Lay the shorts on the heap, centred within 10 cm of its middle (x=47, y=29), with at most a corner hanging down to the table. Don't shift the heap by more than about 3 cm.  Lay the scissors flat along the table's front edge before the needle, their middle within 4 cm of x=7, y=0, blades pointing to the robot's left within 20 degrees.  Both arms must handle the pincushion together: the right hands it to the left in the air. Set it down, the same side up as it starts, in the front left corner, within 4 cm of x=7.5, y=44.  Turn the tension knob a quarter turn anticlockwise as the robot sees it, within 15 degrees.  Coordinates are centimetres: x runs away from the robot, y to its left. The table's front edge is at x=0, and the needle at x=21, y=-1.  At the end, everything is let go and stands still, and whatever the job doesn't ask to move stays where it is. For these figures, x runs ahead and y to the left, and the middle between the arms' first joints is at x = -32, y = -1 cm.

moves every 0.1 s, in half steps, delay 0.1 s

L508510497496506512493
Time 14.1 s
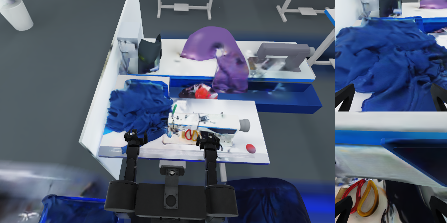C558 R566787387504539592600499496099e574796270 L451782391503533594600501496099e434796275

L514520493492512527493
L519526490489518534488
L518526491489518534491
L515530490489516534488
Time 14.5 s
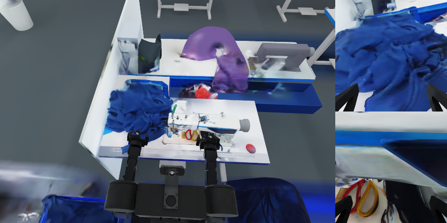C558 R566787387504539592600499496099e574796270 L454785390505538592598518488086e430795276

L521532491488518532492
L519534492488518532488
L516532492488516532492
L517530493488516532488
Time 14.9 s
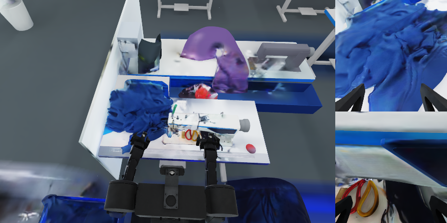C558 R566787387504539592600499496099e574796270 L458791387506547588589537474070e424793277

L517526496490516533492
L515528497490516533488
L516530495489518534492
L517530496489516534488
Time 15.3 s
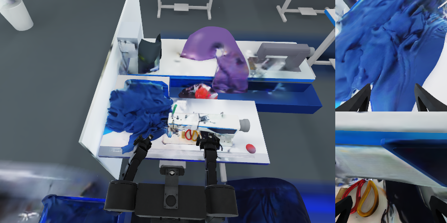C558 R566787387504539592600499496099e574796270 L462796385504555583575553461055e419791281

L515530497490516533492
L523536502490518533491
L519536507489514531495
L513528508492508520500
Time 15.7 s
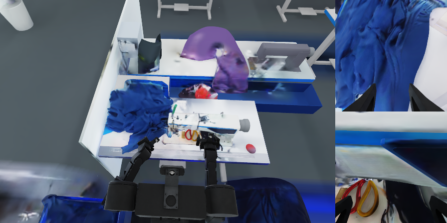C558 R566787387504539592600499496099e574796270 L466802384501561579556565449041e417789287

L509520511495506515500
L512524507495506515500
L513522508496506512500
L512518507497504509500
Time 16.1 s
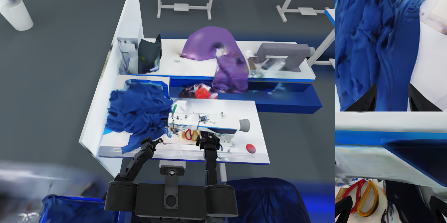C558 R566787387504539592600499496099e574796270 L469806385498564577547569444040e417789292

L510516508498504508500
L513516508497504507500
L513516508496504508500
L516512506497504507500
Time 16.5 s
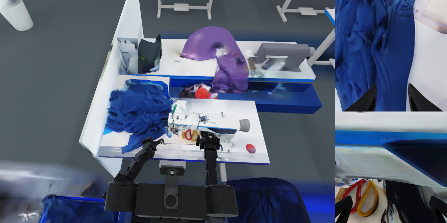C558 R566787387504539592600499496099e574796270 L470808386496565576542570442040e418788294

L515508505
L513506501
L508504502
L507504503
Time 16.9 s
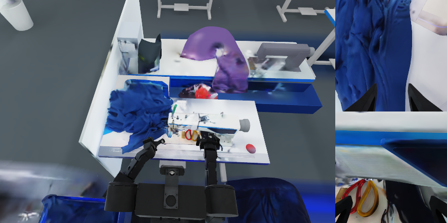C558 R566787387504539592600499496099e574796270 L470809387496566575540570441040e418788295

L507504503
L506502501
L506500501
hold
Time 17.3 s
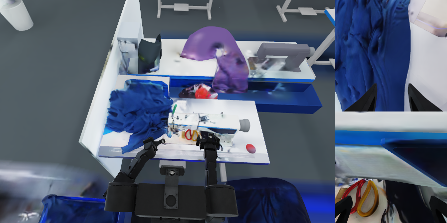C558 R566787387504539592600499496099e574796270 L471810387496566575539570441040e419789296

hold
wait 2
L499506503
L499510506
L500514507
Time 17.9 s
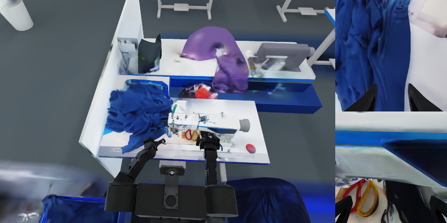C558 R566787387504539592600499496099e574796270 L471810387495566575539570441040e419789296

L501512509
L502508506
L501508504
L501512502
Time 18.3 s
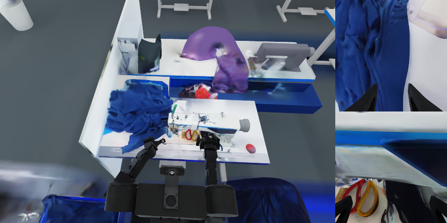C558 R566787387504539592600499496099e574796270 L471812389495566575539570441040e419789296

L502512499
L502512499
L501512497
L501514497
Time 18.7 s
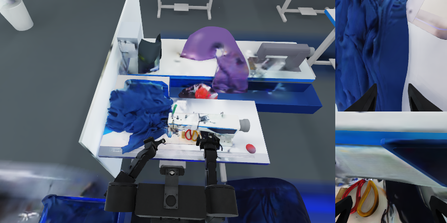C558 R566787387504539592600499496099e574796270 L471814389495566575539571441040e420789296

L501514497
L502514496
L501514494
L501516494
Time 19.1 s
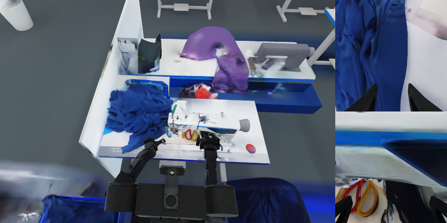C558 R566787387504539592600499496099e574796270 L471815390495565576539571441040e420789297

L500500500500500500500
L500500500
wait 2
L499506498500500500490
L500510500500500500490
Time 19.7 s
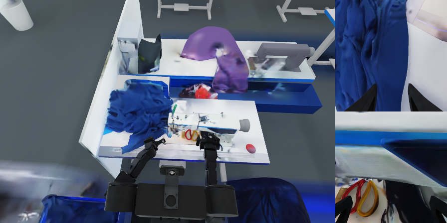C558 R566787387504539592600499496099e574796270 L471815390495565576539571442038e420789297

L499514503500500500485
L497512502499500498490
L494510502500500500485
L492510503500498500489
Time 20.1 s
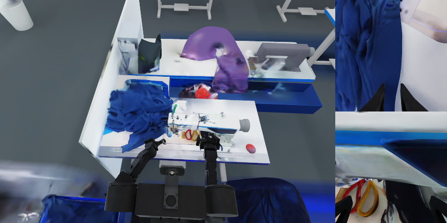C558 R566787387504539592600499496099e574796270 L472817390496565576539571441018e420789297

L492508503500498500484
L494506502500498500488
L494506502500498500490
L493504500498498501490
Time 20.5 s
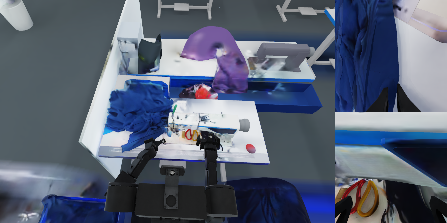C558 R566787387504539592600499496099e574796270 L472818391496565576539571442010e420789297

L493504500498498501490
L494504502
L494504502
L494506502
L500500500
L500500500500500500491
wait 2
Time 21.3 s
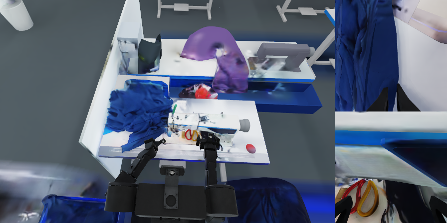C558 R566787387504539592600499496099e574796270 L472818391496565576539571442010e420789297

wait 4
L487456513502502503491
L475412528506502506491
L466374544514502503491
L457348555519500504491
L451344556522498507492
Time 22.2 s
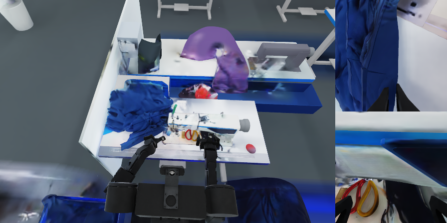C558 R566787387504539592600499496099e574796270 L470808394496566575535571439009e418786302

L458348552523500506492
L463352546526500507492
L464358543524498508492
L465358542524498508492
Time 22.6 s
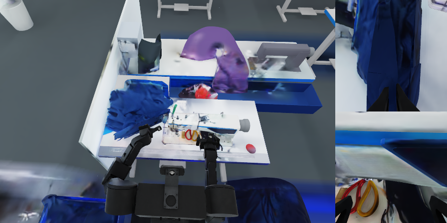C558 R566787387504539592600499496099e574796270 L463785404492559580531578446009e414780313

L462354544527496508492
L464360548525498510492
L469364551525498510492
L477374563524496508492
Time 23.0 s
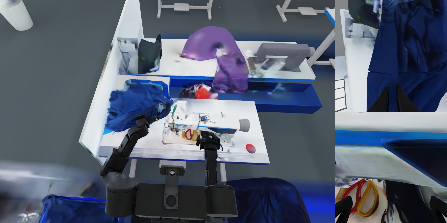C558 R566787387504539592600499496099e574796270 L458763413487548587525586456009e412772324

L482390571521496510492
L490408583517496511492
L502414587517498511492
L517436577513500508492
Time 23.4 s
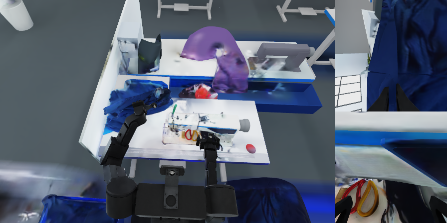C558 R566787387504539592600499496099e574796270 L454742429482534592520593470009e413761337

L527454566509502506492
L525464560509500506492
L527468563508500504492
L534472566508502504492
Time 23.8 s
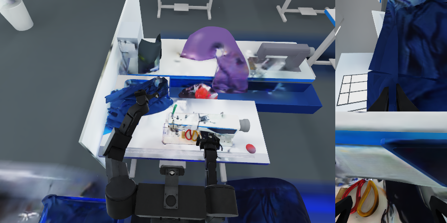C558 R566787387504539592600499496099e574796270 L456734443480527594516596476009e417752347

L534476566508500504492
L537488564505500504492
L538492566506502506492
L540492565506502506492
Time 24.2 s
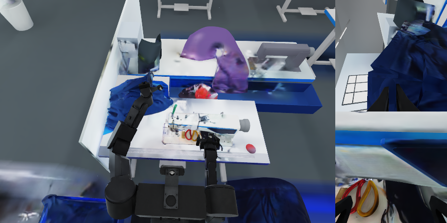C558 R566787387504539592600499496099e574796270 L462731457479522595514597481009e425745354

L528492542
L529490543502500503492
L534488555506500506492
L541488562505500504492
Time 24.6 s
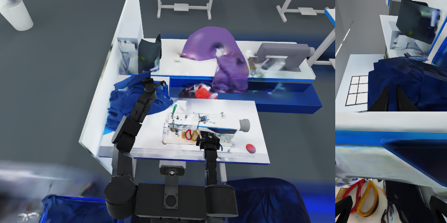C558 R566787387504539592600499496099e574796270 L466732467479519596512598483009e432739359

L535488542
L522492533503500505492
L515490533506500506492
L519488533
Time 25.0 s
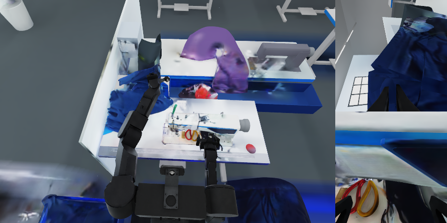C558 R566787387504539592600499496099e574796270 L471732477479517596510598485009e441732364

L524482525
L520480520
L514482517505500504492
L513482516505500504492
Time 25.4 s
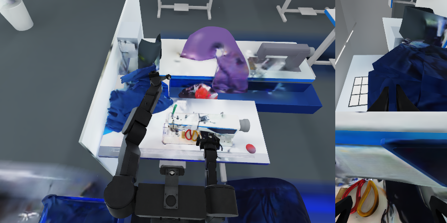C558 R566787387504539592600499496099e574796270 L474733481479517596510598485009e447727366

L516482513
L520478513
L520476513505502504492
L517476508505502504492
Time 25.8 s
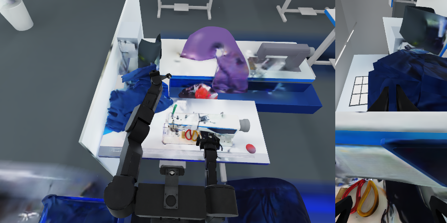C558 R566787387504539592600499496099e574796270 L475733484478516596510599486009e453722367

L509480503
L507478503
L508476502
L513472501
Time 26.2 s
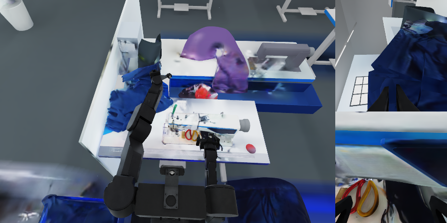C558 R566787387504539592600499496099e574796270 L475734485478516596509599485009e455720367

L514470500506502501492
L513476501
L512482500
L509490499
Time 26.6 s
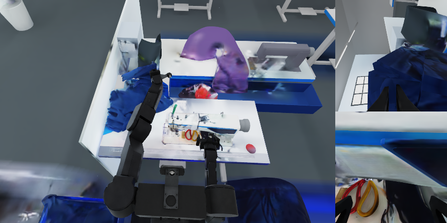C558 R566787387504539592600499496099e574796270 L475732485478515596508599487009e455719368

L506496498
L503498501
hold
hold
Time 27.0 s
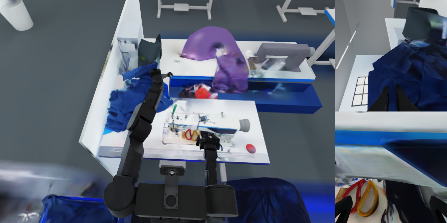C558 R566787387504539592600499496099e574796270 L476731485478514597508599487009e455719368

hold
hold
hold
hold
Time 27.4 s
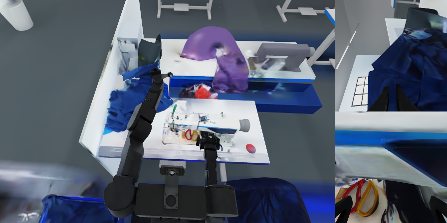C558 R566787387504539592600499496099e574796270 L476731485478514597508599487009e455719368

hold
hold
hold
hold
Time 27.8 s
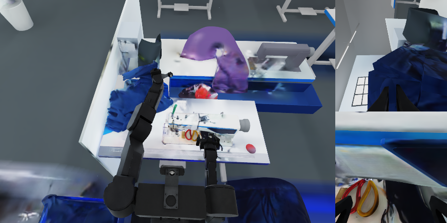C558 R566787387504539592600499496099e574796270 L477730485479514597508599488009e455718368

hold
hold
hold
hold
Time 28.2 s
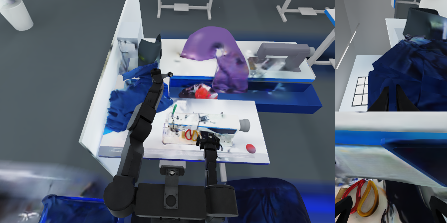C558 R566787387504539592600499496099e574796270 L476730485478514597508599488009e455718368

hold
hold
hold
hold
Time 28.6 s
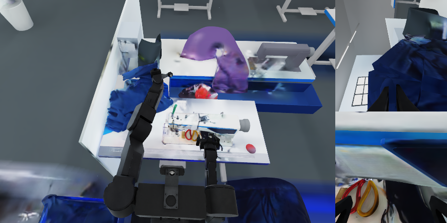C558 R566787387504539592600499496099e574796270 L476730485478514597508599488009e455718368

hold
hold
hold
hold
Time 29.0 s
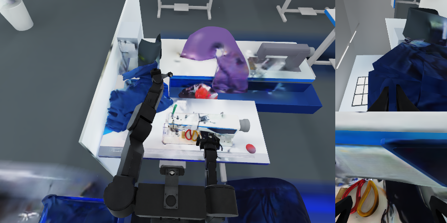C558 R566787387504539592600499496099e574796270 L476731485478514597508599488009e455718368

hold
hold
hold
hold
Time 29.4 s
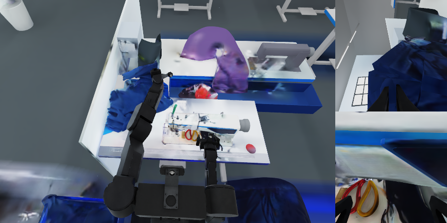C558 R566787387504539592600499496099e574796270 L476731485478514597508599488009e455718368

hold
L498530497499500498492
L494560494496500498492
L494570494493500497492
L482588490489498498492
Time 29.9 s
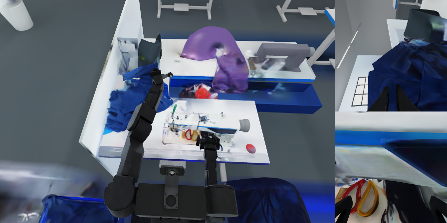C558 R566787387504539592600499496099e574796270 L476733485479513597509599489009e455720367

L472586490489498495492
L474558493494500494492
L452548493494498494492
L428552492493496493492
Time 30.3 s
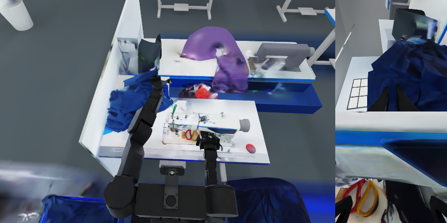C558 R566787387504539592600499496099e574796270 L476745484481518596510598484009e455726366

L428552492494496494492
L426562489491494494492
L433552489493498493492
L443530494497498492492
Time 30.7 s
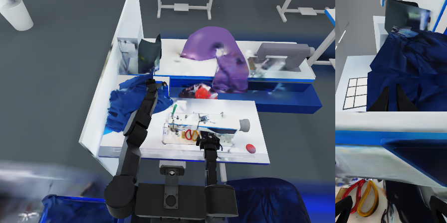C558 R566787387504539592600499496099e574796270 L467754482479522595511597480009e449730365

L432534492497496492492
L430540489494498492492
L437538489494496492492
L439550473492494491492
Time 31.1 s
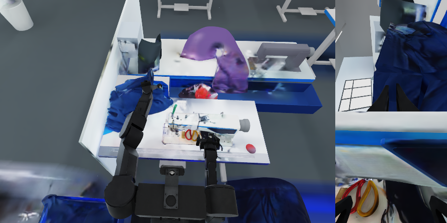C558 R566787387504539592600499496099e574796270 L458760481481525595513596477009e442735363

L452554460490498488492
L465534468496500491492
L466532463494496492492
L476532453491496489492
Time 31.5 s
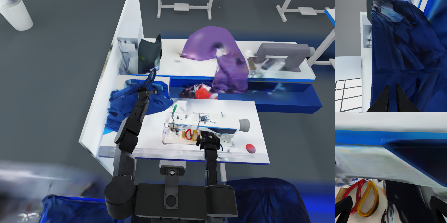C558 R566787387504539592600499496099e574796270 L452770475481533593517594470009e434743358

L481518460496500491492
L472538458493498490492
L468542459491496489492
L471540459492498491492
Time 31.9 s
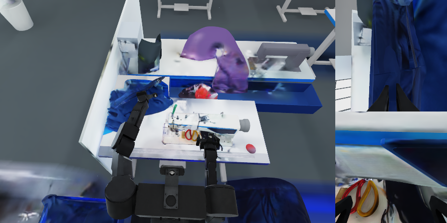C558 R566787387504539592600499496099e574796270 L452776468484539591522591465009e429750353

L472520475496498493492
L473514482498498494492
L475520480496496493492
L474520479496496493492
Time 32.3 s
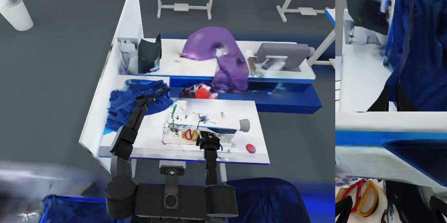C558 R566787387504539592600499496099e574796270 L451781464485543589524589461009e426753350

L472524480496496493492
L469520482497496495492
L468516485497496495492
L470514484497496495492
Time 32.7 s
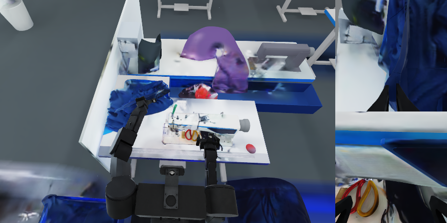C558 R566787387504539592600499496099e574796270 L451784461486545588526587459009e425756348

L473514484495496496492
L474514486497496495492
L475508490
L475506490
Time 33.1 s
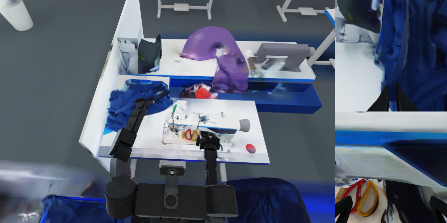C558 R566787387504539592600499496099e574796270 L450787460487548587527586457009e425757347

L473504492
L474504493
L474504493
L474504493
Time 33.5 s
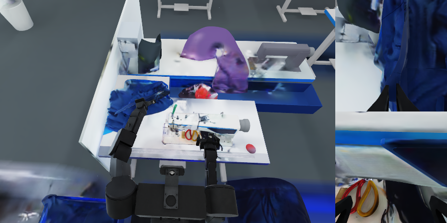C558 R566787387504539592600499496099e574796270 L450787459487548587528586457009e424757347

L480504494
L491502497
hold
hold
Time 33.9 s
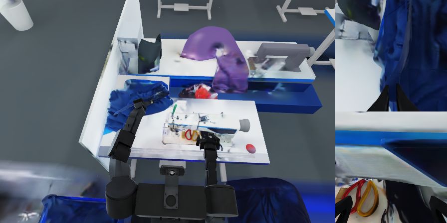C558 R566787387504539592600499496099e574796270 L447787459486548587529586457009e423757346

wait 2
L489512495496500498492
L482520490493500497492
L475524488493500497492
L483516492
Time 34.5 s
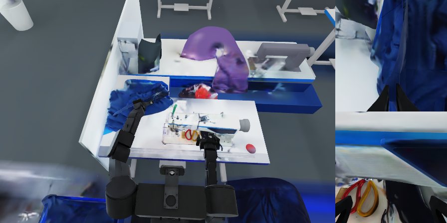C558 R566787387504539592600499496099e574796270 L446789458487550585531584455009e422758345

L488512493
L492514496496500498492
L488518493
L484520494494498499492
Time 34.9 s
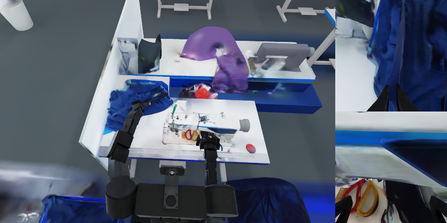C558 R566787387504539592600499496099e574796270 L444791457488552585532583454009e421758344

L482524490494498499492
L482524490494498499492
L483522492494498499492
L487518494
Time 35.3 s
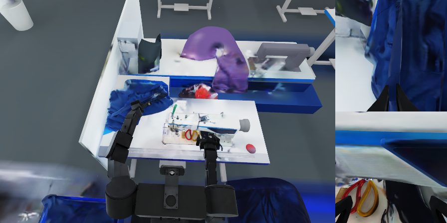C558 R566787387504539592600499496099e574796270 L443792456489553584533582453009e420759344

L491512497
L491512497
L491512497
L491512497
L493510497
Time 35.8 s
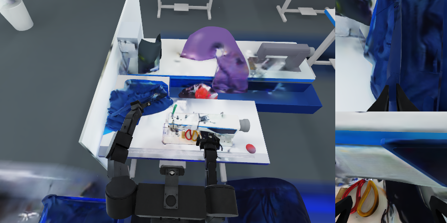C558 R566787387504539592600499496099e574796270 L443792456489554584533581452009e420759344

L493508497
L494508499
L494506499
L497504499
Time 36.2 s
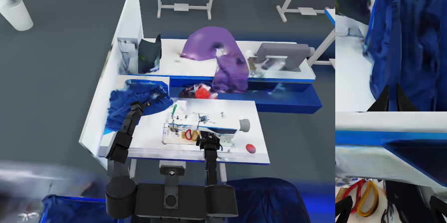C558 R566787387504539592600499496099e574796270 L442793455489554583533581452009e419759343

hold
hold
hold
hold
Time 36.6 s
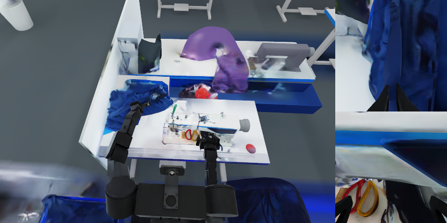C558 R566787387504539592600499496099e574796270 L442794455489554583534581452009e419759343

L500500500500500500537
L500500500500500500537
L500500500500500500528
L501498502500500500508
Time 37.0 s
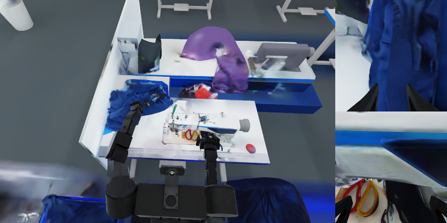C558 R566787387504539592600499496099e574796270 L442794455488555583534581452040e419759343

L501498502
hold
hold
R512504478500498500500 L516486477
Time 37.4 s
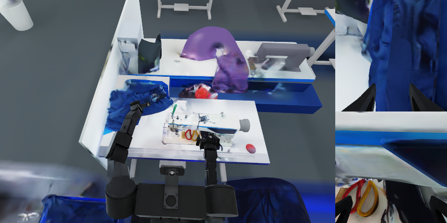C558 R566787387504539592600499496099e574796270 L441794455488555583534581452043e419759343

R524506456498494501500 L531474453501502497500
R539510439496494498500 L550460441507508496500
R550506438498494497500 L552452441508510490500
R548502442499494498500 L551448443506512484500
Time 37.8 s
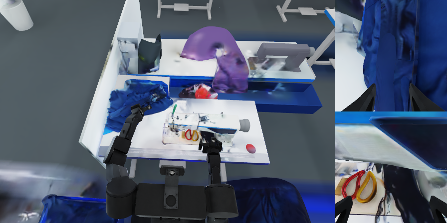C558 R570789379499540592600501501099e579794261 L445794445489558581535578449043e416764337

R543502453499496496500 L534454454507508488500
R547504459501494497500 L527462451507510481500
R556506461499490498500 L528468441504514473500
R557508467497494495500 L514472452505510482500
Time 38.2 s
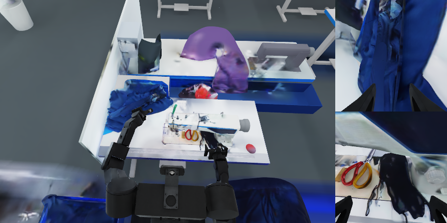C558 R578789370493539592600502507099e588788251 L451789435502559581543573446043e413769329

R561514476497496495500 L514472455504508481500
R564518481497492499500 L525470447503512472500
R567524482493494497500 L520472454506510480500
R577524485492496496500 L514480452502510482500
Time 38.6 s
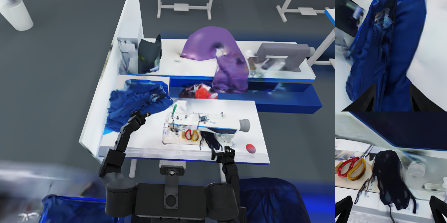C558 R586789366487538592599502513099e597782245 L454786426515558580551565444043e410773321

R572520489497492499500 L522474447502514474500
R576524488495496496500 L514472452505510482500
R580526488492496496494 L511482452501510483500
R573522488494492499494 L519480449499516477500
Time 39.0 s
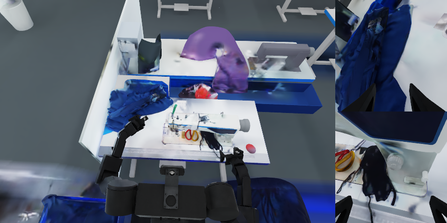C558 R599792364483540590598500518099e608774244 L455785417528555578556557440043e406775313

R578522487493496497500 L512482456501514483500
R579524489494496499500 L507490457497514488511
R577524490496492501500 L514492452495518484511
R579524489493496497500 L510492460497516488506
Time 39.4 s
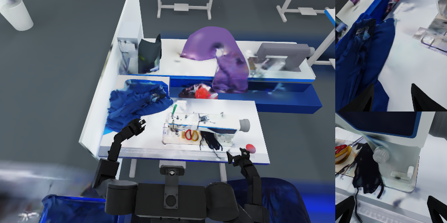C558 R610793363475539589596501527093e616767244 L458784408544553572558545431048e403776307

R582520494495496496500 L507500460493518490510
R579520496497492499500 L510500457491522489510
R578520499494496499500 L501508466490516492506
R579516508496496498500 L501512466489518491511
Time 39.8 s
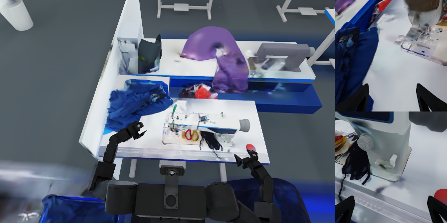C558 R625797361469541586594501534093e625758248 L460783398561552560550534420062e398773303

R575516508497490499500 L506520458485522488510
R578518506496496498500 L499522465487516494506
R584516507496496498500 L502524463486516493511
R577522507497492499500 L511526452485524488510
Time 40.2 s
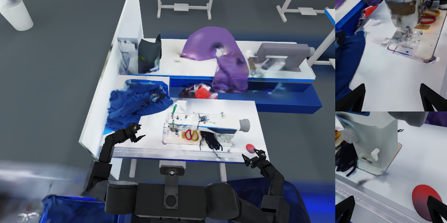C558 R637799362462541583591500542093e632752257 L460783391572550548542524412073e394770302

R577518511496498498500 L509530458486520493506
R572516510496498501495 L505530461483518492510
R556524509496496501495 L510524457485520491510
R557520513497500499500 L507526464487518494506
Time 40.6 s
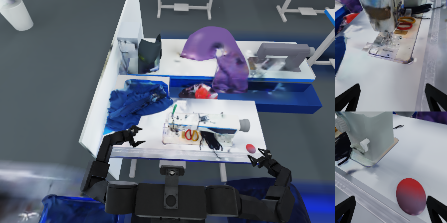C558 R646802363455541579587500549091e636748269 L461785384581547534531515406085e392768301

R538512504 L506518477491512497500
R526514507 L507516481491510497510
R514516507 L509512477492512496510
R509518511498500501500 L508512483493510497506
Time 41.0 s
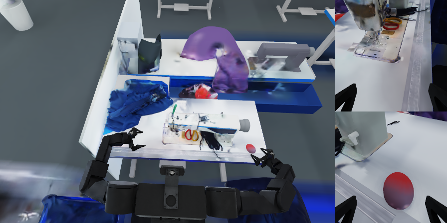C558 R653806365455542579587500550088e637745280 L462788378586545523522506403096e390767301

R507516510 L509508485495508496500
R508516509 L507508486495508496500
R503520508 L506508484493510497500
R498522508 L506510484494508499500e489482512
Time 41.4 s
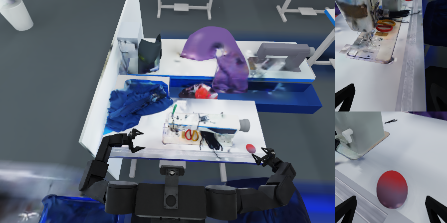C558 R655807367454542578586499551088e637743286 L462789376589543518518503402098e390767302

R498518508 L507508488496508498500
R499512506 L502510489498508504500
R499508503 L508508497
R497504502 L508506497
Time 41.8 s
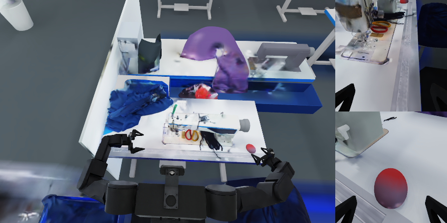C558 R655810368455542578587500550088e636744290 L462789374590541513514501401098e389764303

R497504502 L509506496
R495502503 L508506497
R495502503 L508506494
R497502502 L505504497
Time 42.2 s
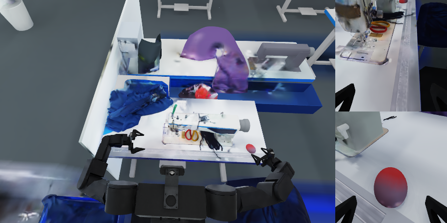C558 R655810368455543578587500550088e636744290 L462790374590541513514500401098e389764303

Re499498510 L503502498
hold
hold
R504498499
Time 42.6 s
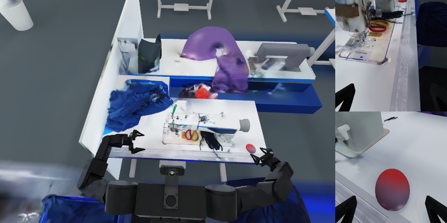C558 R654810368454542578586501550088e636744290 L463790373590541512513500401098e389764303

R504496502
R503496501
hold
hold
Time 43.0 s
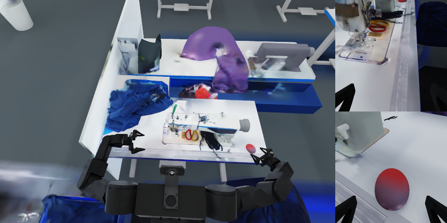C558 R654810368454542578586501550088e636744291 L463790373590542512513500401098e389764303

hold
hold
hold
R495510511500494500500
R492516520500492500500
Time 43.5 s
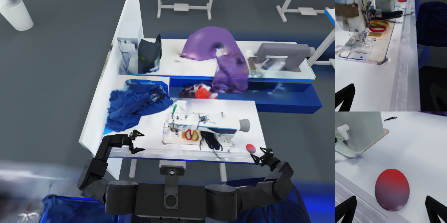C558 R654810368454542578586501550088e636744291 L463790373590542512513500401098e389764303

R494514530498498501500
R488522518497496502500
R496518505
R502514506
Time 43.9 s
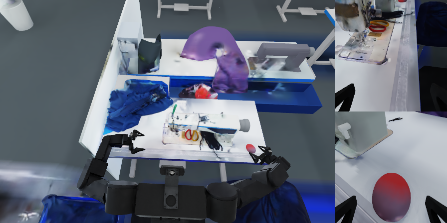C558 R653812372449541576583500556088e632741305 L463790373590542512513500401098e389764303

R501514504
R496516505
R489514512
R493512507
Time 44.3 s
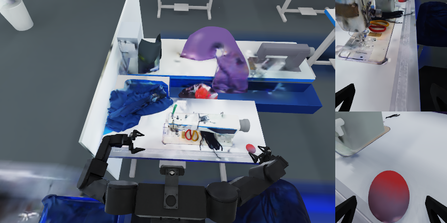C558 R653814373451542576584500554088e630741311 L463790373590542512513500401098e389764303

R495506503499500498500
R498504504
R496502505
R496502505
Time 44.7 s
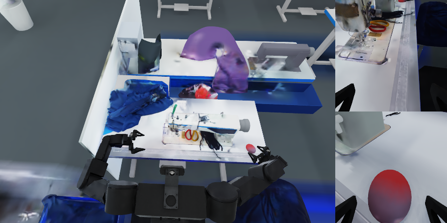C558 R653815373452543576584499554088e630741312 L463790373590542512513500401098e389764303

R493500504
R493502504
R493502504
R495500503
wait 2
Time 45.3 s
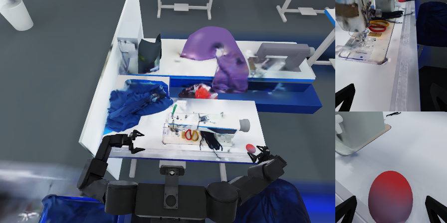C558 R652816373451543576584500554088e630742311 L463790373590542512513500401098e389764303

hold
R488492493501500502495 L504502499
R485478491501498502495 L506502498
R470456477503490498495e542524345 L509502499
R462440468505488497495 L512502500499502498500
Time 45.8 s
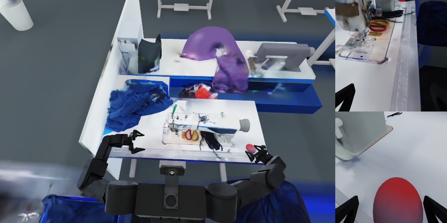C558 R648816374451544576585503553083e632745301 L463790373590542512513500401098e389764304

R438436486511484498495 L515504497499504498500e499492513
R436456494509484499495 L516502499e497490514
R433472489504486499495 L508502497
R429476487503490501495 L502502499500502500500
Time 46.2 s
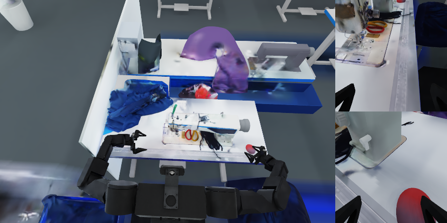C558 R641807370448543574582501558075e635748280 L466791373591541510511500401098e389763305

R417482483503488501495 L503500501
R411486485503486501495 L506500501500502500500
R410482487503486501495 L509500499
R413480488503486501495 L509502499500502500500
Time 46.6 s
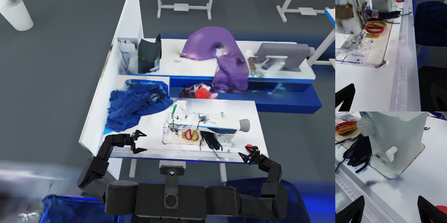C558 R627804368444543570578501562067e634751272 L466791373590542509510500400098e389763306

R440488489503488501495 L509502499e497490509
R440492492504488502495 L512502500e496490512
R432494492500488500495 L508502497498504501500
R411492489501486502495 L500502500
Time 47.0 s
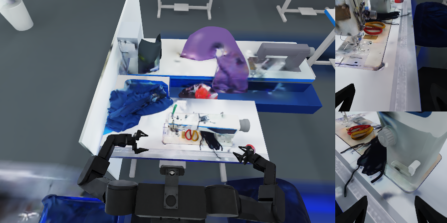C558 R616802367440543567574499567059e633754268 L469792373591541508509500400098e389763308

R437494489502490503495
R436496490501488504495 L500500500500502500496
R428500492498486501495 L503502498
R410496495501484502495 L506504501
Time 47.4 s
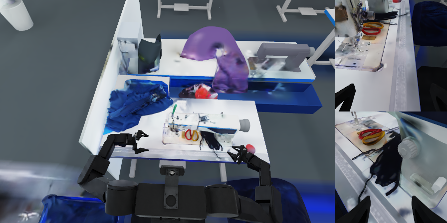C558 R606801367437543564571499570052e631756267 L469791373591541506507500400098e389762309

R435494495502488503495 L504504499
R437492496502488503495 L507502500e498492508
R431494497500488500495 L510502501500502500500e498492511
R409488500502484503495 L508504497
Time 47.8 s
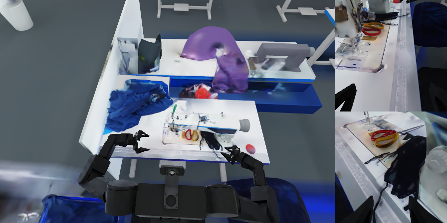C558 R593803366432545558565500576044e629759268 L471792373591541506507500400095e389762309

R432486499503486505495
R440486499504488502495 L503502498499502498500
R433490501503488501495 L506502498
R409486500503484505495 L507502500500502500500
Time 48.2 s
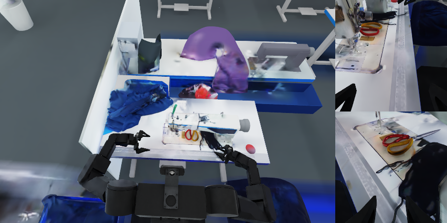C558 R582803366428545553560500580036e627762270 L472792373591542505505500400095e389761310

R435486500503488505495 L506502501
R441486498502488503495 L508502502
R432490499501488502495 L512502500499502498500e502494511
R412486501504484502495 L514502500e503494512
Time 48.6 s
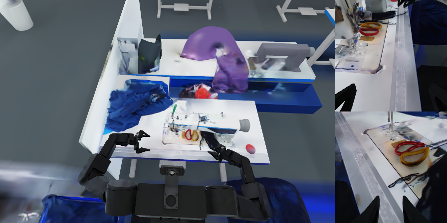C558 R570802367424544548554501584028e624766273 L472792373591542504504500400095e390761311

R436486497502488503495 L507504500
R441486498502488503495 L506504501500502500500
R432490499501488502495 L507504500
R415486501504484502495 L508502502
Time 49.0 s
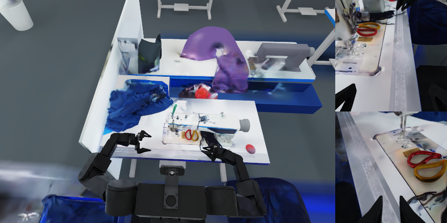C558 R558802367421545542548501588020e621769278 L474793372590543503502501400095e390760312

R436486494503488505495 L510502501
R443488497502490503495 L512502500498502497500
R435494495500488500495 L514502500
R415486498502484503495 L516504502498502497500
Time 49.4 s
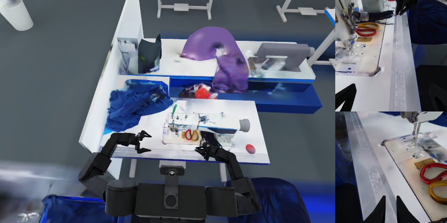C558 R546802367418544537541501591012e617773282 L474793372590543502502501400095e390760313

R438484497503488505495 L513504501e505498511
R446488498502488503495 L511504502499502498495e503496512
R436492497503486501500 L508506502498502501495
R417488502501486502500 L507504503
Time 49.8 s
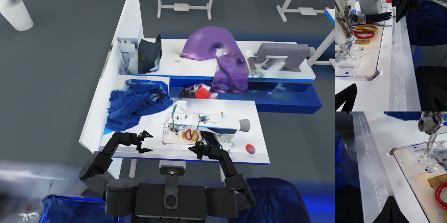C558 R534801368415543530534501594000e612776288 L476793372591542500500501400092e391760315

R442490500501490502500 L506506501
R448490498501488504500 L508504502
R441494501500488500500 L513504501499502498500
R426492508500486500500e453516545 L514504500
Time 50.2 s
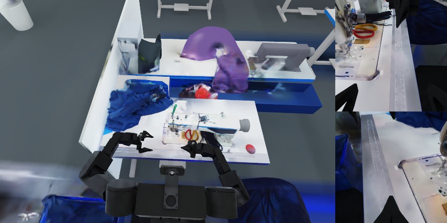C558 R524800368413543525528500596000e607779294 L476793372591542500499501400091e391760315

R442490500501488504500 L513502501
R450494504498490504500 L511504502
R444500506497488499500 L513504501499502498500
R436494511500486500500 L514504500e506498513
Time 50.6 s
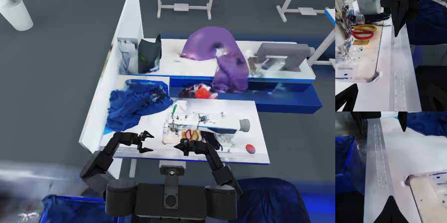C558 R511799370411543517519501598000e598781302 L478793372591542499498501400091e392760316

R445488503499488503500 L513504501e505496511
R460496500498492501500 L507506500
R467502500498492501500 L504504502497502499500
R468500502500492500500 L504502502
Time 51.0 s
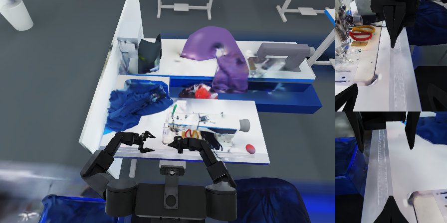C558 R501797371410542510512501599000e592782310 L479794372591542497497500400091e392760317

R466496503500494500500 L505502504
R474498500500494500500 L508504502
R483502499 L509504499
R484500501497496499500 L509502499
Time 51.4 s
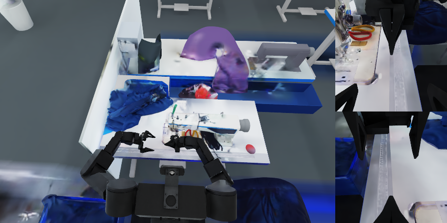C558 R495796372409542507508500600000e588781314 L479794372590543497496500400091e392759318

R483500499 L509502499
R481496500499496503500 L510504501
R482498498 L510504501
R489502498 L507502500
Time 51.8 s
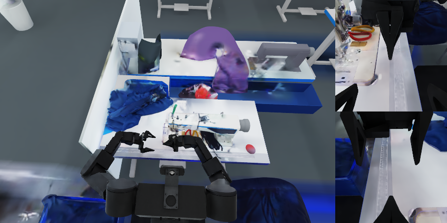C558 R493796372409542505506501600000e586781316 L480794372591542496496500400091e392760318

R495500496
hold
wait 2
R528504491500508500512
R558506486500518500512
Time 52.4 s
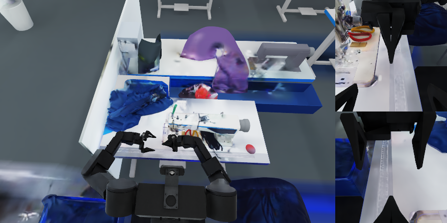C558 R492796373409541505506501600001e586781315 L481794372591542496496500400091e393760318

R577506475500522500509
R562514478498514497500
R553504482502512499514
R561496486502518503514
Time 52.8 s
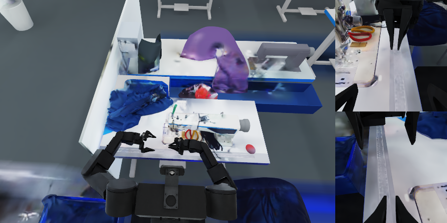C558 R503798370411543516518501598014e594783305 L481794372591542496496500400091e393760318

R574498478501522502508
R559516478498514497500
R553506482501512497510
R564498489503518501510
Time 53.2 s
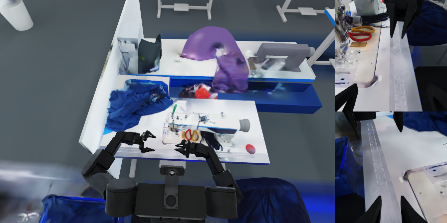C558 R513799368413543525529502596024e599783296 L481794372591542496496500400091e393760318

R576498484503520501506
R559514480498512497500
R553504486501512497508
R564496491502516499507
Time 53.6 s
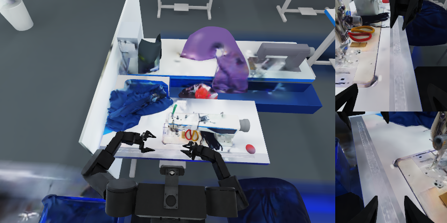C558 R525799367416542535539501592033e605782287 L481794372591542496496500400091e393760318

R580502483501516497500
R557508484498510497500
R553502489499512498508
R563496490501514502508
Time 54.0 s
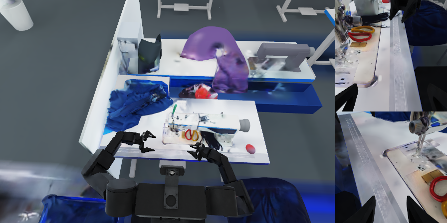C558 R537799367421542544549500587041e611778279 L481794372591542496496500400091e393760318

R578502484500516500505
R557504489498512497500
R551500490499512498508
R560496489501514502508
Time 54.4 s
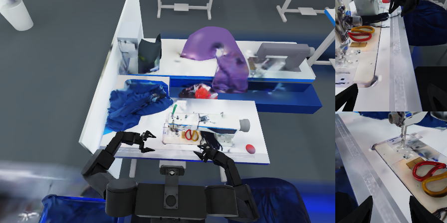C558 R549799367426542552558500582048e614775272 L481794372591542496496500400091e393760318

R581502485499516498505
R557502489498510497500
R555502493499512498508
R566504490498516501508
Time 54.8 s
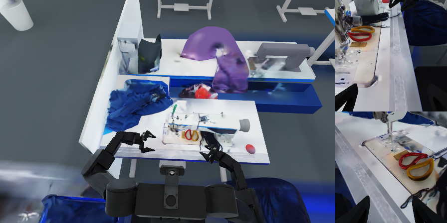C558 R560798366431541559565499576055e618772266 L481794372591542496496500400091e393760318

R584512485496518498500
R560510489496512498500
R559506492497512499508
R568506491498516501507
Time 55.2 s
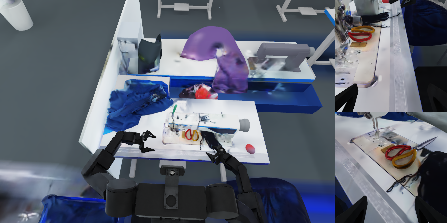C558 R571799365436540565572500570062e620769261 L481794372591542496496500400091e393760318

R588512488495520496500
R560510489496512498500
R556504490497512499508
R570504490497516499508
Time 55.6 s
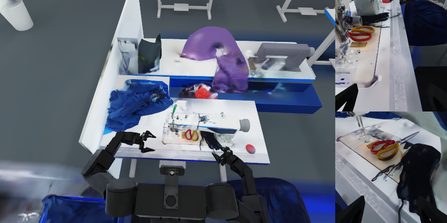C558 R582799365443541571578500563067e621766257 L481794372591542496496500400091e393760318

R585508487496518498505
R561508491496512498500
R559506492499512498508
R570506490499516498508
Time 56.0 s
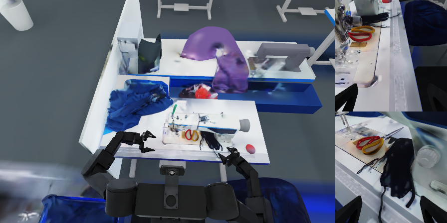C558 R594800364450541576583500555074e623764254 L481794372591542496496500400091e393760318

R588510488496520498505
R560506489497512499500
R558504490497508499507
R568504491497508499506
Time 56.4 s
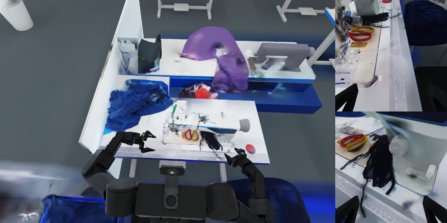C558 R606800364457540581589500546083e624761252 L481794372591542496496500400091e393760318

R590508491495512496500
R564506491496510498500
R560506494497506499500
R568506494
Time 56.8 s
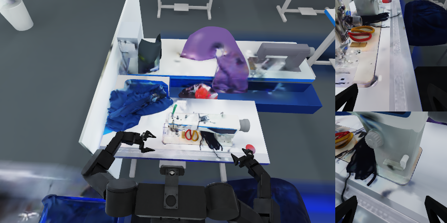C558 R618801363462542583591500541087e626759252 L481794372591542496496500400091e393760318

R592506497498504497500
R566500502498504497500
R562502503
R565504500499498498500
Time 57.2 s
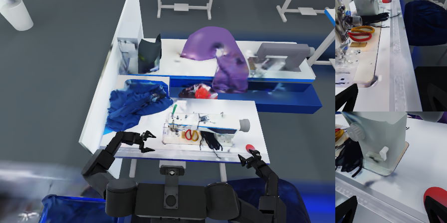C558 R630801362463541583591500540087e630754255 L481794372591542496496500400091e393760318

R590506503497498495500
R570498504
R564508506
R554516502
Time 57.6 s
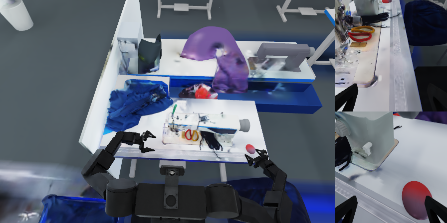C558 R641802363460541582590500544087e634750263 L481794372591542496496500400091e393760318

R561514505497502499500
R554504502
R540508507
R523518506
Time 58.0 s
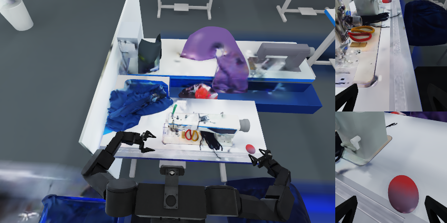C558 R649804364459541582590500544087e636748270 L481794372591542496496500400091e393760318

R517518508
R513516506
R512512504498500501500
R512512504
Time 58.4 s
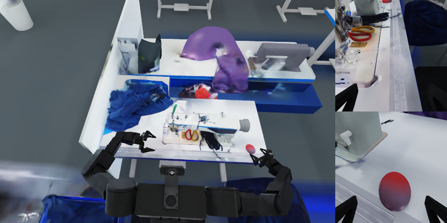C558 R652807366460542582590499544087e636747276 L481794372591542496496500400091e393760318

R512512507
R511514505
R504514502
R501508502
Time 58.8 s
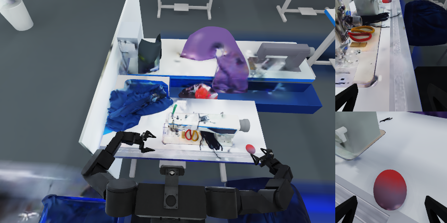C558 R654809367460542581590499544087e636746281 L481794372591542496496500400091e393760318

R499504498
hold
hold
R492510510
R488518518
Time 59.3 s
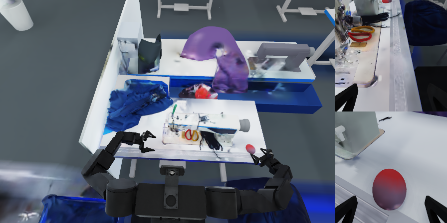C558 R654810368460543581590500544087e636747282 L481794372591542496496500400091e393760318

R483518521
R487516516
R497508507
R498506508
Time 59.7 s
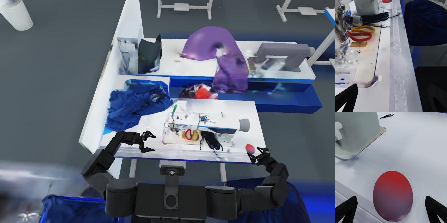C558 R651813371459542581590501545087e634749286 L481794372591542496496500400091e393760318

R498508508
R495512511
R494514509
R497508507
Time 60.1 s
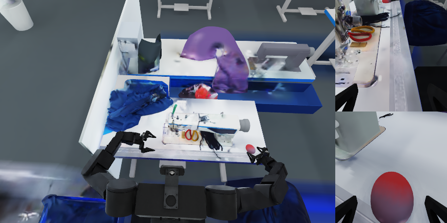C558 R651815372459542581590501545087e634749288 L481794372591542496496500400091e393760318

R499506503
R501504502
R500504500500500500495
R498502501502500499495
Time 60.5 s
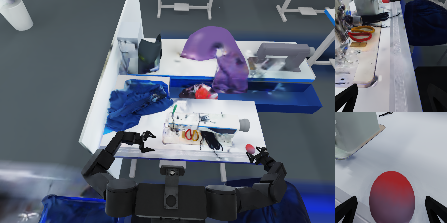C558 R651816373460542581590501544087e633749290 L481794372591542496496500400091e393760318

R500502500500500500492
R497500499500498500492
R500502500499500498492
R499498503500500500492
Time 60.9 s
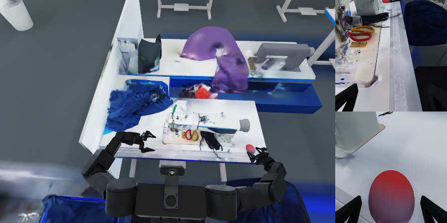C558 R651817373460543581590500544074e633749290 L481794372591542496496500400091e393760318

R498496501501500502492
R498498501500500500492
R499498503502500499492
R498498501503500501492
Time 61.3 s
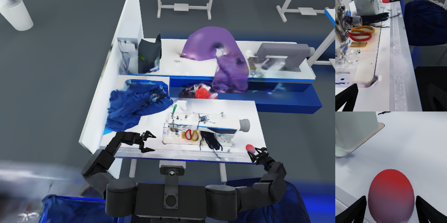C558 R651817373460543581590500544063e633749290 L481794372591542496496500400091e393760318

R497500499500498500492
R499502498500498500492
R500502500500500500492
R501500502499500498492
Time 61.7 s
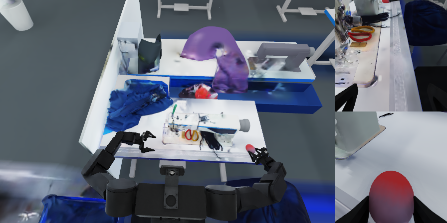C558 R651816373459542581589500545052e633749290 L481794372591542496496500400091e393760318

R500500500500500500495
R502500499500500500495
R502500499500500500506
hold
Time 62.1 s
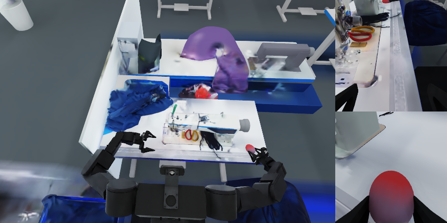C558 R651817373460542581589500545052e633749290 L481794372591542496496500400091e393760318

hold
hold
R482478490500498500500
R463454481500496500500
R440452468502488499500
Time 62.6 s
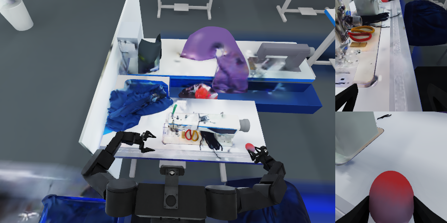C558 R648814374460542581590502543052e633750286 L481794372591542496496500400091e393760318

R437452477502486496500
R444450491507488496500
R440458492508488497500
R431474486503488498500
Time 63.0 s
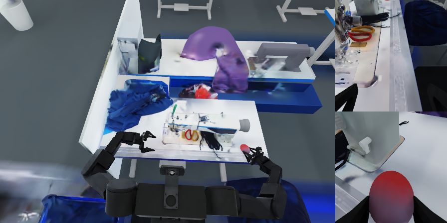C558 R638809370455542579587502548052e633753273 L481794372591542496496500400091e393760318

R424476483502488499500
R441478491503490501500
R437486491503490501500
R431486493501490502500
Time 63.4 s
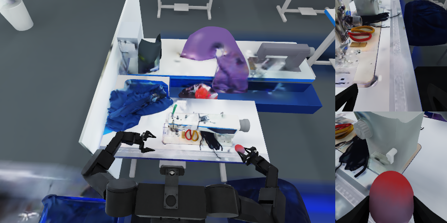C558 R626804368451543576584500554052e632754265 L481794372591542496496500400091e393760318

R415484487501486502500
R438488490503488501500
R438488493503488501500
R433492496500486500500
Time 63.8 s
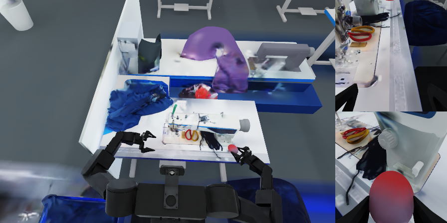C558 R614802367446543573580500559052e630757263 L481794372591542496496500400091e393760318

R412490493502482503500
R433496494501488502500
R436492497502488503500
R430494499501484502500
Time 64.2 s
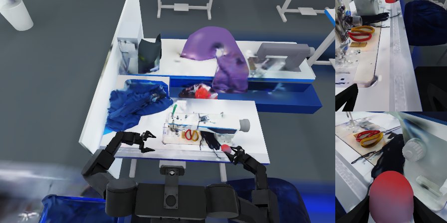C558 R602802367441543569576500565052e628759263 L481794372591542496496500400091e393760318

R415494498501482502500
R436488504504488502500
R438484505504486502500
R433488504503484501500
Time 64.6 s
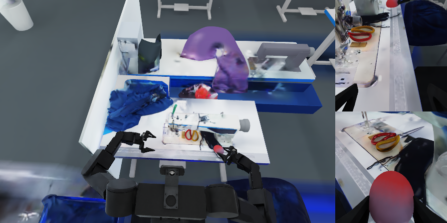C558 R589803366435544562569501572052e626762265 L481794372591542496496500400091e393760318

R417486505504482502500
R435488502502488503500
R436488501501488502500
R431488500503484501500
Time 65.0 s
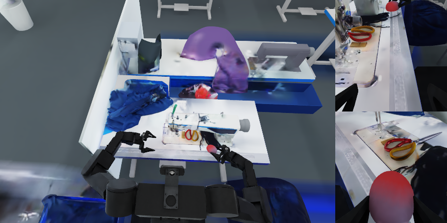C558 R577803366429544556562501578052e624766268 L481794372591542496496500400091e393760318

R416484503505482504500
R437488503504488502500
R440490499503488501500
R433492501502486499500
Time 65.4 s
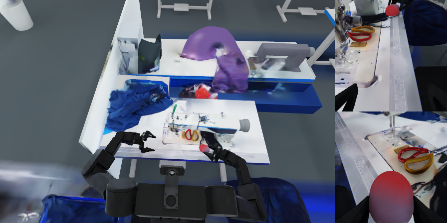C558 R564802367424543549555501583052e621769273 L481794372591542496496500400091e393760318

R416486503504482502500
R436486501504486502500
R442490500503488501500
R435494500502486499500
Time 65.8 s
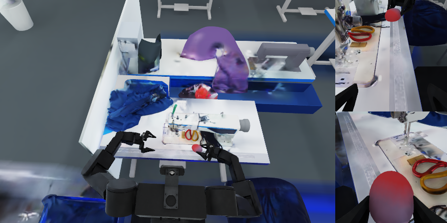C558 R552801367420543543548501588052e617773278 L481794372591542496496500400091e393760318

R417488502504482502500
R436486501504486502500
R443490501503488501500
R436492501500486500500
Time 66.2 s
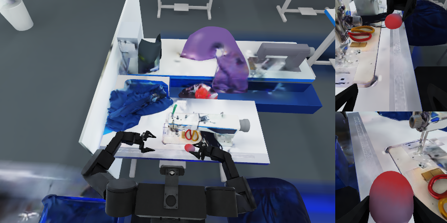C558 R540801368417542536540501592052e613776284 L481794372591542496496500400091e393760318

R418490503501484502500
R442490502502488503500
R448494501501488502500
R441500505499488498500
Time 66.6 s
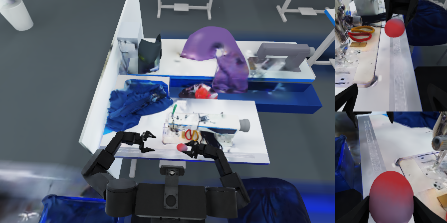C558 R526799368413542527530500595052e606780292 L481794372591542496496500400091e393760318

R426494511500484500500
R442492507499488503500
R451496509498490501500
R442500507499488498500
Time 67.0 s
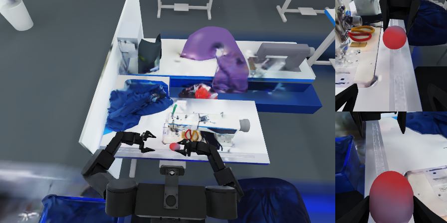C558 R515798369411542520522500598052e601781299 L481794372591542496496500400091e393760318

R427490510499486503500
R442488507499488503500
R459498508500492500500
R467500508500492500500
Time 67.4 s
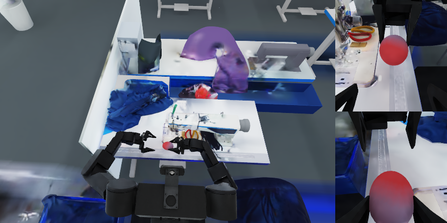C558 R503797370410542512514500599052e593782307 L481794372591542496496500400091e393760318

R464498507498492501500
R466496506498494501500
R477500505499496498500
R482502502
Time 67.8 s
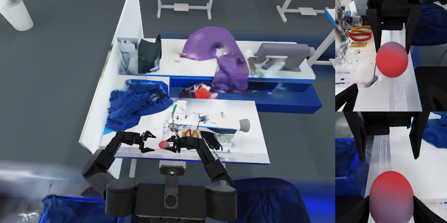C558 R496796371409542507508501600052e589782313 L481794372591542496496500400091e393760318

R485500503500496500500
R484500501
R484500505500498500500
R485498503500496500500
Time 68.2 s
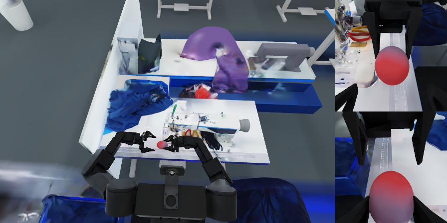C558 R494796372409542505506501600052e587781315 L481794372591542496496500400091e393760318

R488500503
R495500503
hold
hold
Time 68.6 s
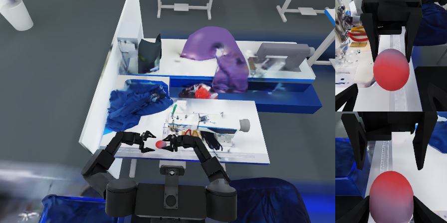C558 R491796372409542504505500600052e585781316 L481794372591542496496500400091e393760318

hold
L512506500
L520510501
L524510501
L519510500
L509510499
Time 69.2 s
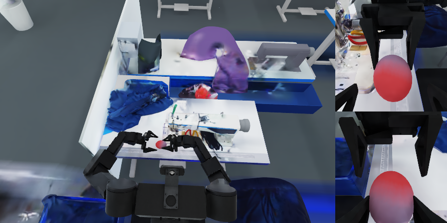C558 R491796372409542504505501600052e585781316 L484794373591540497496500400091e395762319

L509510499
L512510500
L515510497
L513508498
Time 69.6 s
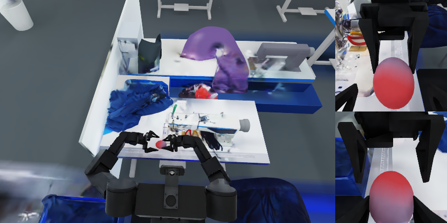C558 R492796372409542504505501600052e585781316 L487795373591541497496500400091e396763320

L506506498501502502495
L503506498501502502495
L499504498498500501492
L501504497498500501492
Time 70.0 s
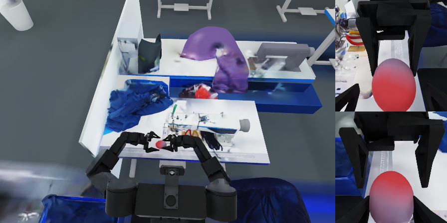C558 R491796372409542504505501600052e585781316 L488796373591542497496501400086e397763320

L501504497500500500492
L501504497500500500492
L500502500500500500492
L500500500500500500492
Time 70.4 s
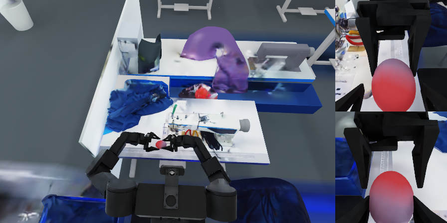C558 R491796372409542504505501600052e585781316 L488796373591542497496501400072e397763320

L500500500498500501492
L500500500500500500492
L500500500500500500492
L498502501500500500492
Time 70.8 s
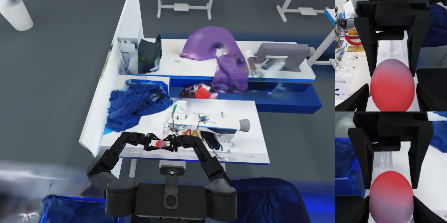C558 R491796372409542504505501600052e585781316 L488796372591542496496500400060e397763320

L499498503500500500492
L499500503500500500492
L500500500500500500492
L500500500500500500492
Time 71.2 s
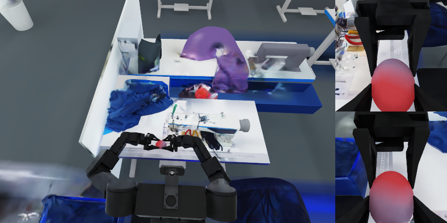C558 R491796372409542504504501600052e585781316 L488796373591542496496500400051e397763320

L500500500500500500492
L500498500500500500495
L500500500500500500506
hold
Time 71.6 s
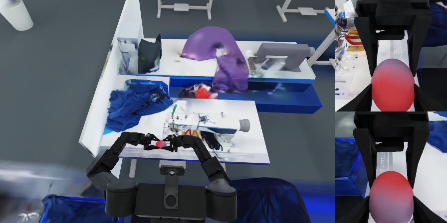C558 R491796372409542504504501600052e585781316 L488796373591542496496500400050e397763320

hold
hold
hold
R500500500500500500517
R500500500500500500517
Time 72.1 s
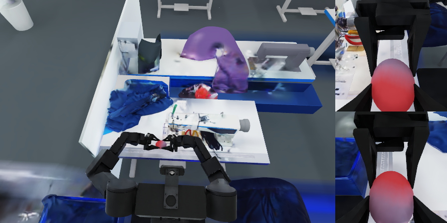C558 R491796372409542504504501600052e585781316 L488796373591542496496500400050e397763320

R500500500500500500511
hold
hold
hold
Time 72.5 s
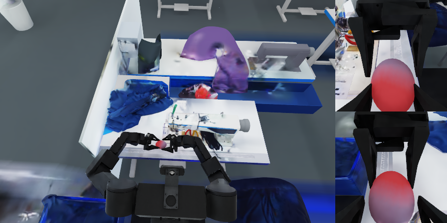C558 R491796372409542504504501600067e586781316 L488796373591542496496500400050e397763319

hold
R524500493500506500500 L469500501500488500500
R548500485498512501500 L440500499500478500500
R555496478499512503500 L420502488500476500500
R563510475497516502500 L412494493504470502500
R553500479496522505500 L421486497504466499500
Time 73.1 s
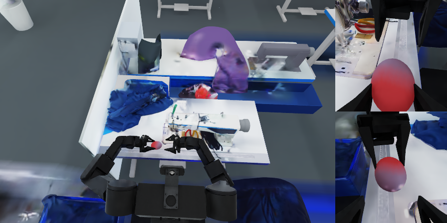C558 R497795371409541509510500600067e589782312 L480800372590542506508498400050e392763313

R531494482498514504500 L450484490504482499500
R527494482499514506500 L450488490504480502500
R529490493498524508500 L445482500504466499500
R536496489496528508500 L429488487503464501500
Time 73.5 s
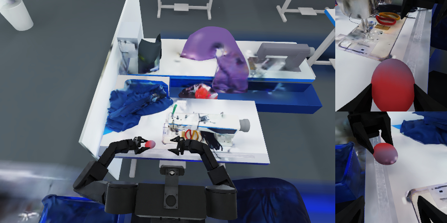C558 R503794371410539520523503597067e593784303 L469800374587543526529498404050e386762302

R532500486496526508500 L430496484502466503500
R528492491497526509500 L435486492506464501500
R526490492497528509500 L436480494507464500500
R525490491497528509496 L437484491504464499500
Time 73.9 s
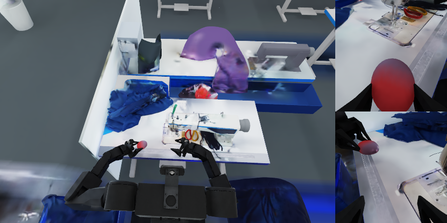C558 R511793371415534540545508589067e593788289 L453803373573543553559498419050e380759285

R521488488495528511500 L438484493503464501500
R516486492498528511500 L438482493504466502500
R518486491498526511500 L441482494506466501500
R521488491496528512500 L440484496504464499500e510508443
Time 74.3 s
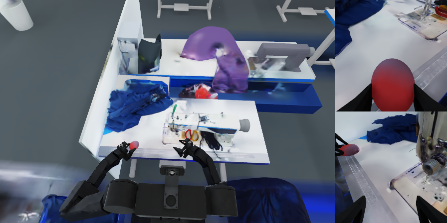C558 R516792372423531556562514577064e589791279 L440804372555544571580499440050e380758273

R522488493498528511500 L445486500504464499500e518516447
R516488492496526512500 L453490505505464497500
R517490493496528512500 L454492504506466498500
R513490494497528514495 L448494508506462501500
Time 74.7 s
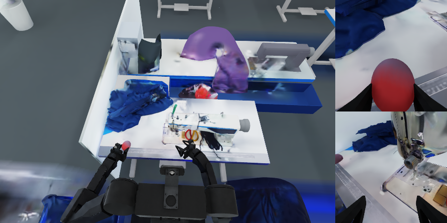C558 R520791373432528568574520565064e584793271 L428805372536544582592499461050e382760264

R507492493498526516495 L451496509504462499500
R502496499499524517500 L455496508505464497500
R498498501499524517500 L449496510504464499500
R496502501499526517500 L444498510504462499500
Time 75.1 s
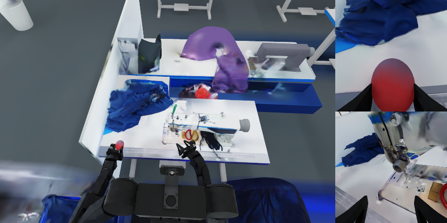C558 R522789374446521582583530547059e572796263 L415809373507544589600500492050e389768259

R493504500499524520500 L441500512504462499500
R491508501499524520500 L445502515506466501500
R495512503498526518500 L445506515504468502500e537536509
R491518501494524520495e470500487 L453514512503474501500
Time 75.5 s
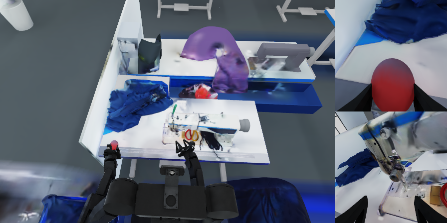C558 R521787377460512591586540533059e560797260 L405811374485543589599500517050e396774259

R491520501496524519495e483498492 L463518513503480498500
R482516498498516516495 L464518511501486502500
R487518499495516515500 L468514509501490502500
R488516496496512512500 L476508507503494501500
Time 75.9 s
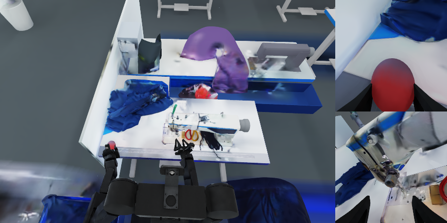C558 R520788379475507597584551518053e553797259 L400816376475544586596500528050e401778260

R490516499497516514500e501500504 L482500505
R494518502498522516500e504502509 L485500503
R477512498500504507500e514502510 L488498503e501502502
R489512502499510510500 L489498502
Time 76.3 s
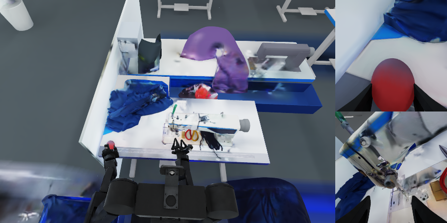C558 R518789380487505599579560507052e548797260 L399817376474543587596500529050e401779261

R493504507504518514500 L489496502
R492510506500512512495e504502517 L489496502e501502502
R487508506500512514495e508504523 L492496503
R493500504504504502500e526504521 L497498502e501500502
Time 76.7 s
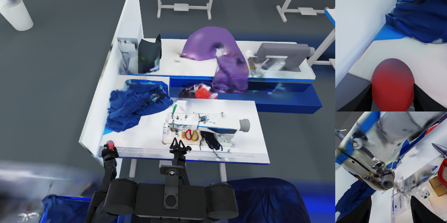C558 R517789381499503600573568499048e545797261 L398817377473542586595500530050e401779261

R494510506503510508500
R492506503503506505500
R494514502e516502513
R497504499e519502511
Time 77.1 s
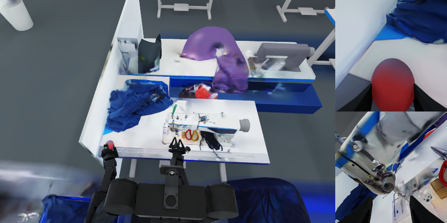C558 R517790382505501600571570496047e547797264 L397817377473542586595500530050e401779261

R496496501
R504502499
R503502498
R503504498
R503502498
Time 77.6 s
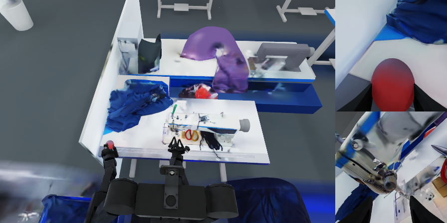C558 R516790382504501600571571497047e548797266 L397817377473542586595500530050e401779261

hold
hold
hold
R500500514 L500498500500500500520
R500498526 L500498500500500500520
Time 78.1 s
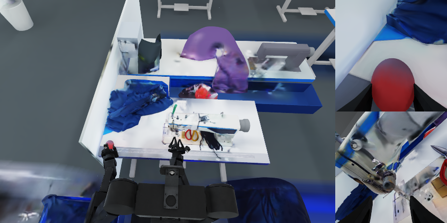C558 R517790382504501600571570497047e548797266 L397817377473542586595500530050e401779261

R500494533 L500498500500500500513
R501496531e530502550
R502502518e536502541
R495496515504496495500
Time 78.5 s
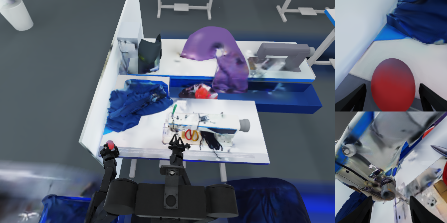C558 R517790387505501600570572496047e550798272 L397817377473542586595500530069e401779261

R495498515
R495502518
R499496520e520498537
R499498520e524498540
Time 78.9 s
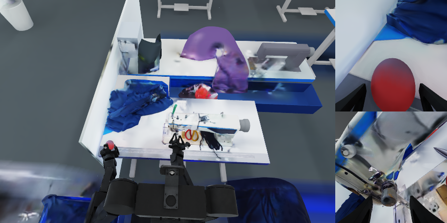C558 R517790389505501600570571496047e554798276 L397817377473543586595500530069e401779261

R495494515
R500502507499500498495
R499504503497500499495
R499502503500500500490
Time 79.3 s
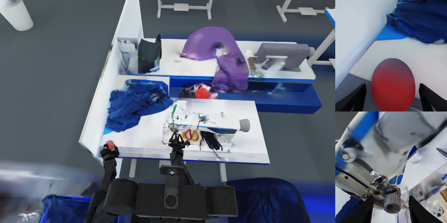C558 R517789391504500600570571497045e557798280 L397817377473543586595500530069e401779261

R499500503500500500490
R499502503499502498490
R499500503500500500490
R497498502501500502490
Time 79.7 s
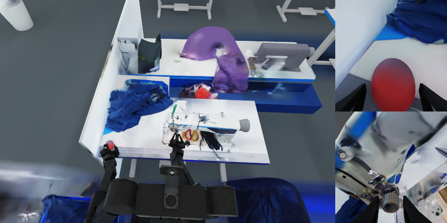C558 R517789391504501600571571496028e557798280 L397817377473543586595500530069e401779261

R499498503500500500490
R499500503500500500490
R501498502500500500490
R498498501500500500495
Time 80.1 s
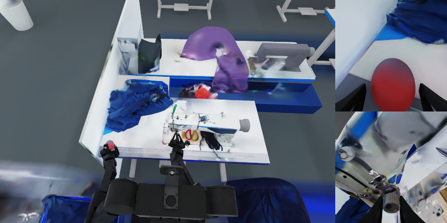C558 R517789391504500600571571497021e557798280 L397817377473543586595500530069e401779261

R498498501500500500495
R501500502500500500495
R501500502500500500505
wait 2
R498498501498500472500 L506486484
R498500501497500445500 L511474469
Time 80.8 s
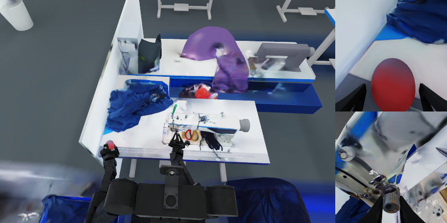C558 R517789391504501600574568496021e558798281 L397817376472543586595500531069e401779261

R498500501499498422500 L521460462
R498500501498496403500 L526458464
R497500502498496398500 L527452468
R497502502498496398500 L528450470
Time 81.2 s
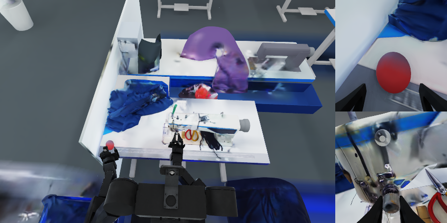C558 R517789391505501600598522495021e564796290 L399813370472544585595499531069e401777255

R498502501499496412500 L529456471
R498502501500496431500 L527462475
R500502500499498443500 L523468480
R503500501500500471500 L516480487
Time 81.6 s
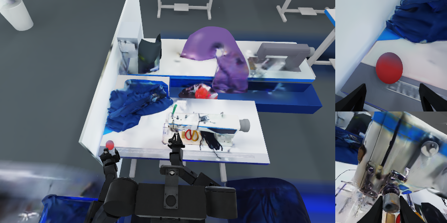C558 R516789391504501600588453497021e576790303 L403805364472543586595500531069e401775249

R503500501501500483500 L515484490
R501500502498500479500 L514486488
R504500502501498480500 L517486486
R503500501500498481500 L517486486
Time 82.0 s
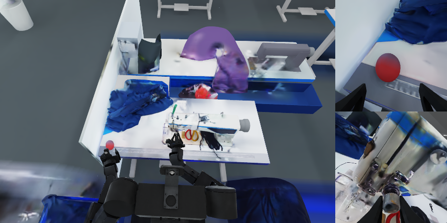C558 R516789391504501600580440497021e578789305 L405802363473543586595500530069e401774248

R503500501500500481500 L516488487
R503500501501500483500 L517486489
R503498501500500486500 L515490490
R504500502499498491500 L514492493
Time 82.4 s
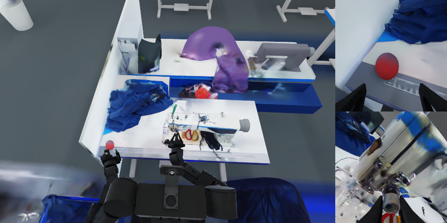C558 R516789391504500600572430497021e580788306 L406800361472543586595500531069e401774246

L510498493
L508500494
L508500494
L508500494
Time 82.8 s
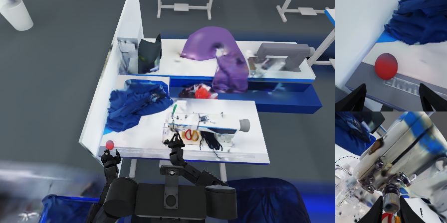C558 R516789391504500600570429498021e580788307 L406799361473543586595500530069e401774246

L508500494
L506498498
L504498499
hold
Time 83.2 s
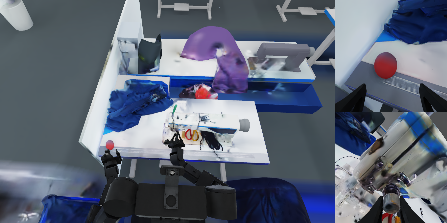C558 R516789391504500600570429498021e580788307 L407799360473543586595500530069e402774245

hold
hold
R503498501502500499522
R503498501502500499522
R503500501500500500514
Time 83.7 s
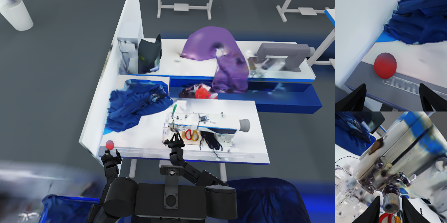C558 R516789391504500600570429498033e580788307 L407799360473543586595499530069e402774245

hold
hold
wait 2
R507504474495498496500
R511510447491496494500
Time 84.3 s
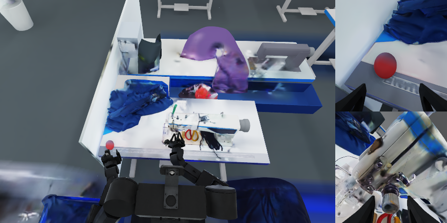C558 R517789391504501600569428498041e582787307 L407799360473543586595500530069e402774245

R524510449487492492495
R525524457476490489495
R537518480475490488491
R539514494475488488494
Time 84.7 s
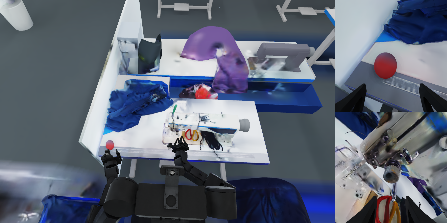C558 R523794385500515599562423512035e591784303 L407799360473543586595500530069e402774245

R541514497476488485492
R541504504478488485495
R541506504477488484492
R543510503477488484494
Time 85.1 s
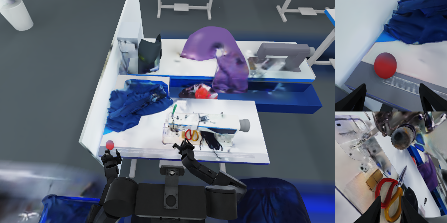C558 R532801384495536593551421534024e604777305 L407799360473543586595500530069e402774245

R541510504477488484492
R541514504476488482495
R542512506476488485493
R544514505476488485495
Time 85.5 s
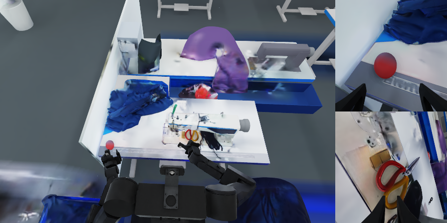C558 R541806384493556583537425554013e613768308 L407799360473543586595500530069e402774245

R527504504489494491500
R522506507492496491500
R518520502483492489500
R529514512485494488500
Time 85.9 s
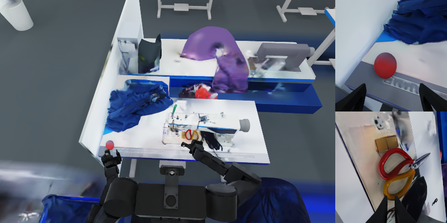C558 R546808384492565576529429564009e617762310 L407799360473543586595500530069e402774245

R529510519491498489495
R517510518494500494495
R506512513493500497500
R503512512495498496500
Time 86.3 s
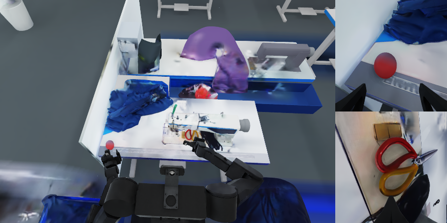C558 R551810387494571570523433571000e619758313 L407799360473543586595500530069e402774245

R504508514495498496500
R504510514495498496500
R504508514
R500508507
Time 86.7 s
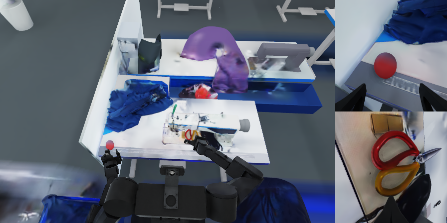C558 R554811390495574568520434573000e619756315 L407799360473543586595500530069e402774245

R498506501
R494504499
R494504499
R494504499
R494504499
R496502501
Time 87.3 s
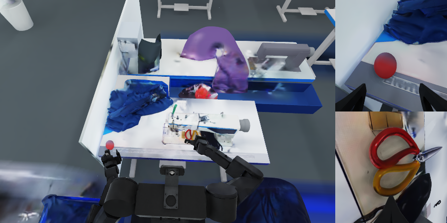C558 R554812390496574567520434573000e619756315 L407799360473543586595500530069e402774245

R496502501
R494500502
R496500501
hold
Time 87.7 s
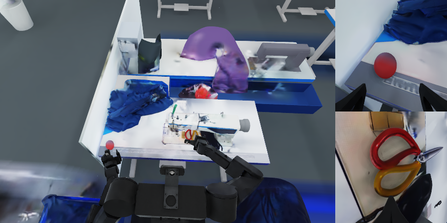C558 R554812390496574567520435573000e619756315 L407799360473543586595500530069e402774245

hold
hold
R496500519497498499500
R492502534
R493498543
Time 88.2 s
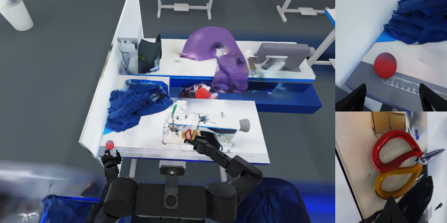C558 R553813392495575566518436574000e618756317 L407799360473543586595500530069e402774245

R498502523
R504514509
R503520505500500500500
R501522504
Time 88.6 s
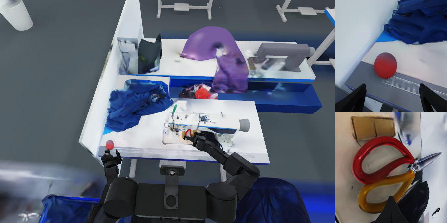C558 R552813397495574567519435574000e615756320 L407799360473543586595500530069e402774245

R500522500
R501520497
R501522494
R501522494
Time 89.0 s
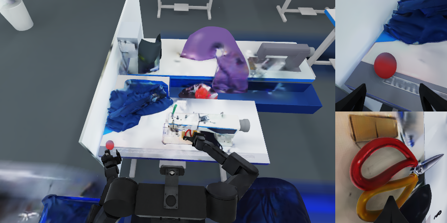C558 R552815398495574567518435574000e614757321 L407799360473543586595500530069e402774245

R501518494
R502516492
R501512490
R501512490
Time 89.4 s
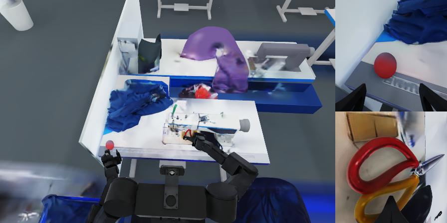C558 R552816399495574567518434573000e614757321 L407799360473543586595500530069e402774245

R501512490
R501512490
R500510493
R501504497
hold
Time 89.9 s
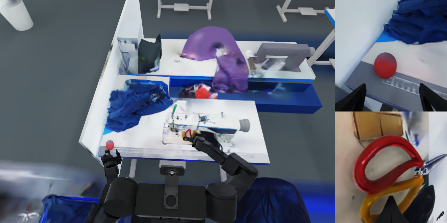C558 R552818398495574567518435574000e614758320 L407799360473543586595500530069e402774245

hold
R498502482
R495502467
R492502455
R490500452
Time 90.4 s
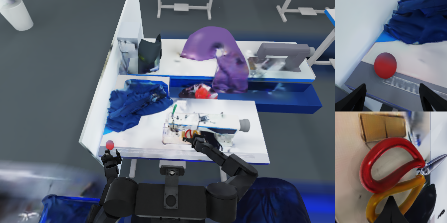C558 R551818396496574567519434573000e614759319 L407799360473543586595500530069e402774245

R496500450498502504500
R498502446496506508500
R494502440492516517500
R494504432488524522500
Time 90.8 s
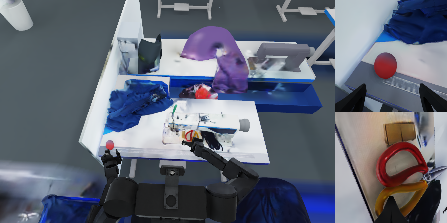C558 R549817388495574568526436572000e615762314 L407799360473543586595500530069e402774245

R490506427487524523500
R489508428488524525500
R492498441489526524500
R491488451489526524500
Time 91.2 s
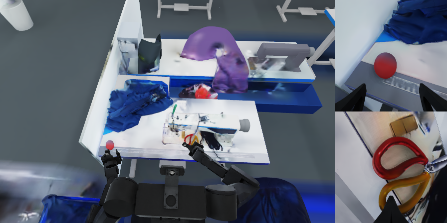C558 R548816378496576565551446567000e615767305 L407799360473543586595500530069e402774245

R491472472492526524505
R492458488497528524505
R484458501504528524508
R481468503504530524508
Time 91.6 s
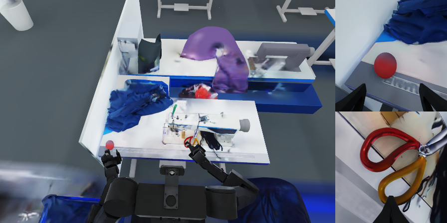C558 R549813372499579561571458556001e614771299 L407799360473543586595500530069e402774245

R483482499503530522511e459544474
R481484500504530521508e455544475
R486484500504534521510
R486482504506532520507
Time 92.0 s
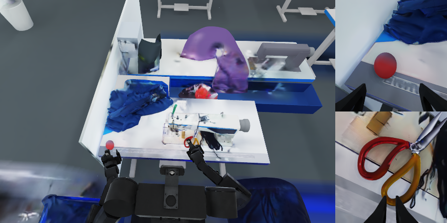C558 R547811372503578562588468536013e606779295 L407799360473543586595500530069e402774245

R488484503503532519510
R488486503503532519507
R489488505503532519510
R491492501503534519507
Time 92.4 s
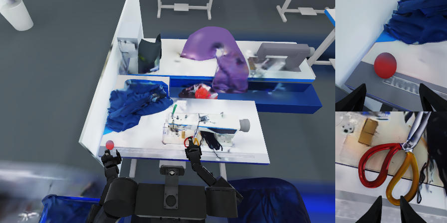C558 R544808373508577563597480512024e596785293 L407799360473543586595500530069e402774245

R492494503502534518510
R491496501500532519507
R493494504500532519510
R498496504500534519508
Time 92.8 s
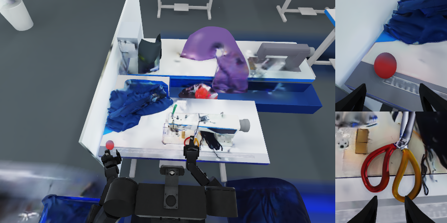C558 R542807373513577562599493488036e585791291 L407799360473543586595500530069e402774245

R498498504502520511505e456516488
R499500503499506503500e479508490
R506502498
R509498503
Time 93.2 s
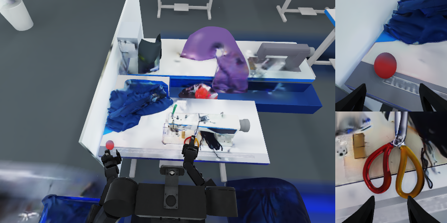C558 R541807373515578561597499476041e578793289 L407799360473543586595500530069e402774245

R507498503
R507498503
R504498502
R504498502
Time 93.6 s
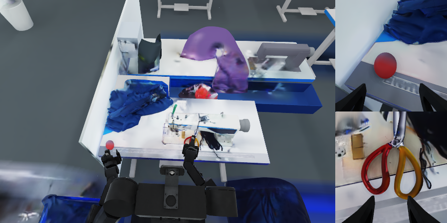C558 R542807373516578560597499476041e578793289 L407799360473543586595500530069e402774245

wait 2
R507510524509504499506
R513522544515508497506
R511528531505508497500
R504524524503506498505
R504516531507504500505
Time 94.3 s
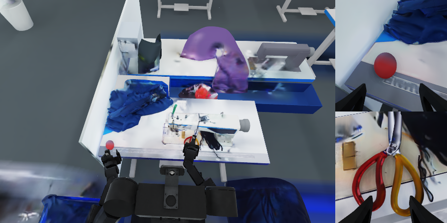C558 R545811378520573565596498472047e577794289 L407799360473543586595500530069e402774245

R505518530504504499500
R503508519
R497508514
R495510515
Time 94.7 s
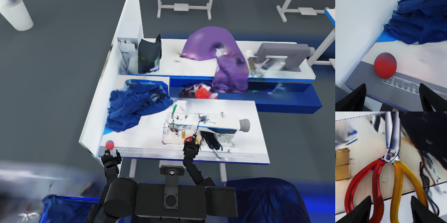C558 R546814382522571567595498470050e576794290 L407799360473543586595500530069e402774245

R498510516
R497508514
R496504512
R497504509
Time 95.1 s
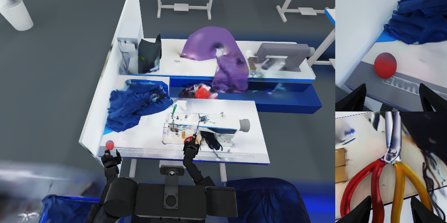C558 R546817383523571567595498469050e575794291 L407799360473543586595500530069e402774245

R498506511
R498504508
R497502507
R497502507
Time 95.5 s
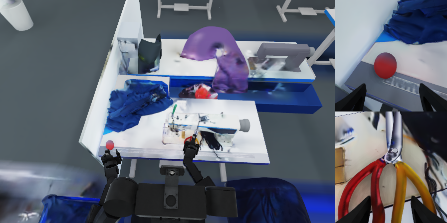C558 R547818384523571567595498470050e575794291 L407799360473543586595500530069e402774245

R496502505
R496502505500500500460
R496500505500500500460
R498500504498500501464
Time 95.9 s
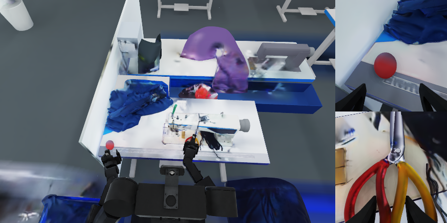C558 R546818385522571567595498470035e575794291 L407799360473543586595500530069e402774245

R498500504498500501468
R499500503500500500468
R498500501501500502468
hold
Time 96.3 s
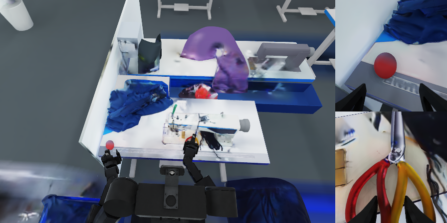C558 R546818385522571567595498470034e575794291 L407799360473543586595500530069e402774245

hold
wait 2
R500488478500494500490
R500476457500486500490
R505468453504476499490
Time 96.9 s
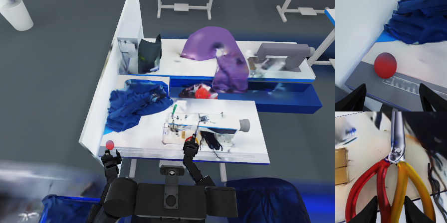C558 R546818385521572566595500470034e575794291 L407799360473543586595500530069e402774245

R515470454506470498490
R520468465508466497490
R515470471508460497490
R516474470508460497490
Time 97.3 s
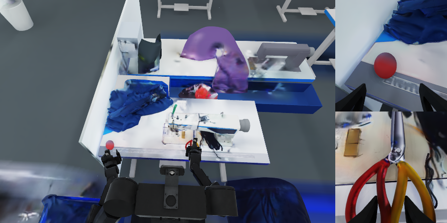C558 R546815375503573569600501494034e589790283 L407799360473543586595500530069e402774245

R520478468506462498490
R516478466503462498490
R518476469505462497490
R518474473508462497490
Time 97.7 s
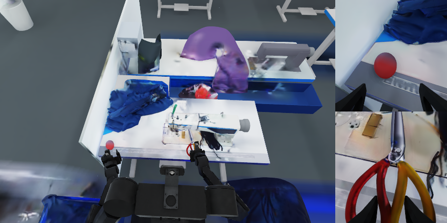C558 R547814369483572567597502524034e605782279 L407799360473543586595500530069e402774245

R522478471506462498490
R520482468503462498490
R522482471505462497490
R512482478503462498490
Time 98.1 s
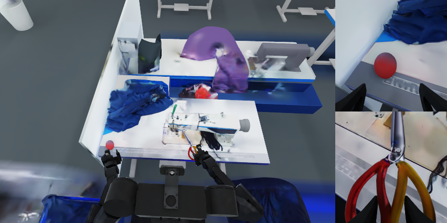C558 R549813364466572561588502547034e618772277 L407799360473543586595500530069e402774245

R510486486504462495490e539454512
R501488502505462497490
R500492514503464498490
R500492522505464497490
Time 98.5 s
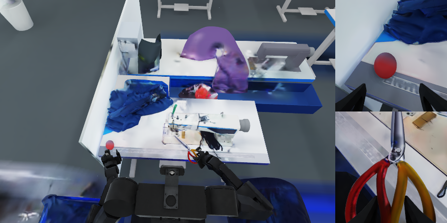C558 R547811358447571547568503574033e626763280 L407799360473543586595500530069e402774245

R497496521503466498490
R493498519502464499490
R494498523502464496490
R482500531503466498490
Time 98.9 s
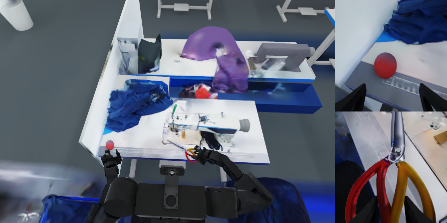C558 R545811360436571530544502590033e626760291 L407799360473543586595500530069e402774245

R471502536502464499490
R447506540503464501490
R443508545503470501490
R460506534500480500490
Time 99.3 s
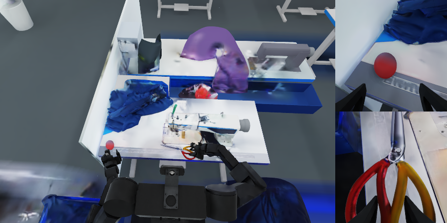C558 R537812365430571512519501598033e621760305 L407799360473543586595500530069e402774245

R473510528502486499490
R478512522502486499490
R474510522502488499490
R473504520503490501490
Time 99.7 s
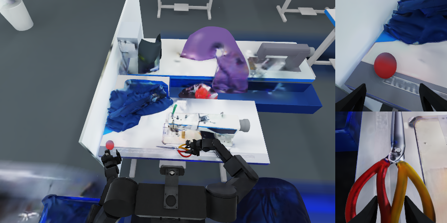C558 R532814369429571504508502600033e615761314 L407799360473543586595500530069e402774245

R486500512
R494504509502496499490
R494506509
R488504510502496499490
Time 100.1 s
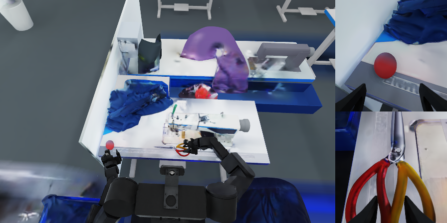C558 R529816371429571501504502600033e611762319 L407799360473543586595500530069e402774245

R484502508503494501490
R487502509503494501490
R489502509
R494498509
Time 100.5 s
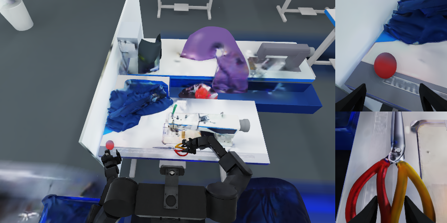C558 R526818372429571499501502600033e609763321 L407799360473543586595500530069e402774245

R498498504
hold
hold
hold
hold
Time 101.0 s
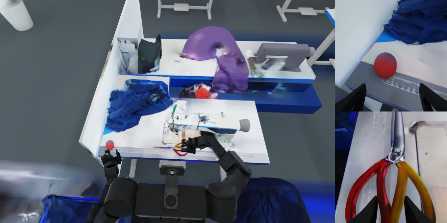C558 R526818373429570499501502600033e608763321 L407799360473543586595500530069e402774245

hold
hold
hold
R501498502500498500514
R501498502500498500510
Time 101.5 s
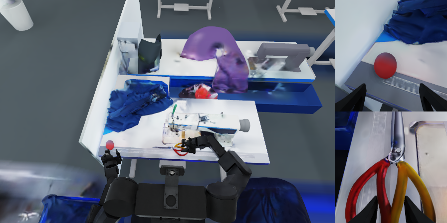C558 R526818373429571499500501600033e608763322 L407799360473543586595500530069e402774245

R501498504502500499508
hold
R499504496
R499504496
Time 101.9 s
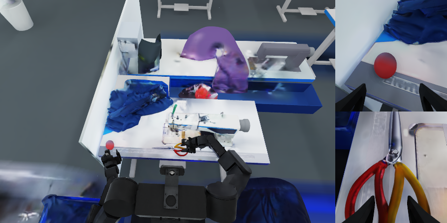C558 R526817373429571499499500600041e608762322 L407799360473543586595500530069e402774245

R507486496
R512468497
R523444495
R541428497
R557412499
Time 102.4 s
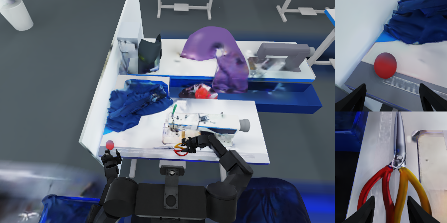C558 R525813371429570497498503600041e609761322 L407799360473543586595500530069e402774245

R556402494
R534436497
R513474501
R501496497
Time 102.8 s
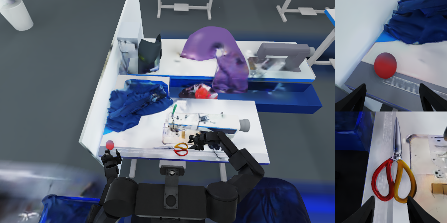C558 R536798371429571499499501600041e620751319 L407799360473543586595500530069e402774245

R495496496
R497498495
R497498495
R498498497
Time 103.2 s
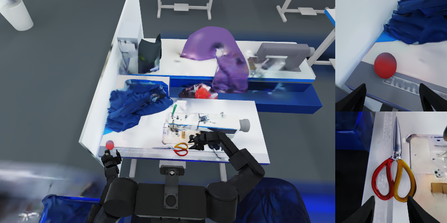C558 R536797371430571499499501600041e620751319 L407799360473543586595500530069e402774245

hold
hold
hold
hold
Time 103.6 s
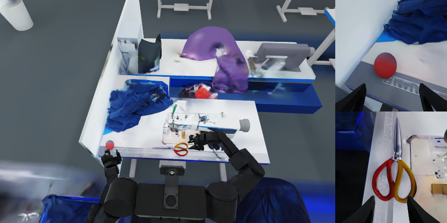C558 R536797371429571499499501600041e620751319 L407799360473543586595500530069e402774245

hold
hold
hold
hold
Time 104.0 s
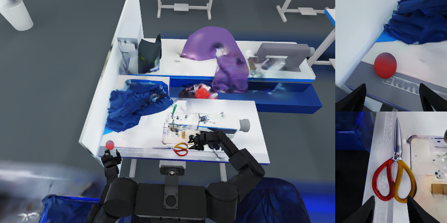C558 R536797371429571499499501600041e620751319 L407799360473543586595500530069e402774245

hold
hold
hold
hold
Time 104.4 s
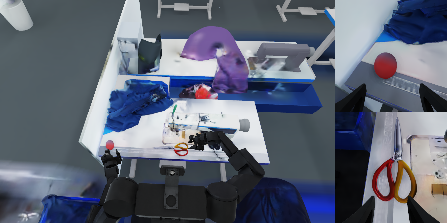C558 R536797371429571499499501600041e620751319 L407799360473543586595500530069e402774245

done
